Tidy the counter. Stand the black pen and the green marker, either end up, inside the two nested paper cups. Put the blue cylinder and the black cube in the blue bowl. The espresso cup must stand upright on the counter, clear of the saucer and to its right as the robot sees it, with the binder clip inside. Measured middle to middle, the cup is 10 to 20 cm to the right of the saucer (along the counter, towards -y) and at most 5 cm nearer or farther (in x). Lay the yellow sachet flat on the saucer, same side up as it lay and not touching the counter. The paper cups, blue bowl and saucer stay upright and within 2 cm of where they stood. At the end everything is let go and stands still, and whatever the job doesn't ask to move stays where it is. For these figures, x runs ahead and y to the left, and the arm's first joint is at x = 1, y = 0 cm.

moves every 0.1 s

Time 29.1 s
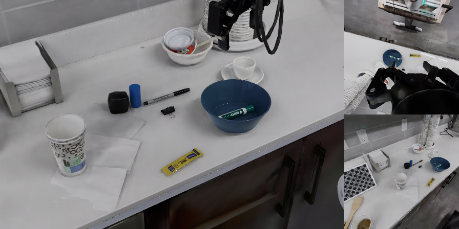C539 R527626460506600505428508431088e597560364

R499506504500497500495
R499511508499494500495
R498522516499486500487
R497531524498480499491
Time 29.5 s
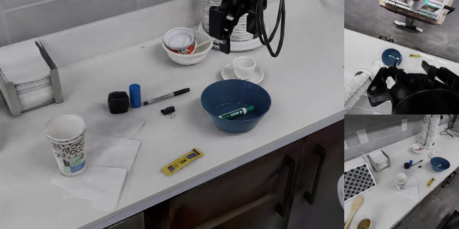C539 R526628461506600505432508427081e597560364

R497539530497473498482
R496544534497468498489
R495545536497465497481
R495545536497463497490
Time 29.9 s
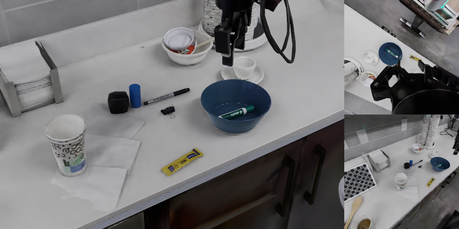C539 R526642470506600503459505409056e593558373

R495543535497462496482
R495542535497462496491
R495542535498462496482
R495541536498462496490
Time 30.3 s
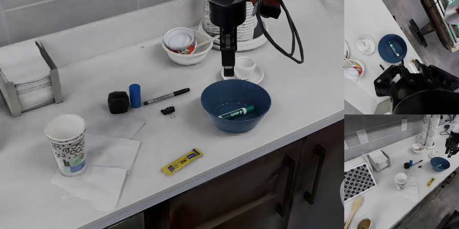C539 R525655479508600502495503400036e587557384

R495543537499462495491
R495544538499462495500
R495545537500465495500
R495544536500468496500
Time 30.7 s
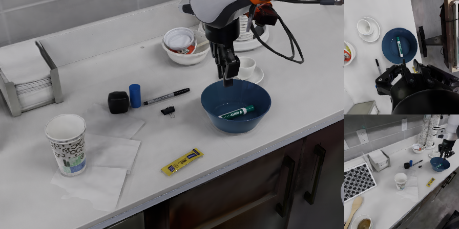C539 R524668487511599504530501405032e581557393

R496538530500477497500
R498532523500486498500
R498519517501492498500
R498508513502496499500
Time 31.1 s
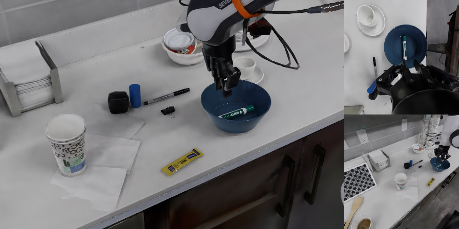C539 R524678491512599505543499410032e576559400

R498500511502497499500
R499496509
R499496508
R499497508
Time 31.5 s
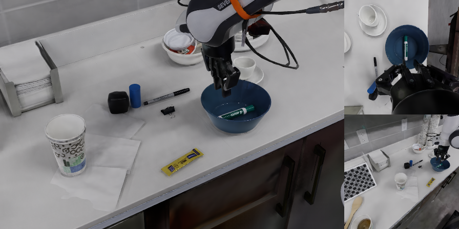C539 R524679493512599506544500410032e575559401

R499498506
R500499504
R500501503
hold
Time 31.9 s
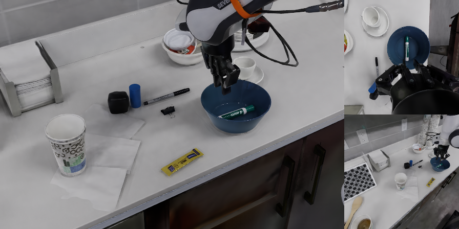C539 R524678494512599507545500411032e575559401

hold
hold
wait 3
R500506499
R501513499
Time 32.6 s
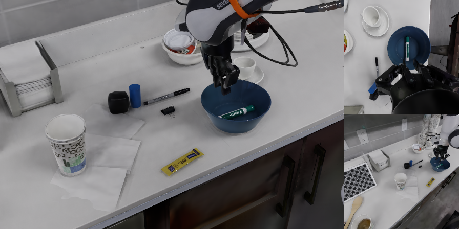C539 R524679495513599507546500411032e574559402

R502528498500499501500
R504542497
R507551497
R509555498
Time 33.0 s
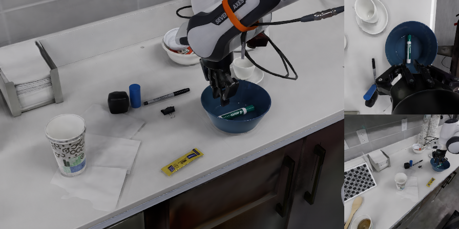C539 R524689495512599507546501411032e571561406

R509547499
R508538500
R506527500
R506519500
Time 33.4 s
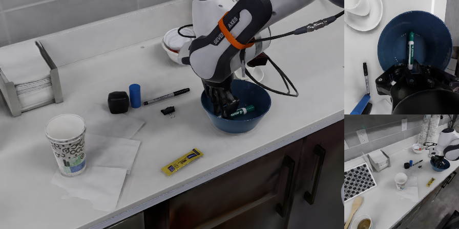C539 R525701495512599507547500412032e567563412

R505511499
R505505499
R505502498
R505500498
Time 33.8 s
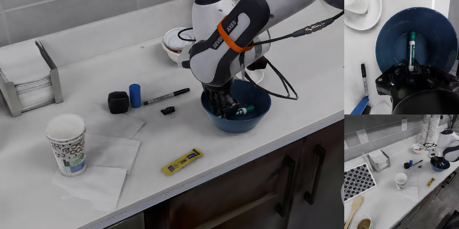C539 R525703495512599507547500412032e566564413

R505501498
R505501498
R504500498
R503501496
R502501496
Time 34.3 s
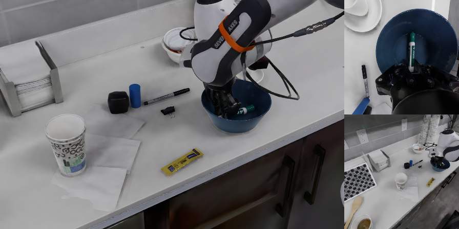C539 R526703496512599507547501411032e566564413

R502501495
R502501495
R502501495
R501501496
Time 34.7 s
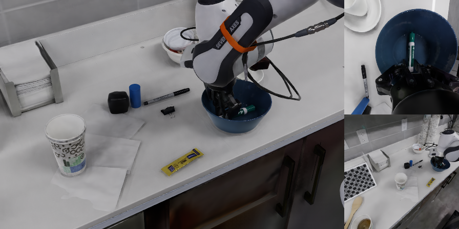C539 R526703495511599507547501412032e567564413

R501501497
R500501498
hold
hold
hold
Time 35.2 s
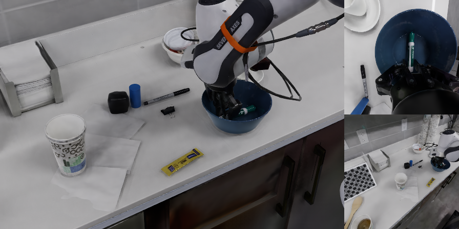C539 R526703495511599507547501412032e567564412

R500501499499500499468
R500501499499500499468
R499501500499500499471
R499501501500500499481
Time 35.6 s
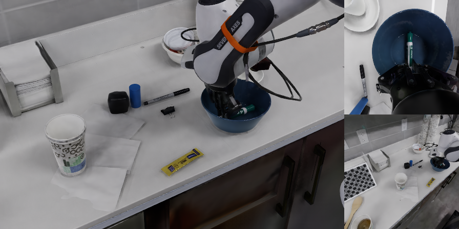C539 R527703494512599507547501412017e567563412

R499493502500500499483
R499484502500500500483
R499465502500500500483
R499445502
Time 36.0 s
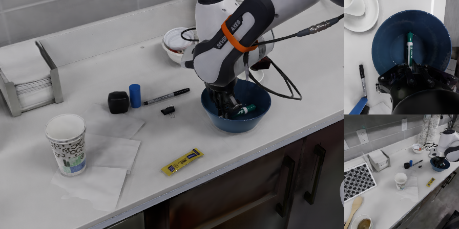C539 R527701494512599506547500412017e568563410

R489422500497500507490
R481406497494500513490
R459411486490499520490
R443421478488498524490
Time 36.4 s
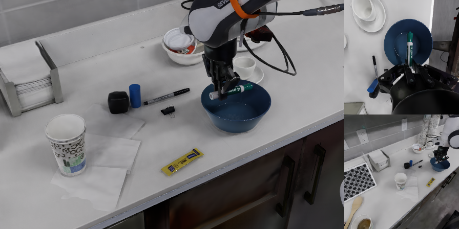C539 R521680492502600501544500410017e575559402

R427440470486497527490
R417455466485496528490
R412464465484496529490
R409467466484496530490
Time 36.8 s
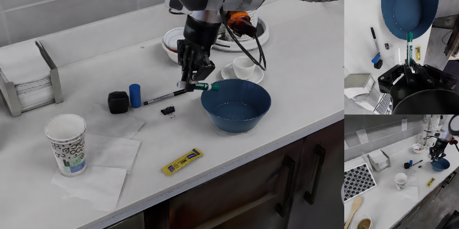C539 R502669483478597489544499410017e577558398

R408467468484496531490
R408467471484496532490
R407467472484496532490
R407466473485496532490
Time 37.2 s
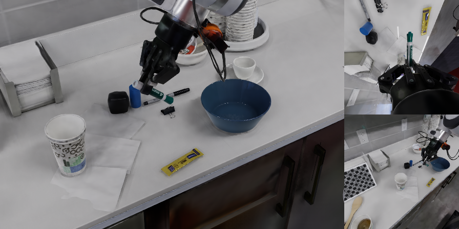C539 R474661470448581472544497410017e572559400

R406466473486496532490
R405465473486497532490
R405465473487497530490
R406465474488497529490
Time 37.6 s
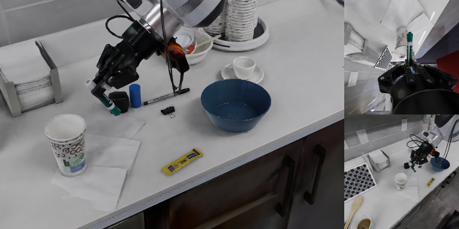C539 R448654459428558461546496411017e565562405

R412468478490497526490
R418471481492498524490
R437480489495498518490
R454488496498499514490
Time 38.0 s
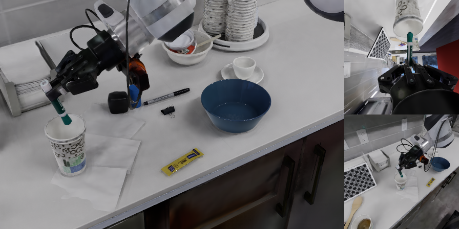C539 R429650451420540455547495412017e558565409

R470490503500499510490
R480489507501499508490
R485486508502499507490
R487484507502499507490
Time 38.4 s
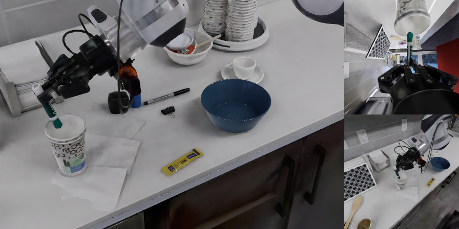C539 R425651451419538455547495412017e555567411

R488484506502499507490
R489485505502499507490
R491489505502499505490
R494494504501500503490
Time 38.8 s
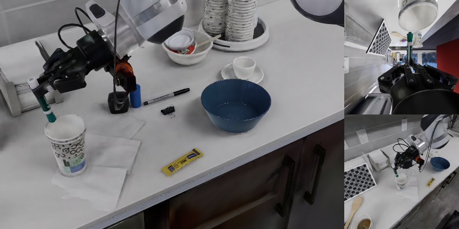C539 R423647452418535455548499412017e555567411

R497498502
hold
hold
hold
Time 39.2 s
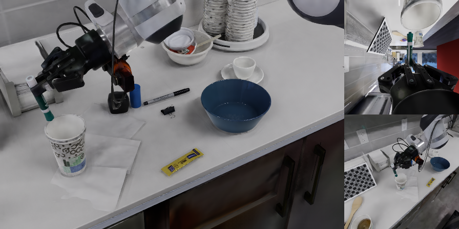C539 R422647453417534455548500412017e554568412

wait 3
R505505496
R508509492
R512526494
R514542497
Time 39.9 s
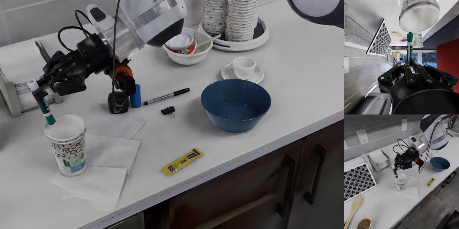C539 R423650452417534455548500412017e554568412

R515553501
R514559504
R512551505
R510540504
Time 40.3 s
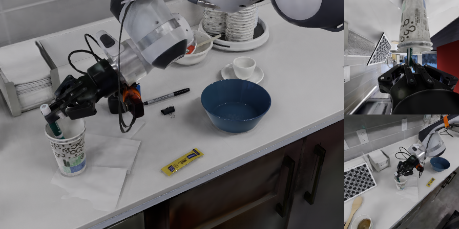C539 R427666452418535455547499412017e550571416

R507524503
R506513502
R504505501
R503502501
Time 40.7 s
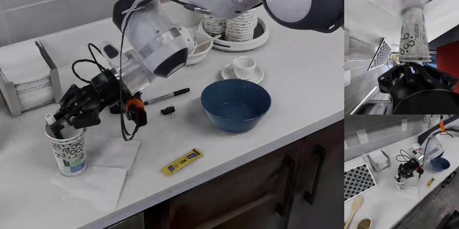C539 R428672453418535455547499412017e548573418

R503501501
R503501501
R503502501500500501516
R503501501500500501516
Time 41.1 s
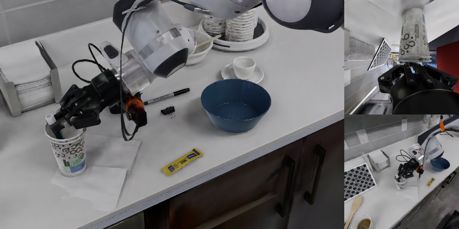C539 R428672453418535455547500412021e548573418

R503501500500500501516
R502501499499500501508
R502500498
R501501497
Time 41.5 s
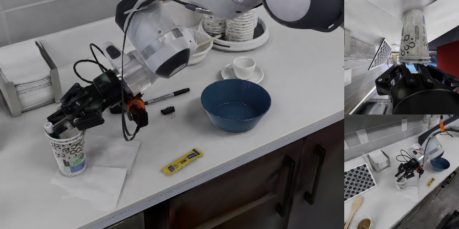C539 R429672454417534455547500412033e549573419

R501500498
hold
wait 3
R506495503
R512491506
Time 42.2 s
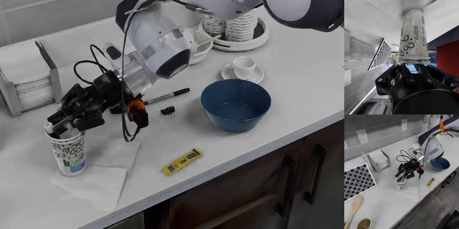C539 R429672454417533455547500412033e549573419

R524483517501500498500
R535476526502500497500
R545475539507500487506
R550476548511502478506
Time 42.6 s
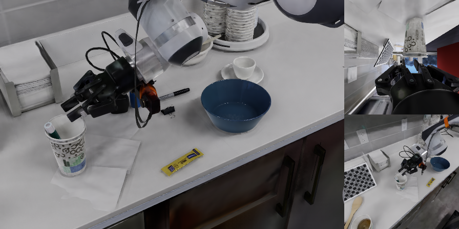C539 R437668462418538457547501412037e553571419

R546481552514503471509
R538485555516505468505
R530491555517506467508
R525496556517507467500
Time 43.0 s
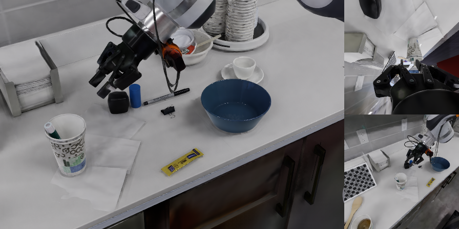C539 R451665477433566465546500411046e558567415

R522499557517507467507
R520500559517507467500
R519501562517508467508
R518503566517508467500
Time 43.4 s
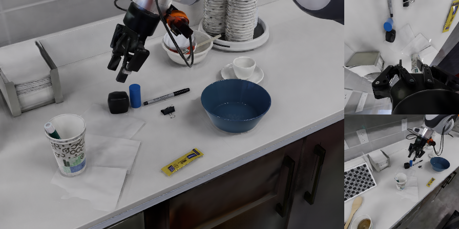C539 R461665492458588480542499409054e557568415

R518511567517507467500
R518518567516507466500
R513529558514507469500
R507538548513506472500
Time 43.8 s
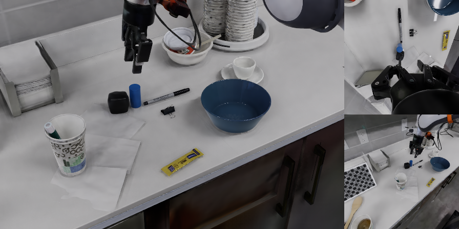C539 R469671507486599493538498407056e549573419

R499536533510505481500
R495530523507504488500
R493515516506503494500
R494502515505503496500
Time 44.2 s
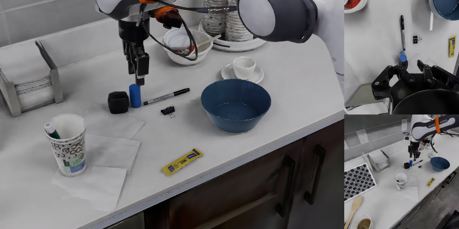C539 R470682510498600495536496407056e543580423

R494493514506502498500
R493491513506502498500
R493492511505502498500
R494493510505502498500
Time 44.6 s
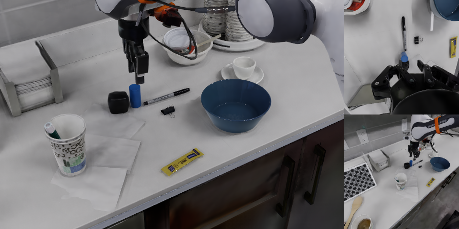C539 R470681512498600496535497407056e542580424

R494495508504502498500
R496498505503501499500
R497500503
R500501502
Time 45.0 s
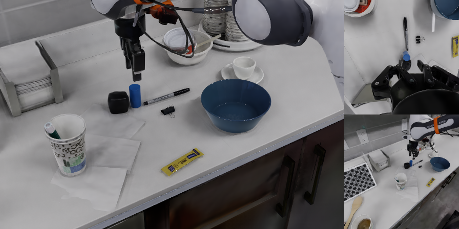C539 R469680513500600500534500406056e541581423

R501501502
hold
hold
hold
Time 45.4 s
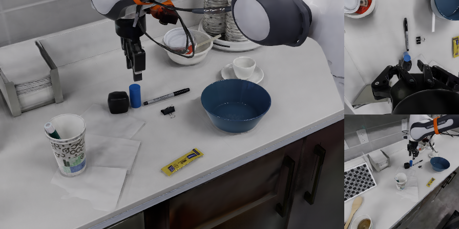C539 R469680514500600500534500406056e541581423

hold
R499507500
R499514501
R499527501
R499539501
R500540500
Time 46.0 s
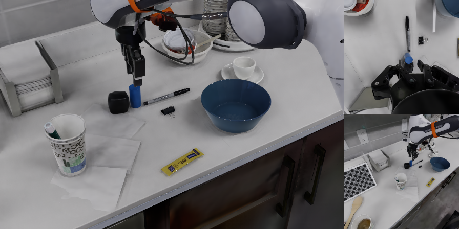C539 R469687515501600501534501406056e539583424

R500537498
R499528497
R499521496
R499512496
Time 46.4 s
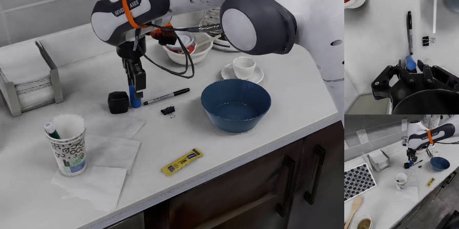C539 R469695515502600502534501406056e537587426

R500506496498500502500
R500502496498500502500
R499501496498500503500
R499501496498500503500
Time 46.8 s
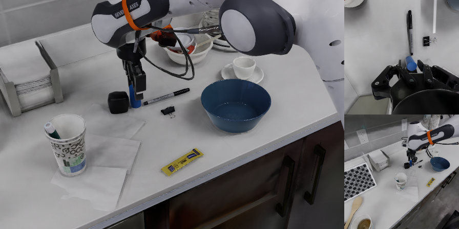C539 R469696515502600502534501406056e537587426

R499501496498500503500
R500500496
R500500496
R500499496
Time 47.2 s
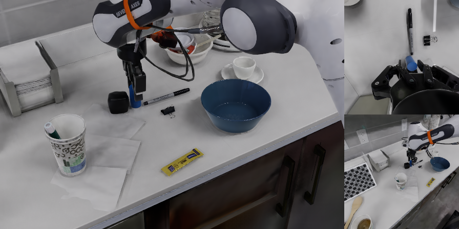C539 R469697515500600500533500406056e537587427

R501498496
R501497497
R501497497
R501497498
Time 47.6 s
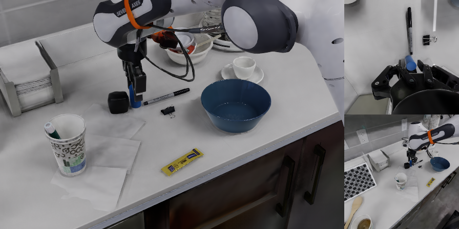C539 R469697515499600500534500406056e538587427

R501498499
hold
hold
hold
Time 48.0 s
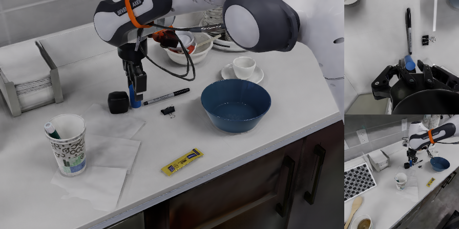C539 R469696514499600500534500406056e538586427

hold
R500501501500500499460
R500501501500500499460
R500501501500500499460
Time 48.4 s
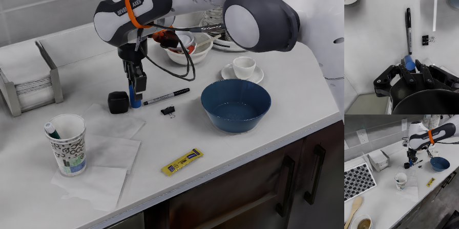C539 R469696514499600500534500406038e538586427

R500501501500500499460
R500501501500500499467
R500501501500500499470
R500494501500500499470
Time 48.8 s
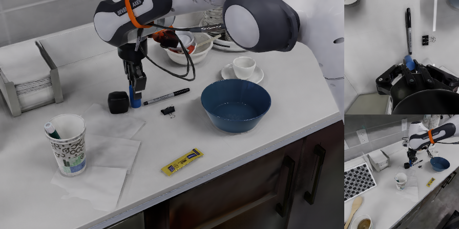C539 R469696514499600500534500406030e538586427

R500486501500500499470
R502468500500501499490
R506452499
R527442495500503499490
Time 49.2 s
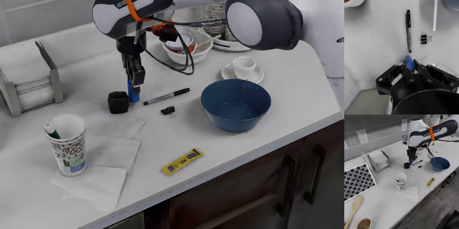C539 R468690514498600500534500406030e540583425

R548439492500505498490
R572453487500506498490
R587468480500507498490
R596482475499507498490
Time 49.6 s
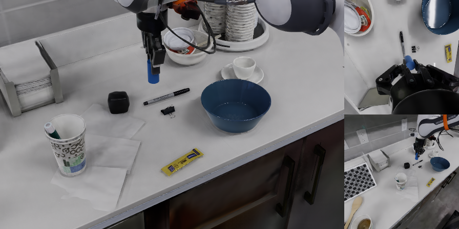C539 R482677514499600500530501405030e548575421

R597490472500507499490
R595493473501506500490
R593494473501505501490
R591496473502505501490
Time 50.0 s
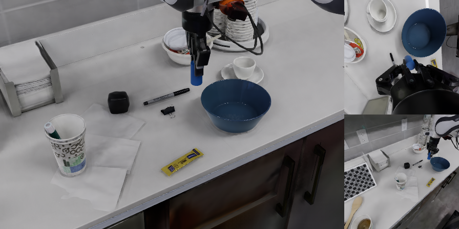C539 R512675508501600498522498402030e565564411

R590497474502505501490
R581510476502504501490
R570522478502503501490
R547532483
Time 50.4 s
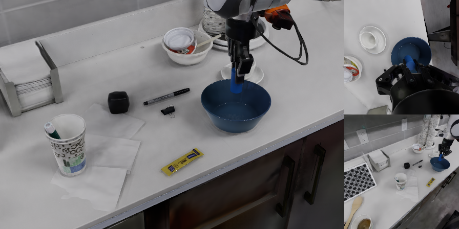C539 R534677503500600498517498401030e576560405

R528538488
R512534494
R505530498
R502524503
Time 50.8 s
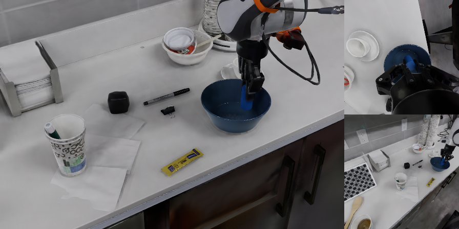C539 R540687499500600499516499401030e577559404

R501520504
R500515505
R499512505
R499510504
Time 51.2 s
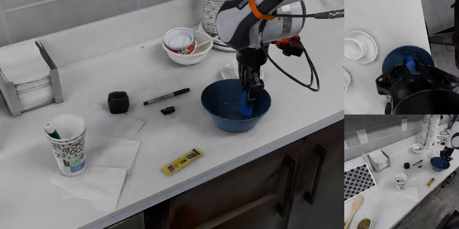C539 R541692499501600499517499401030e575560407

R499508504
R499506504
R499505504
R499503504
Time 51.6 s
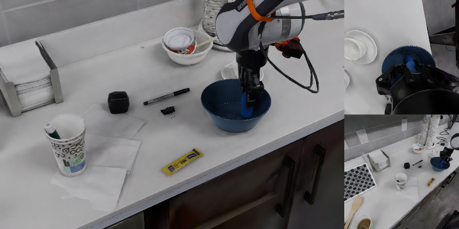C539 R541693499501600499517499401030e574561407

R499503503
R499503503
R499503503
R499503503
R500502502
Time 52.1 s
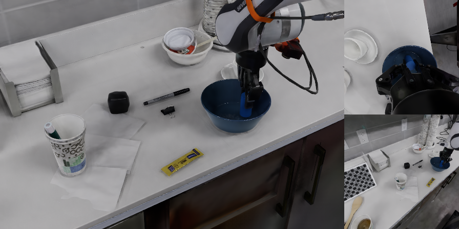C539 R541693500500600500517500401030e574561408

hold
hold
hold
hold
hold
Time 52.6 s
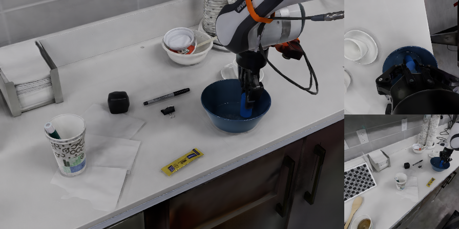C539 R541694500500600500517500401030e574561408

R499499500500500500520
R500499500500500500520
R500499500500500500520
R500499500500500500513
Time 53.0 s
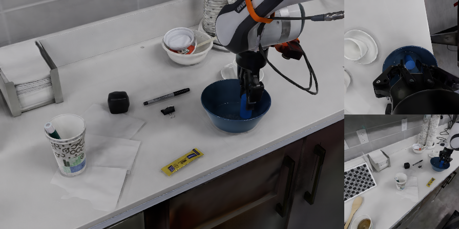C539 R541694500500600500517500401048e574561408

R500491500
R499483500
R490467501
R481452500
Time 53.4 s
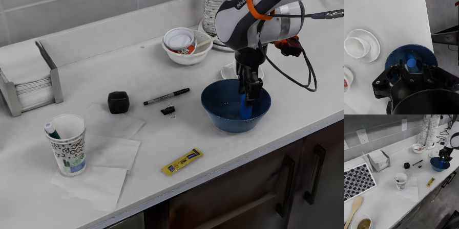C539 R540692501499600501517501401050e574561408

R459450500499500499509
R441453500499501499509
R425468501499501497514
R417482502498502497507
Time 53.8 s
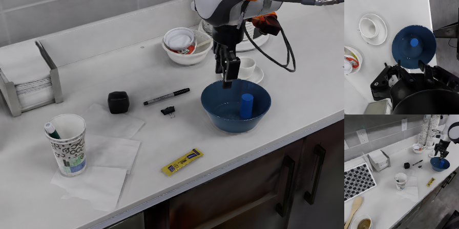C539 R525678502497600502519503402060e574560405

R413493505498502496513
R412500509497503496507
R411502512497503496512
R410502514498503496506
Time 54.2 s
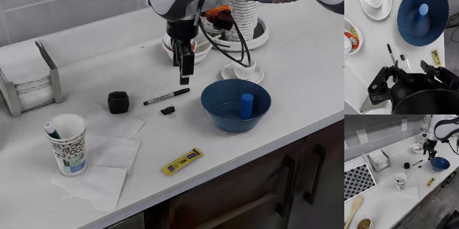C539 R498675503496600502519502402075e563564410

R409501514498503496505
R409500514498503496500
R416504513498503496500
R423508513499503496500
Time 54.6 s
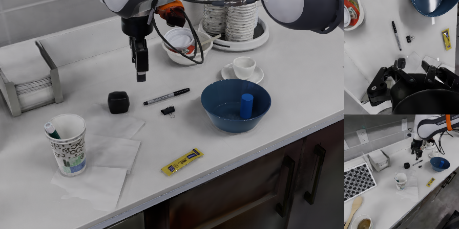C539 R470674506496600501519502402080e548574419

R445515511499503496500
R464519509499503496500
R482515506499503496500
R492508504499503496500
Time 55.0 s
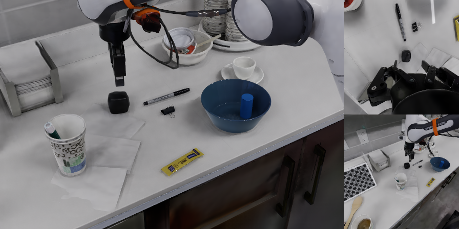C539 R459679508497600501520501402080e540582423

R496501501499503497500
R498497500499503497500
R499496499500503497500
R500497499500503497500
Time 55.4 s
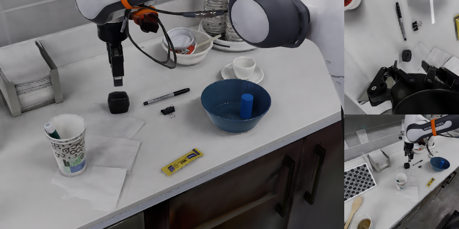C539 R458680509498600500519500402080e539583424

R500499499500502497500
hold
hold
R501501502
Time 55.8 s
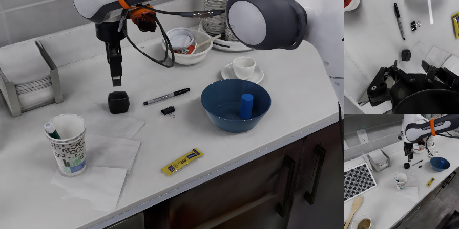C539 R458680508499600499517499401080e538584424

R502500502
R502499502
R502499501
R502499501
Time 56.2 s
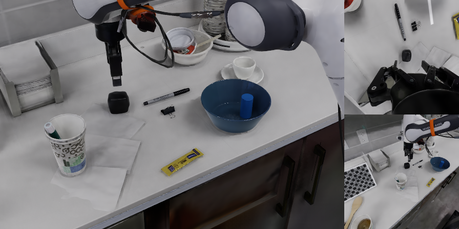C539 R458680509500600500517500401080e538584424

hold
hold
hold
hold
R500507499500502501500
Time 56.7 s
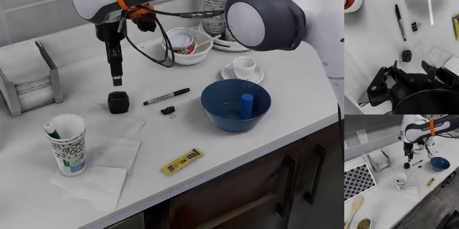C539 R458680509500600500517500402080e538584424

R499516500500503501500
R498532500500504501500
R497547501500504501500
R496550502500503502500
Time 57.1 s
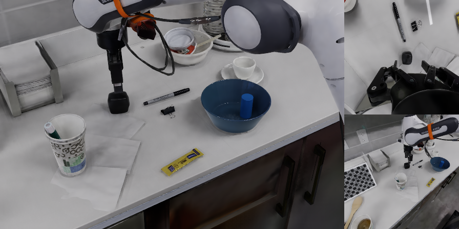C539 R459687509502600500514499401080e537586425

R495547501
R495536500501501503500
R494526500500501503500
R494515499500501504500
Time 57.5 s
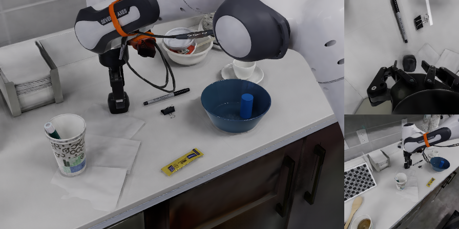C539 R459698509503600500513499401080e534590427

R494508499500501504500
R494504499500501504500
R494502499500501504500
R495502499500501504500
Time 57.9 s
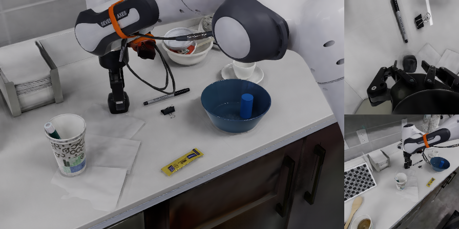C539 R459699509503600500513499401080e534591427

R495502499500501504500
R496503498500501503500
R498502498
hold
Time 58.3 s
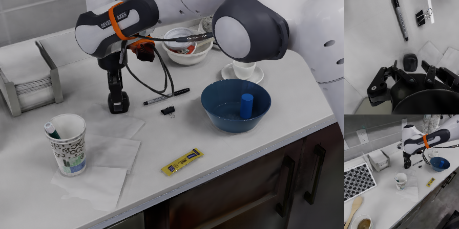C539 R457700509501600501513501401080e534591428

hold
R501498499
R501498499
R501498499
R501498498
R501498499
R501498499
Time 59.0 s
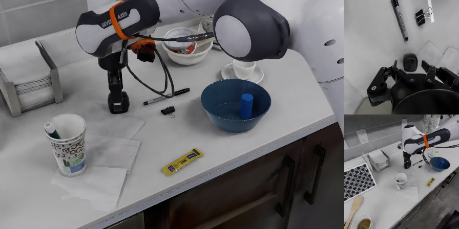C539 R457700509500600500512500401080e534591428

hold
hold
hold
hold
hold
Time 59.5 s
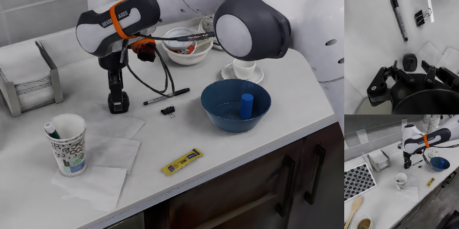C539 R457699509500600500512500401080e534590428

R500501500500499500460
R500501500500499500460
R500500500500499500460
R500500500500499500460
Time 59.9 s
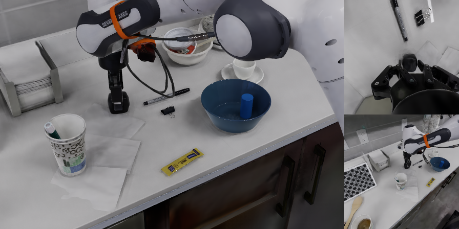C539 R457699509500600500512500401052e534590428

R500500501500499500460
R500500501500499500460
R500492500500499500463
R500484500500500500464
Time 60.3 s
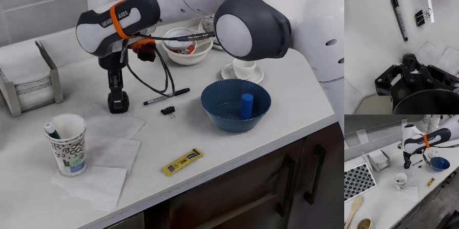C539 R457699509500600500513500401036e535590427

R500464500500500500464
R501447500500500500464
R516431497
R530423495499499498490
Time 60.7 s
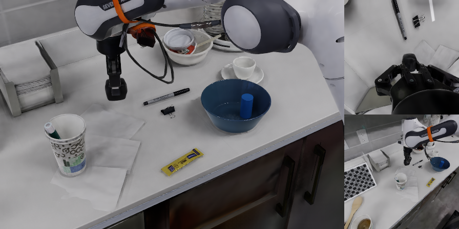C539 R457686509498600501513501401036e538585425

R556437493
R579456489499498497490
R595479485500498497490
R603493481500498497490
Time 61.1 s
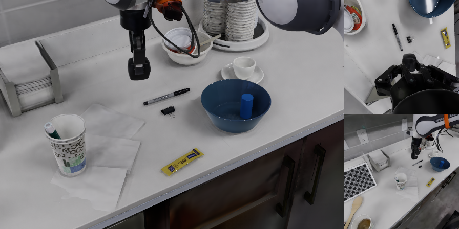C539 R476672508499600499514500401036e550573419

R603498480
R601499479
R598500479
R597501480502498500490
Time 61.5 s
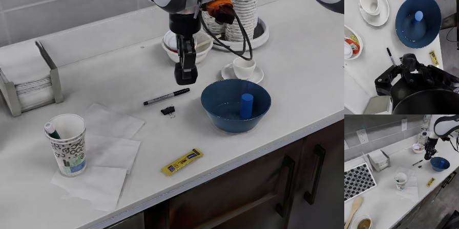C539 R505673503500600498515498401036e565563410

R586516482
R576530484
R550542489
R529547494
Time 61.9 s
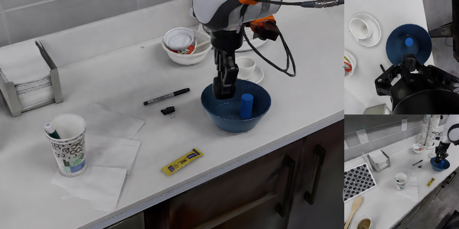C539 R526682497499600499516499401036e574560405

R511541500
R503535504
R499527509
R498521510
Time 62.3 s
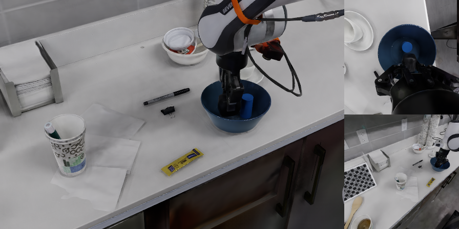C539 R528691495500600500517500401036e573561407

R497516510
R496512510
R496509509
R496508509
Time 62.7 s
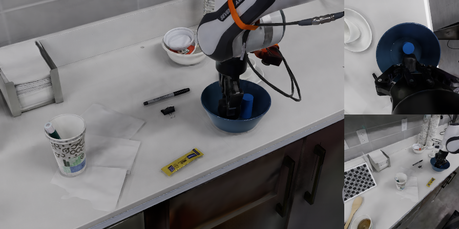C539 R529695495501600500517500401036e571562409

R496506509
R497504508
R497503508
R497502508
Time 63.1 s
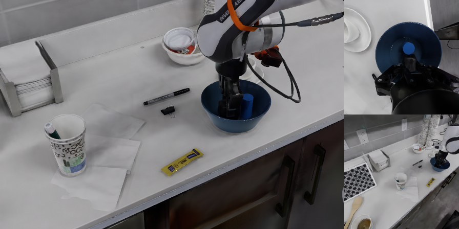C539 R529696496501600500517500401036e570562409

R497502508
R497502508
R497502508
R498501507
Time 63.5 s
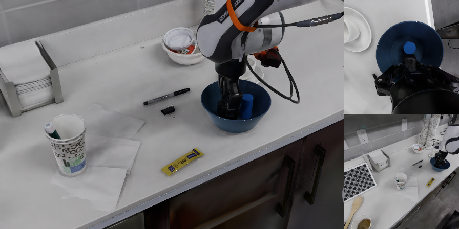C539 R528697496500600500517500401035e570562410

R498500506
R499500505
R500499503
hold
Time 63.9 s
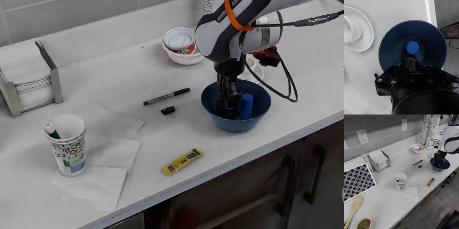C539 R528697498500600501517501401035e569562411

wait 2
R501499498
R501499498
R501499498
R501499498
R501499498
R501499498
R501500498499500500537
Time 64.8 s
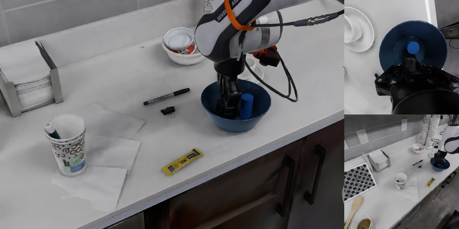C539 R528697498500600501517501401035e569563411

R501500498499500500537
R500499498499500500537
R500499499500500500528
R500491499500500500519
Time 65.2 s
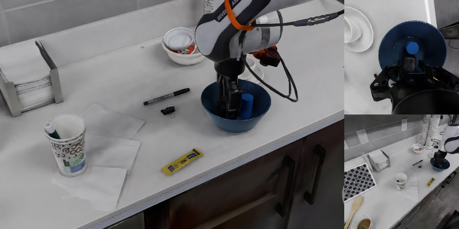C539 R528697498500600500517500401063e569563411

R500484500500500500509
R501468504500502500500
R503455508500504500500
R509450522501514500505
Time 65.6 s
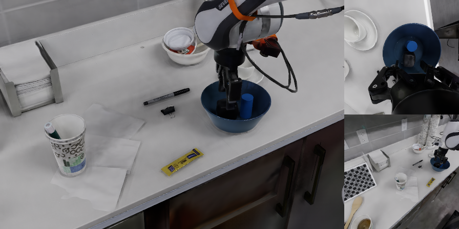C539 R527689499499600499515499401072e571561409

R514452533501523499505
R518463542501531499508
R519475547501534498500
R518487549500536498507
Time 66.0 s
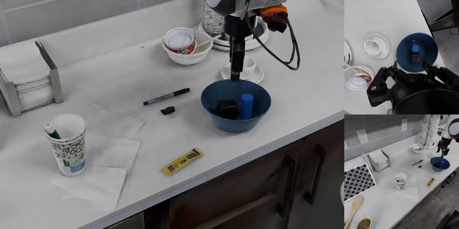C539 R533676510498600501488500401081e574561408

R515496551500537498500
R513501553499537498506
R512503555499537497500
R512503558499537497500
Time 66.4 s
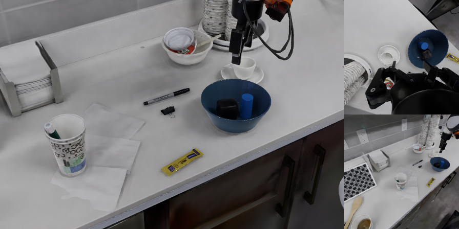C539 R538673521498600501459500409087e571563414

R513503560499537497500
R513506560499534498500
R513510559499531498500
R509517546499522497500
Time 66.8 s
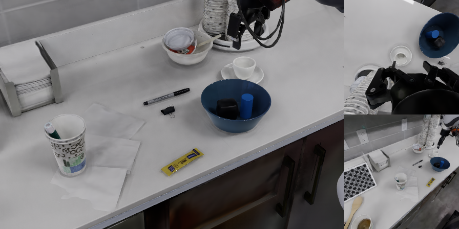C539 R543673536497600500431499427087e567569424

R505522534500514497500
R500520521500508497500
R498514513500505498500
R498508510500504498500
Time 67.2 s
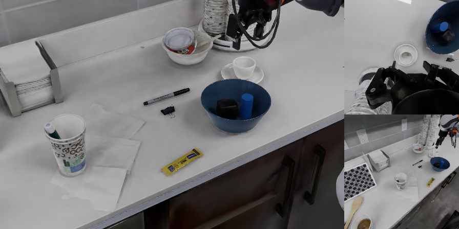C539 R544677542499600500425499433087e565574430

R499504508501504498500
R500503507501504498500
R500504506500504498500
R500504505500503498500
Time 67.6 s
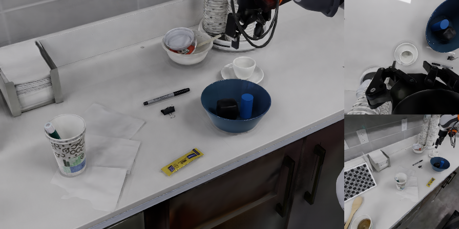C539 R544677543499600500424499435087e564574431

R501504504
R501503502
hold
hold
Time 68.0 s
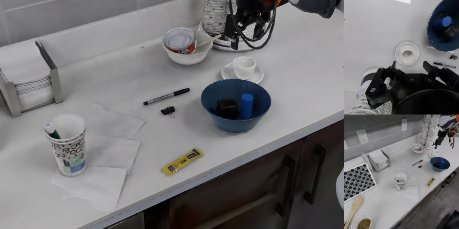C539 R544679544500600500423500436087e563575432

R501498499
R501498499
R501498499
R501499498
R501499498
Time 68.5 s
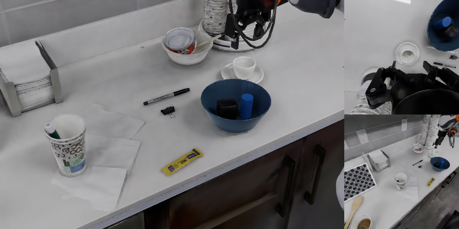C539 R544678545500600500423500436087e563575432

hold
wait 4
R500507498
R499515498
R499530498
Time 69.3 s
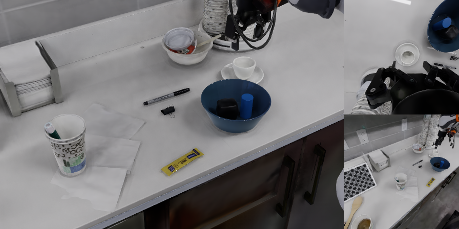C539 R545680544501600499423500436087e563576432

R498543499
R497546503
R496544505
R495536506502500503500
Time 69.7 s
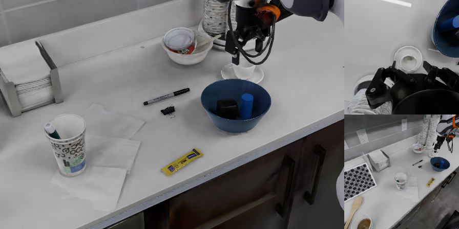C539 R545689542503600498423501436087e561578434

R495528506503500503500
R494518506503500504500
R494511506502500504500
R494507506502500504500
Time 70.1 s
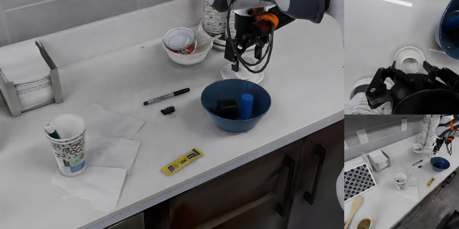C539 R546695542504600498423502436087e560580436

R494505506502500504500
R494505506502500504500
R494505506502500504500
R496506505502500504500
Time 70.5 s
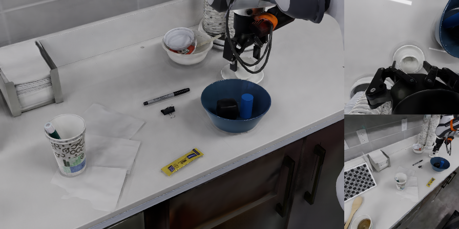C539 R544695543502600500423501436087e560580436

R499505504
R501504502
hold
hold
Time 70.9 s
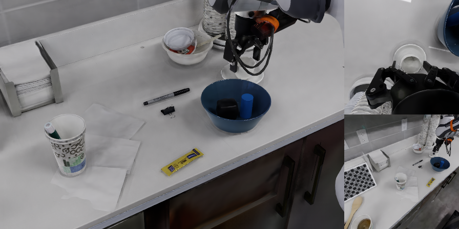C539 R545697544500600501423500436087e561580437

hold
hold
hold
hold
hold
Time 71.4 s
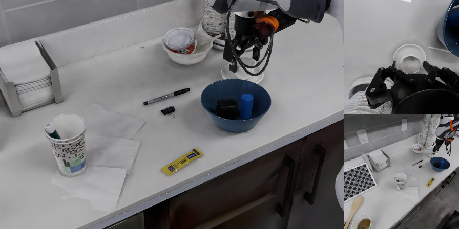C539 R544697544500600501423500436087e561580437

R500499499500500500460
R500499499500500500460
R500499499500500500460
R500499499500500500460
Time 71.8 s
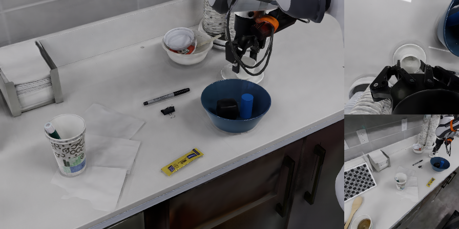C539 R544697544500600501423500436064e561580437

R500499499500500500460
R500499499500500500460
R501491500500500500460
R501483500500500500460
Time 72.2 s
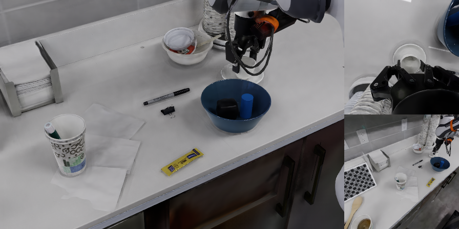C539 R544696544500600501423500436063e561580437

R512470507500493500490
R522460513499486499490
R539461521498477499490
R552467528498470498490
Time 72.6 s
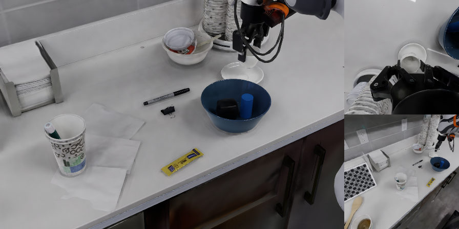C539 R547689547498600502431500428063e563578436

R559480532498466497490
R559490534498464497490
R555502533498465497490
R552511534498465497490
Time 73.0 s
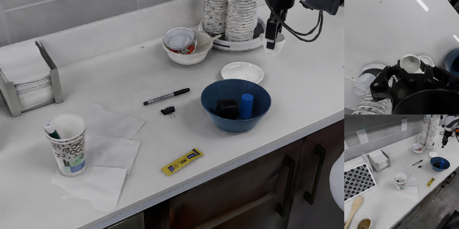C539 R565683555497600502459501409063e571580440

R543521526498470497490
R535527519498474497490
R522529509498481497490
R512527503499485497490
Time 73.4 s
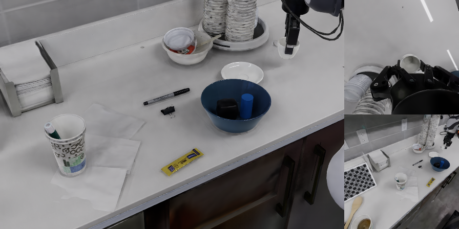C539 R577691559497600500487500401063e575585445

R505522502500491497490
R502518500500495497490
R502513499500497497490
R503510498500498497490
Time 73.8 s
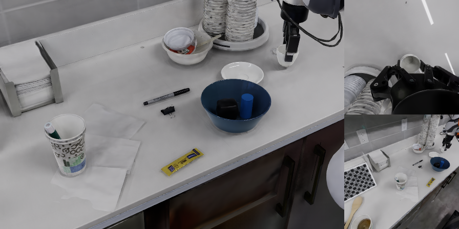C539 R577696558498600500492500400063e575586447

R504508499
R504507500
R504505501
R504503501
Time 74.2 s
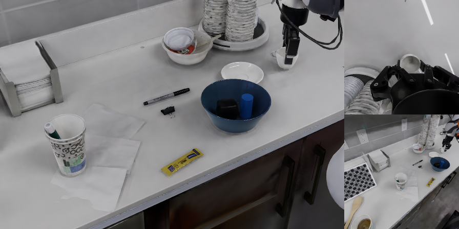C539 R577697558498600500492500400063e575586447

R504502502
R504502502
R503501502
R502501502
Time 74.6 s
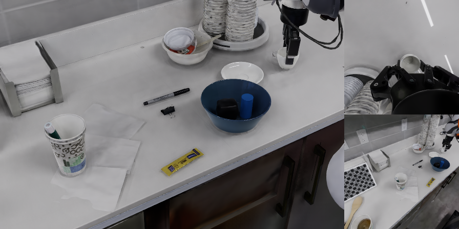C539 R577697558500600500494500400063e575586447

R502501502
R501501501
hold
hold
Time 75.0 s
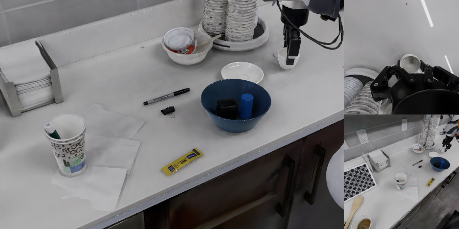C539 R578698558500600500494500400063e575586447

hold
hold
R500500501500501500523
R500500501500500500523
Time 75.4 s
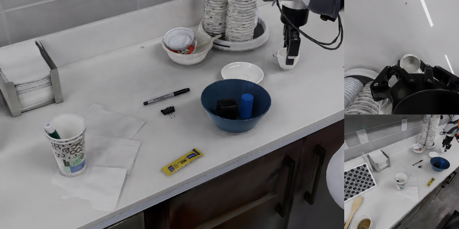C539 R578698558500600500493500400066e575586447

R500500501500500500523
R500500501500500500516
R500492501500500500507
R500484501
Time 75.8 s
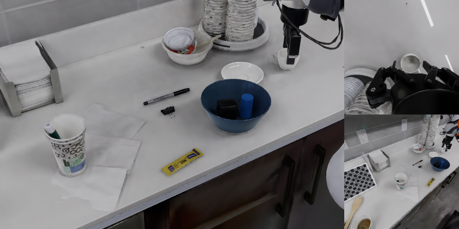C539 R578697558500600501493501400086e575586447

R498466498500502500500
R495450494499504500500
R476442478498510501495
R458439464498514501495
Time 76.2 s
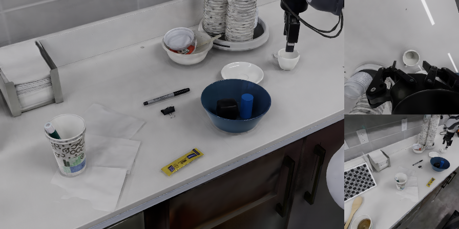C539 R577688560500600503489503401086e575584445

R438455449497518501492
R427473438497519500500
R424489431496521500493
R426498429497523500500
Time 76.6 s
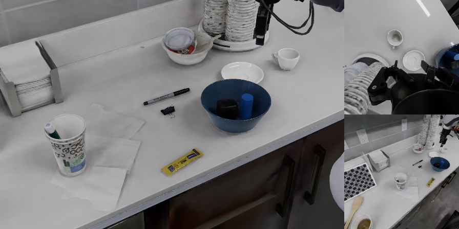C539 R552677549500600502467501405076e570575434

R429500431498524500494
R432499433499525500500
R433498435499525500494
R433497436500525500500
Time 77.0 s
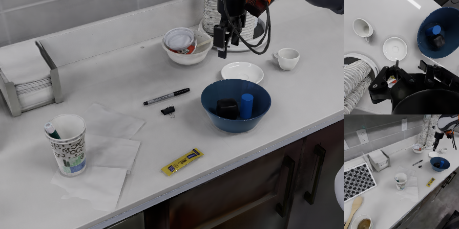C539 R528677533500600500445500417069e565571426

R433497438500524500495
R433498439500524500500
R434503440500523500500
R435507441500522500500
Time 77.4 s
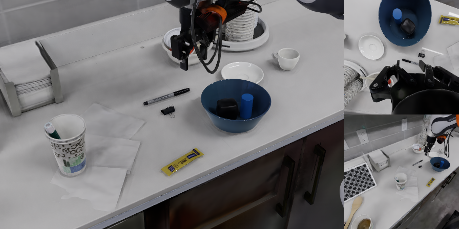C539 R504677518500600500427500432066e560569420

R447525450500520500500
R459542458500518500500
R480552474500512499500
R495558486499507499500
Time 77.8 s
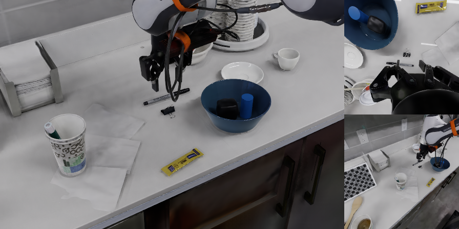C539 R490687507499600501417500445066e555571419

R504550494499504499500
R506541497
R505529497
R504521496
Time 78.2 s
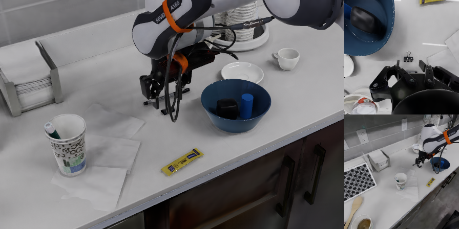C539 R490699507501600501416501446066e551574423

R504515495
R504512495
R504510494
R504508494
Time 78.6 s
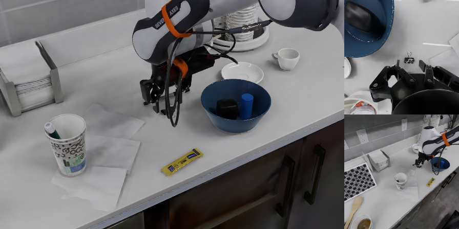C539 R490702507501600502416501446066e550575424

R503507494
R503505494
R503504494
R503504494
R503503494
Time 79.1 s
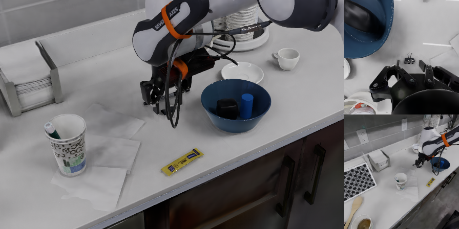C539 R490703507501600501416501446066e550576424

R503503494
R503502496
R502500497
R502499499
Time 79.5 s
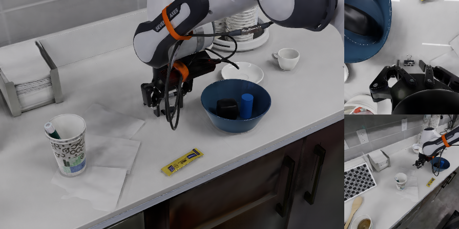C539 R491704505500600500415500448066e550576424

R501498500
R501497500
R501497499
R500497499
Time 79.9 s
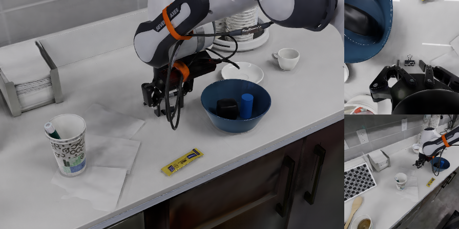C539 R491704506500600500415500448066e550576424

R500497499
R500498499
R500499498
R501499498
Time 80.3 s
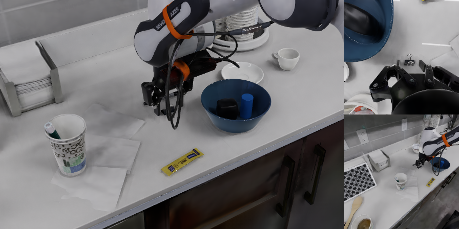C539 R491704506500600500415500447066e550575424

hold
hold
hold
hold
hold
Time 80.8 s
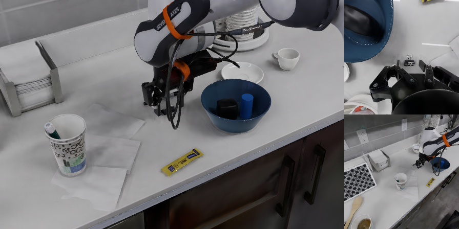C539 R491704505500600500415500447066e550575423

R500501500500501500460
R499501500500502500460
R499500500500503500460
R499500500500504500460
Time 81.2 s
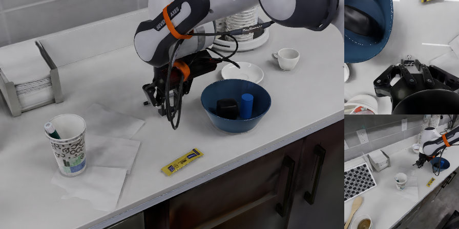C539 R491704505500600500415500447043e550575423

R499500500500503499460
R499500500500503499468
R499493500500503499468
R500485500500503499468
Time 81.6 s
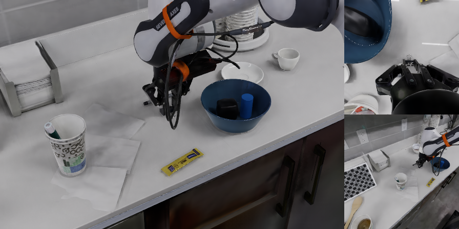C539 R491703505500600500414500448032e550575423

R501466501500499499490
R502449501500496499490
R518438511500491499490
R535434521500487498490
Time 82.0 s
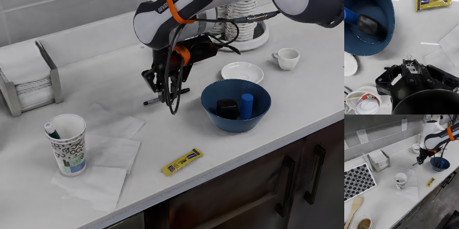C539 R491690506498600500416499446032e554571420

R557450535500483498490
R572468545500482497490
R580486550500480497490
R581497551500479497490
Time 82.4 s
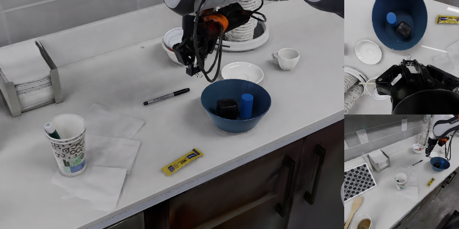C539 R511679517498600501426499433032e563567418

R578502551500478497490
R575502550499477497490
R573502552499477497490
R572503554499477498490
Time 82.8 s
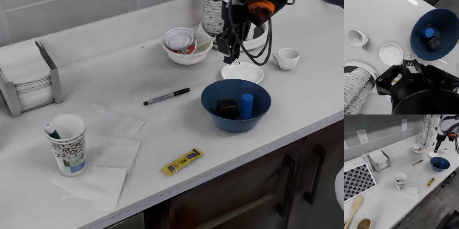C539 R536679530499600501442500419032e568568423

R572504557499478498490
R572505558499479498490
R571506558498480499490
R570508558498481499490
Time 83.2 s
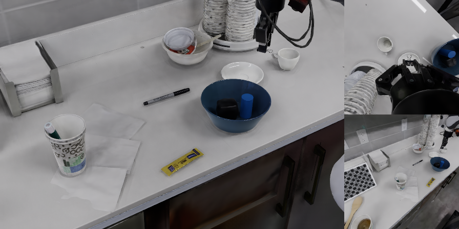C539 R559678543500600502459502409032e573572430

R563513555498483500490
R556517551498485500490
R537523539498490500490
R520527529498494500490
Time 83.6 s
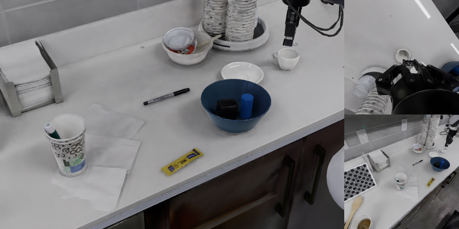C539 R577681554500600502470502405032e576578438

R506522519498496500490
R499515514499497500490
R498508512
R499504511
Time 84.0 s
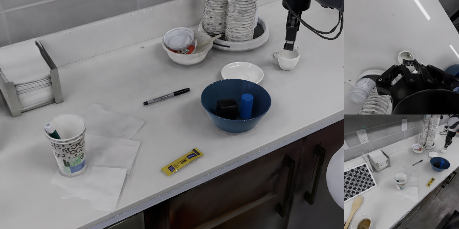C539 R577685556501600501472501404032e576581442

R500504510
R500504509
R500505508
R501505506
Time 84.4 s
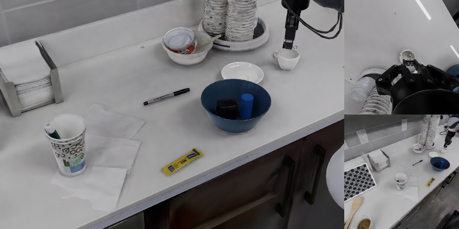C539 R577685557500600501473501404032e576581442

R502503503
hold
hold
R499498498
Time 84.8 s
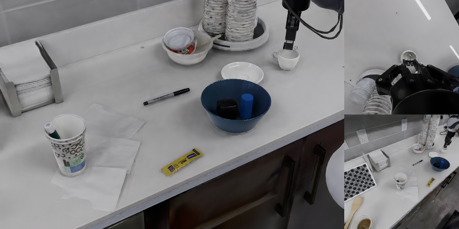C539 R578687559500600501473501404032e577583444

R499498498
R499499498
R500499498
R500499498
R500499498
R500499498
R500499498
R500503498
R501508498
R501512498
R501515498
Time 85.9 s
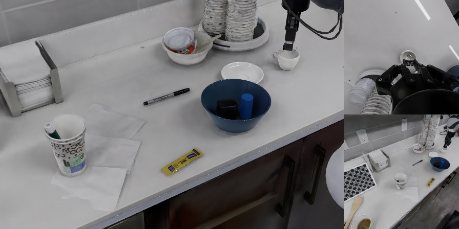C539 R577687558500600500473500404032e577583444

R500515500
R500515502
R500512504
R500510505
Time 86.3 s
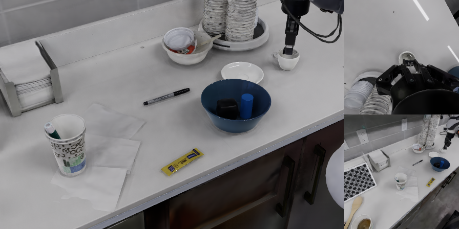C539 R577690557500600498473498404032e577584445

R500509505
R500508506
R500507506
R500507506
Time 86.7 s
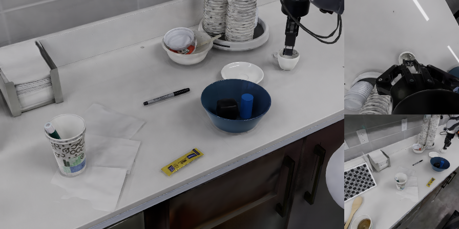C539 R577690557500600498473498404032e577584445

R500507506502500501514
R500507506502500501511
R500507505502500501511
R500505503501500501505
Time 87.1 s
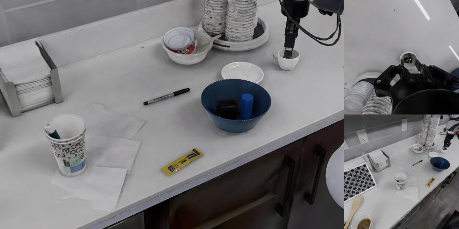C539 R578692558500600499473500404043e577584445

R499502501
hold
hold
hold
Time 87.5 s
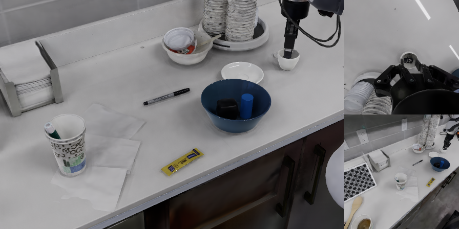C539 R577693558500600500473500404043e577585446

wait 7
R499490499
R498483499
R484473492500498499500
R471467483499496498500
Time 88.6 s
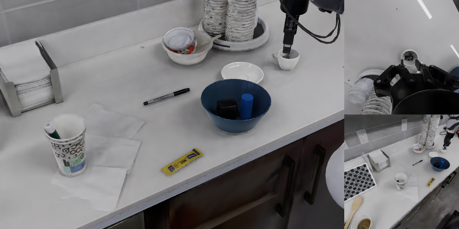C539 R576690559499600502474501404043e577584445

R450471471498492496500
R435478460497488494500
R426488453497486492500
R424495449498485491500
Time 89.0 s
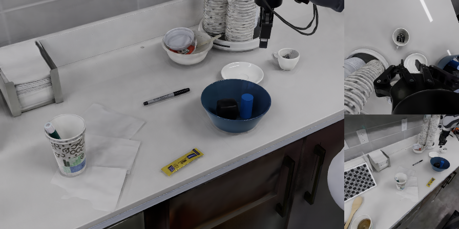C539 R557681554499600501485501401043e572579439

R427498449498484491500
R431499451499484490500
R433498454500484490500
R434497455501483490500
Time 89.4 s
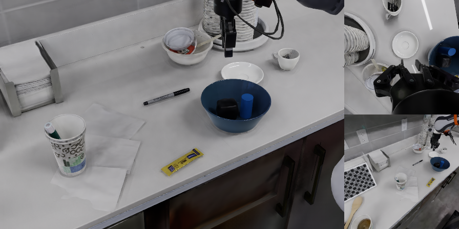C539 R531681541505600501505500400043e565576434

R433497456501483490505
R433497457501483490505
R433497458502484490500
R433497460502484490500
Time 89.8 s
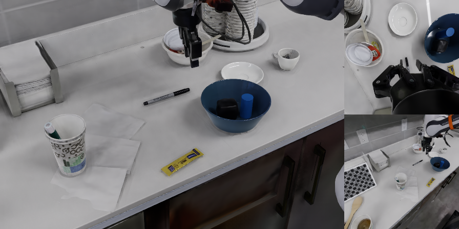C539 R507680529509600503525501403048e558575429

R432499463503485490500
R430502466503486491500
R441522475503489492500
R451541484503492492500
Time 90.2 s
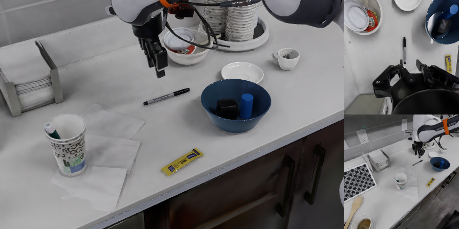C539 R482680515513599507543501410048e550577427

R476554497502497493500
R493558508502500495500
R502550514503501497500
R506539516504502497500
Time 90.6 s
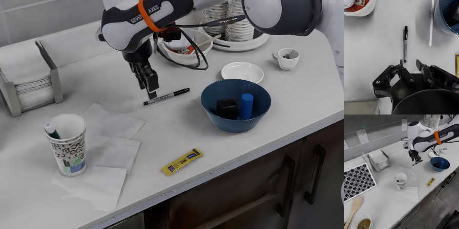C539 R478695513516598506546498411048e545583430

R506528514504502498500
R504521511504502498500
R503516509504502498500
R503514508504501498500
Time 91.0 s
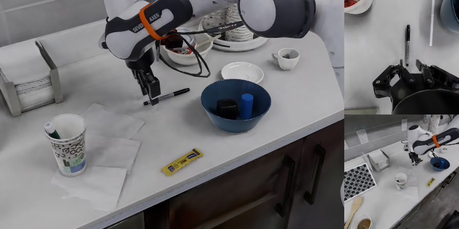C539 R479700515516599506546498411048e544586432

R503513507504501497500
R504512507504502497500
R504510506503502498500
R503509507504502498500
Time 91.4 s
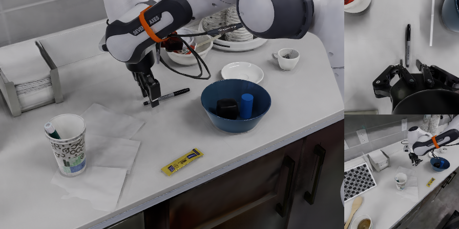C539 R479702515516598507546498411048e544586433

R503507507504501498500
R503507506503501498500
R503507505503501498500
R503507505503501498500
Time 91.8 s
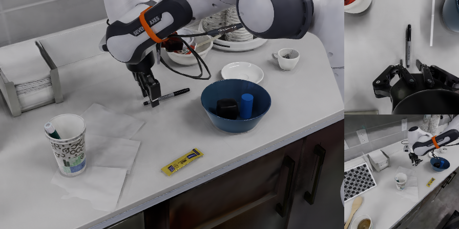C539 R479703515517598507546499411048e544587433

R503506505503501498500
R502505503502501498500
R500502501
hold
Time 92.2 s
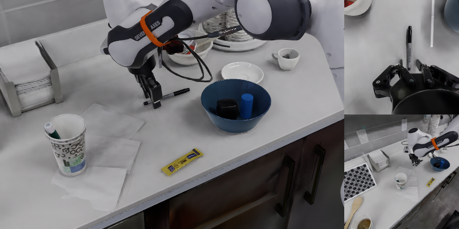C539 R480704516518598509545500411048e543587433

R498498500
R498498500
R499498501
R500498501
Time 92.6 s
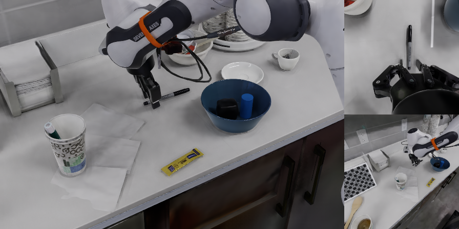C539 R480704516518598509545500411048e543587433

hold
hold
hold
hold
R501500499500500500460
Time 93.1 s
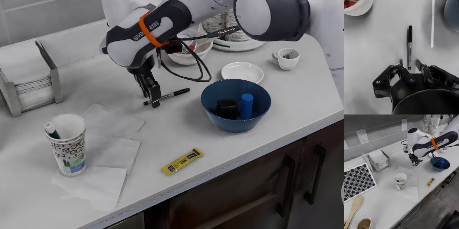C539 R480704517518598510545500411048e543587433

R501500499500500500460
R501500499500500500460
R501500499500500500465
R501500499500500500475
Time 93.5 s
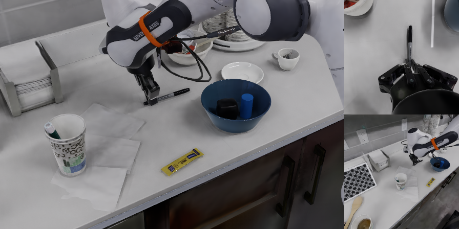C539 R480704517518598510545500411012e543587433

R501500499500500500485
R501500499500500500491
R501500499500500500491
R501492499500500500491
R501485499
R501467499
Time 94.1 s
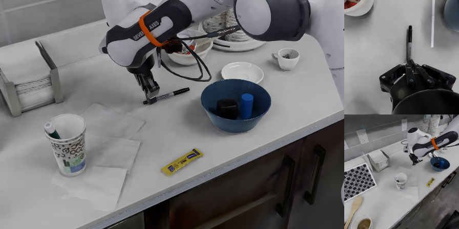C539 R479704517518598510545501411009e543587433

R501450498
R501429497496499505491
R500415495493499510491
R500411481489498517491
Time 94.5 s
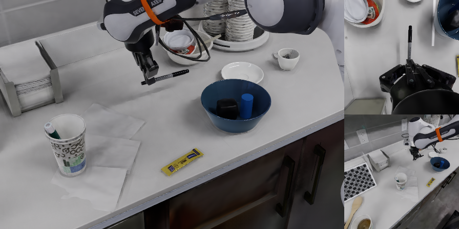C539 R479685518514599509544502410009e548581429

R501413469486497521491
R502429446485497524491
R504445426484496525491
R505463410484496526491
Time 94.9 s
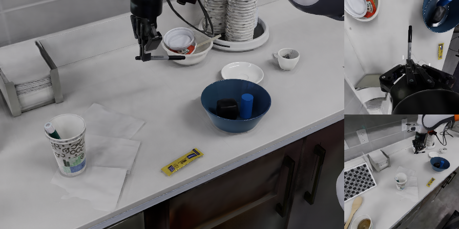C539 R476664506490599495544500410009e559570420

R506474403485496527491
R506479403486497528491
R507481404487498529491
R503479408487499529491
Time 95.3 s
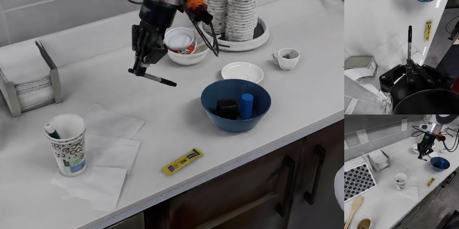C539 R474658482467592479547497412009e568561406

R498477411488500529491
R484473419489500529491
R471470425489500529491
R453468441489500528491
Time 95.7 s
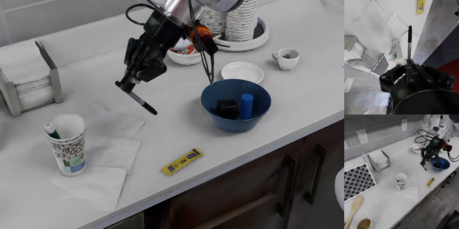C539 R468650457443575466547497412009e576557392

R440466454489499527491
R430467474489499526491
R422469490489499525491
R422474503490499522491
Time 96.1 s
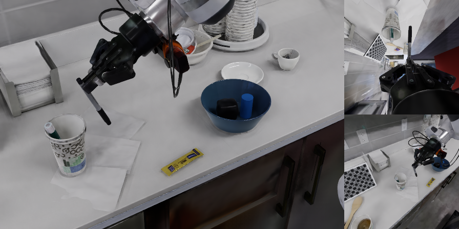C539 R448639444425552459548498412009e574558393

R424479510491499520491
R440490512493498515491
R456498512495498511491
R472500509497499508491
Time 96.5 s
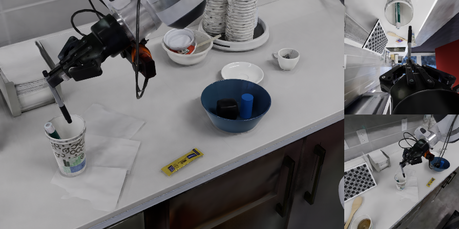C539 R433638446420540455548498412009e566561402

R482497507499499506491
R489494504500499505491
R491492502500499505491
R493492502500499505491
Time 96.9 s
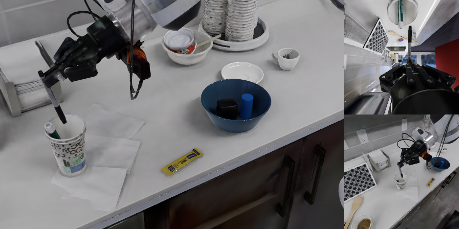C539 R431638447420538455548498413009e564562405

R493493501500499505491
R495495502500500504491
R496498502
R498500501
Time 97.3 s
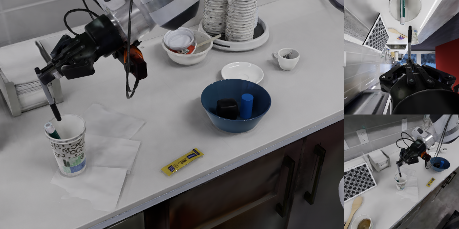C539 R430637447418536455549500413009e564562405

hold
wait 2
R501499501
hold
hold
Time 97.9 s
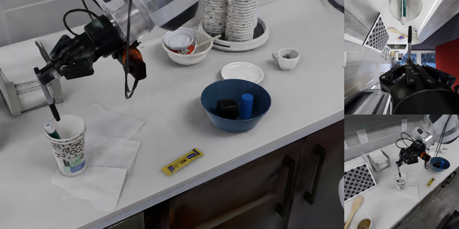C539 R429637448418535455549500413009e563562406

hold
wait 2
R502506500
R503512501
R505527502
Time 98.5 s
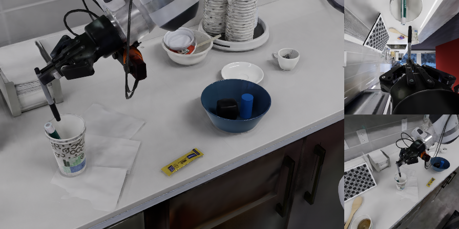C539 R430638448418535455549500413009e563563406

R506540503
R508552503
R509558504
R508558504
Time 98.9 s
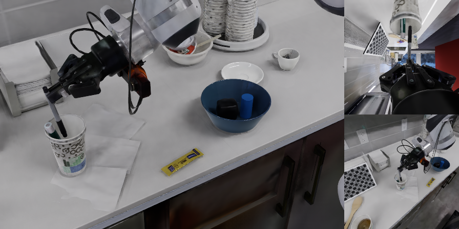C539 R431649449418535454549500413009e561565410

R508556505
R507546505
R506537504
R504526504
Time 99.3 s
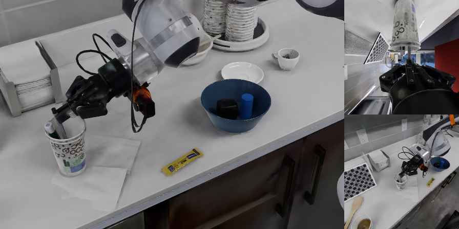C539 R433664450418534453549499413009e557568416

R503518503
R503512502
R502509502
R502508502
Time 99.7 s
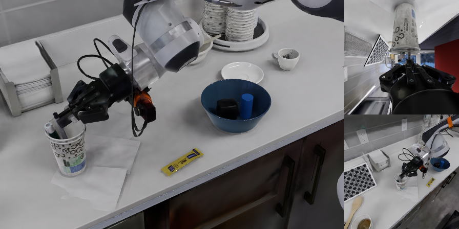C539 R433666450418534453550499413009e556569418

R502507502
R502507503502501498521
R502508503502501498521
R502508503502501498521
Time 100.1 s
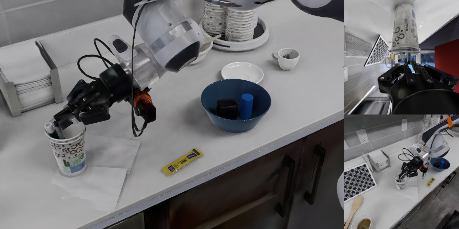C539 R433667450418534453549499413023e556569418

R502507502502501498511
R502506500
R501504498
R500502497
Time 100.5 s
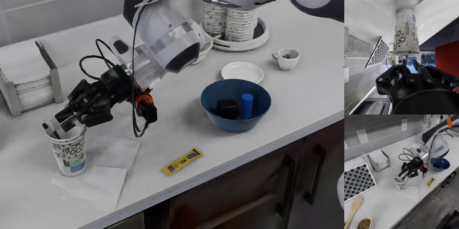C539 R434668451418535454549500413030e556570418

R500501498
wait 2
R502499500
R501499500
R501498499
R501498499
R501498499
R501498499
R501498499
R507494502
R513489506
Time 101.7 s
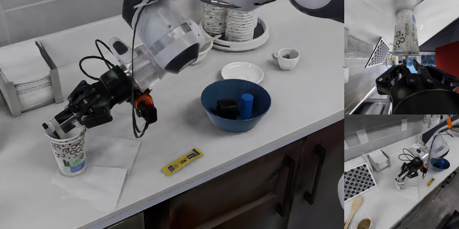C539 R434668451418536455548500412030e556569417

R529483511500499499500
R543477515501499498500
R563477514505497489509
R577478512509496480509
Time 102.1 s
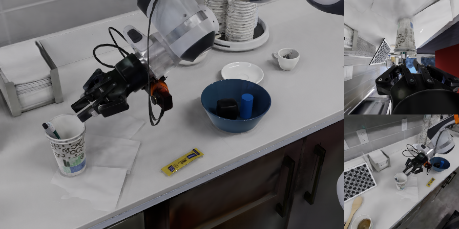C539 R445665456421542456549502413035e561566413

R581483505513495474514
R580486500515495472506
R577492497517496470511
R574498498518497470506
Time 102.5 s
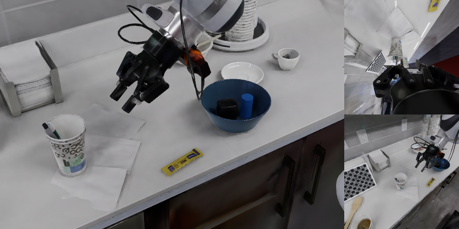C539 R467661457439568460556501417048e572559400

R572503500520497470511
R571506502520498471507
R568516504521498471510
R565525504522498471505
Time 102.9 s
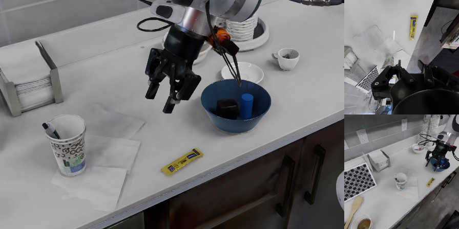C539 R488663457465590473561500421060e579557389

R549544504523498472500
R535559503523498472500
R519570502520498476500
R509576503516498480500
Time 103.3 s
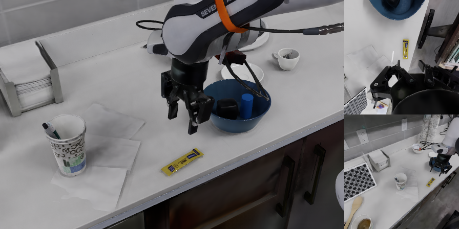C539 R499679456492600494564501423062e578557386

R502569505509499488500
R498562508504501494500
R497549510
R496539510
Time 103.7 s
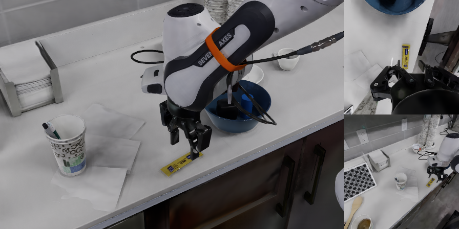C539 R500695456499600500565500424062e571558394

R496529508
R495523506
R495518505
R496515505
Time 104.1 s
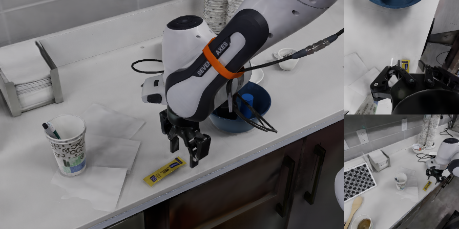C539 R500701457499600500565500424062e569560399

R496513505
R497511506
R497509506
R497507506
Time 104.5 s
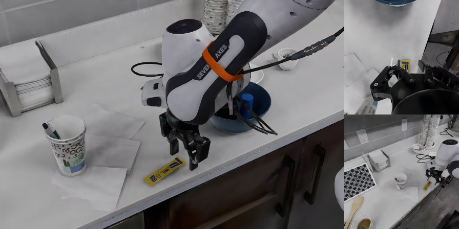C539 R500703457500600500565500424062e568560401

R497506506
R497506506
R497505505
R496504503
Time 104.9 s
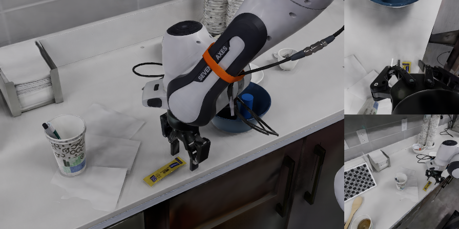C539 R500704458500600500564500423062e567560402

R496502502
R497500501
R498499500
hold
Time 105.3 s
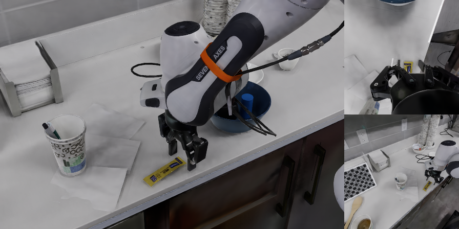C539 R499705458500600500564500423062e567561404

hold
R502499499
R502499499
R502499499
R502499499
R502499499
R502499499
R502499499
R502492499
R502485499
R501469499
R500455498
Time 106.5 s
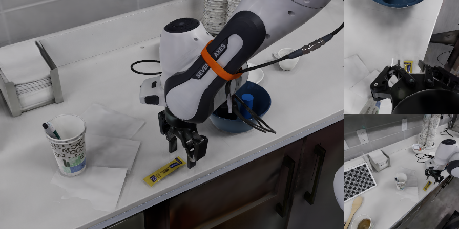C539 R499702459500600501563500423062e568560401

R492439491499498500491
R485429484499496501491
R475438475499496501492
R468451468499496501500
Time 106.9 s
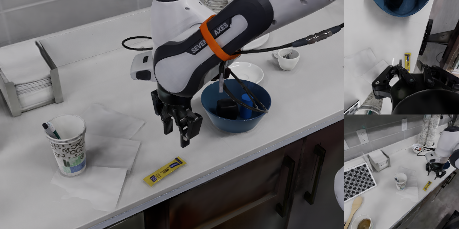C539 R494684457501600502565501424053e572558391

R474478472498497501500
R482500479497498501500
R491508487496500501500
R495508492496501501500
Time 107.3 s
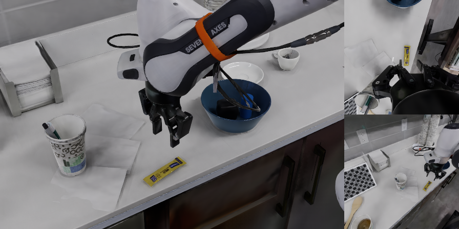C539 R490681452501600503567501426052e573558388

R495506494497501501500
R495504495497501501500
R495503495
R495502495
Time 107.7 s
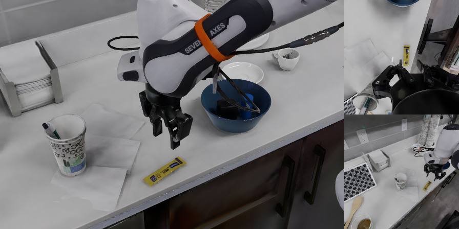C539 R490682451501600502567501425052e573558389

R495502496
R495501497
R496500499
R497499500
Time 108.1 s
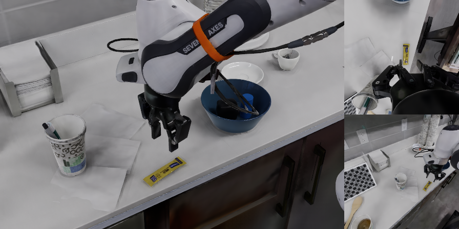C539 R489682450500600500566500425052e572558389

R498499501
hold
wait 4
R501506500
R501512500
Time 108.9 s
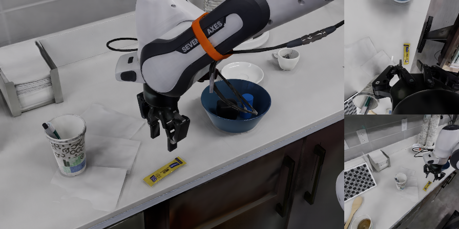C539 R489683450500600499566500425052e572558390

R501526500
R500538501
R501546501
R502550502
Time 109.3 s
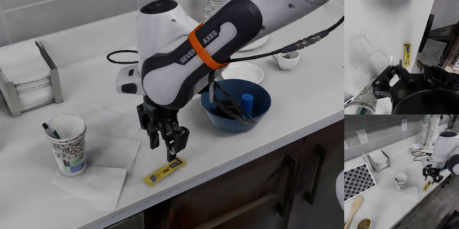C539 R488690450499600498566499425052e569559394

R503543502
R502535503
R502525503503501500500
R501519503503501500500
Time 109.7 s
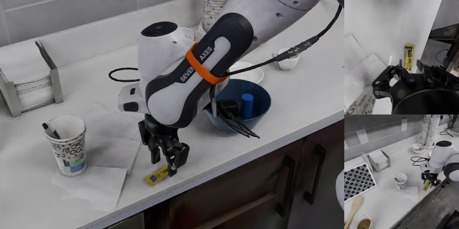C539 R488702450500600497567498426052e564561403

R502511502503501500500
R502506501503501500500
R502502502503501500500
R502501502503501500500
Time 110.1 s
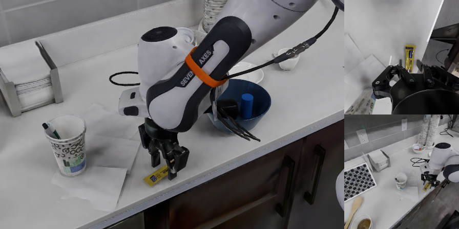C539 R488704450500600497567498426052e563562404

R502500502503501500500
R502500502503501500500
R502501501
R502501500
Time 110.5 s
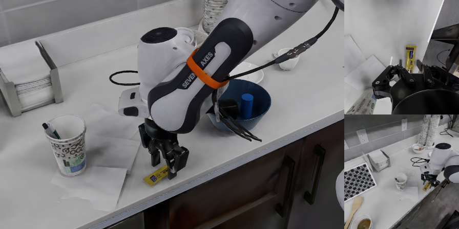C539 R488704451500600499566499425052e563562404

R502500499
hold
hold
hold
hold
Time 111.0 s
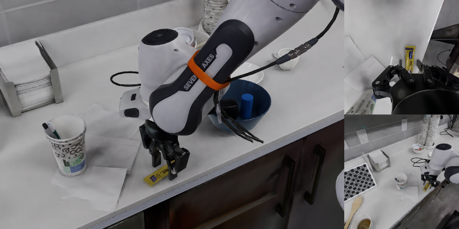C539 R489705450500600499566500425052e563562404

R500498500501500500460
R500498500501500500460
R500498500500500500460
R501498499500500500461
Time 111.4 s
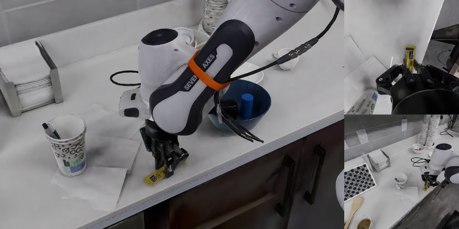C539 R488704451500600500566500425026e563562404

R501499499500500500471
R501500499500500500478
R501493499500500500479
R500485499500500500479
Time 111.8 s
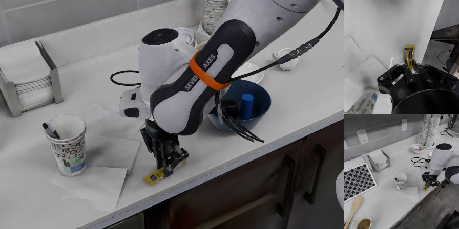C539 R489704451500600500566500425021e564562404

R500468499500500500480
R501454498
R508439507
R513429518
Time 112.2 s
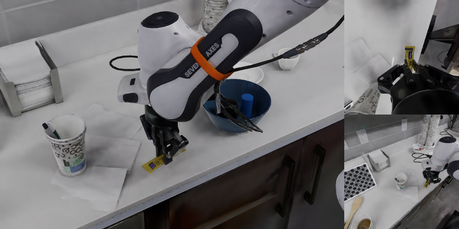C539 R489692452500600502565502424021e568559396

R524439538
R533454556497499500490
R540475568496499500490
R542491573495498500490
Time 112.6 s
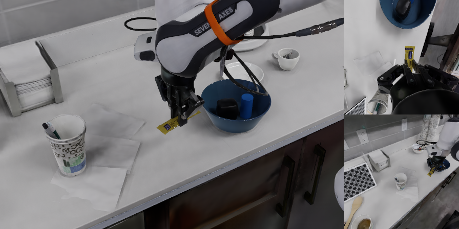C539 R499678467500600505564504424021e575557390

R541500574495498500490
R538504575495498500490
R536506577495497499490
R536507579495497498490
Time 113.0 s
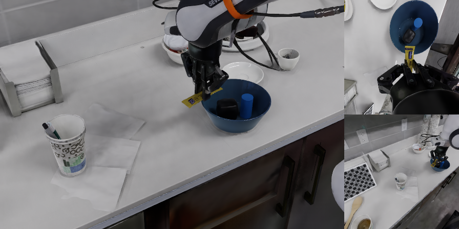C539 R513676488498600504564504423021e575558397

R536507581495497498490
R537508583496497499490
R537508584496497499490
R538509584496497499490
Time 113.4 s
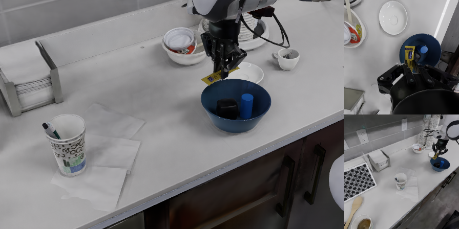C539 R524676507498600504564504423021e574561408

R538510583496497498490
R538511584496497498490
R537522581496497499490
R535533578496497499490
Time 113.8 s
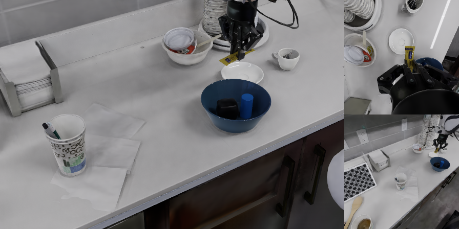C539 R538677531499600504564504423021e574567422

R525547560495497499490
R516557543495497499490
R506552526496496499490
R501543517497496500490
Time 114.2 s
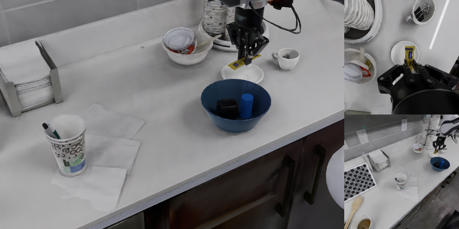C539 R543688541500600501564501423021e573574434

R500527514499497500490
R501516512499497500490
R501509511
R501507510
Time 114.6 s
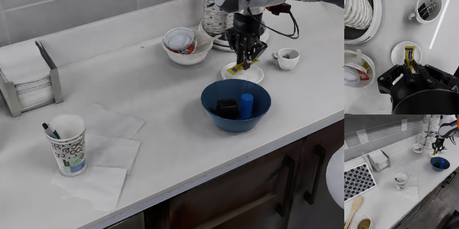C539 R543693542500600500564501423021e572577437

R502508509
R502509508
R502509507
R503507505
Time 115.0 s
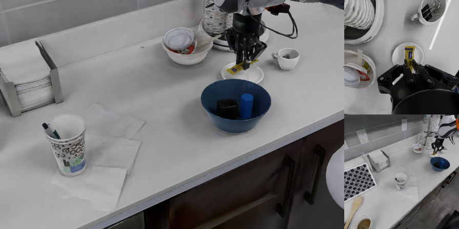C539 R543694544500600500566501425021e572578438

R502504503
R502501501
R501498499
R500497497
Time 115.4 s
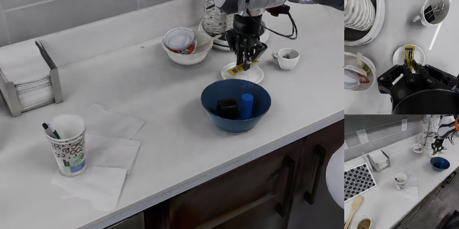C539 R543696545500600500566500425021e572580440

R500497497
R500498497
R500498497
R500499497
R500498498
R500498498
R500498498
R499503498
R499508498
R499512498
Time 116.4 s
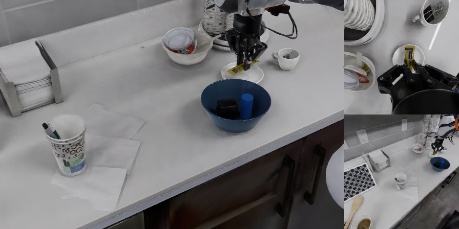C539 R544696544500600499566500425021e572580440

R499515498
R499515499
R498515501
R498513503
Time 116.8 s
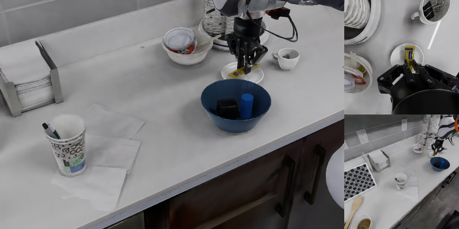C539 R544698543500600498566498425021e572580440

R498511504
R497509505
R497508505
R497508506503500501490
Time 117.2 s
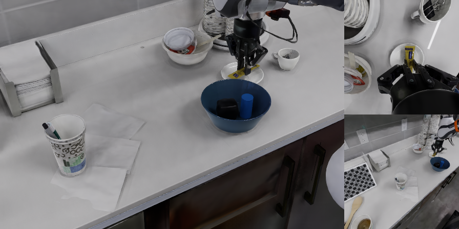C539 R544698543500600497566498425021e572580440

R497509505503500501490
R498508504502500501523
R498507502501500500523
R499503502501500500523
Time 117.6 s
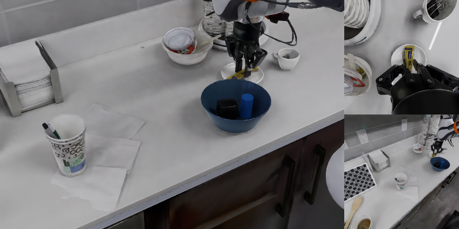C539 R544700544500600499566500425029e572581441

R499500501501500500515
R499499501500501500505
hold
hold
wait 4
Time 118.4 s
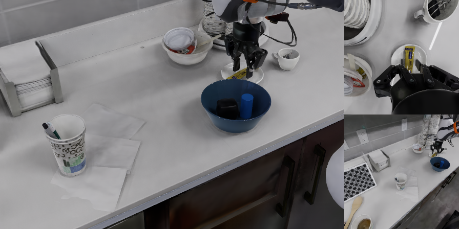C539 R543701544500600500566500425044e572581441

hold
hold
hold
R500493500
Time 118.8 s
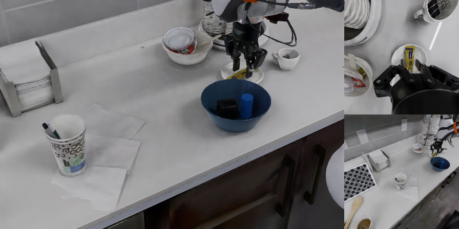C539 R543701544500600500566500425044e572581441

R500487499
R501474499
R501463497
R501449496
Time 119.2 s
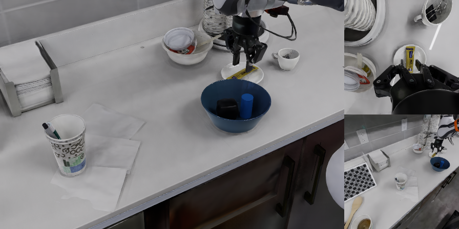C539 R543697546500600500566500425044e572580441

R501439494
R501440493
R502446493
R502460493
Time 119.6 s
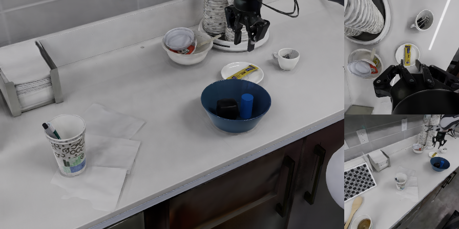C539 R543678546500600501566501425044e573575435

R502473493
R501486494
R501494494
R500498495
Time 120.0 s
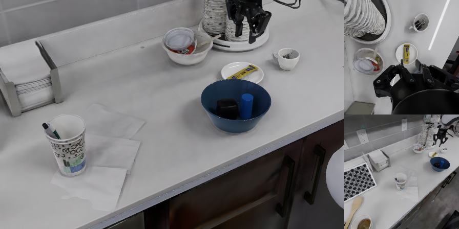C539 R543673545500600501566500425044e573574433

R500499495
R500499495
R500499495
R500498496
R500498497
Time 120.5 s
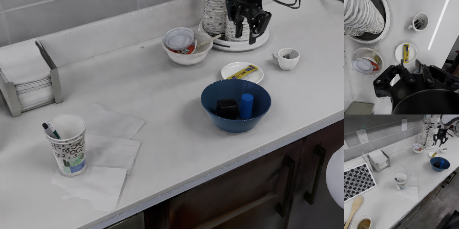C539 R543674545501600500566499425044e573574433

R500498498
R500498499
hold
hold
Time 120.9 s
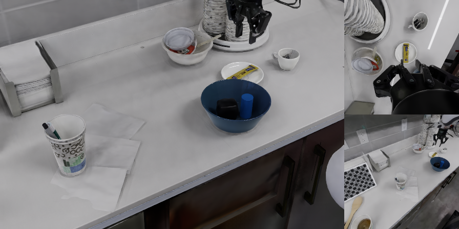C539 R543673544500600500565500424044e574573433

hold
hold
hold
hold
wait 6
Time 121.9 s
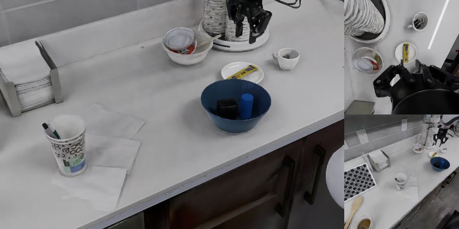C539 R543673544500600500566500425044e574573433

hold
hold
hold
hold
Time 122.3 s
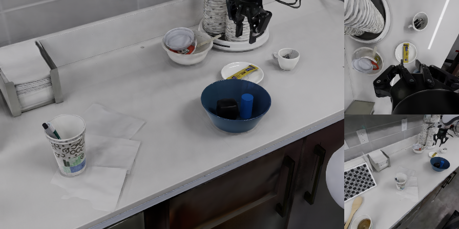C539 R543673544500600499566500425044e574573433

done
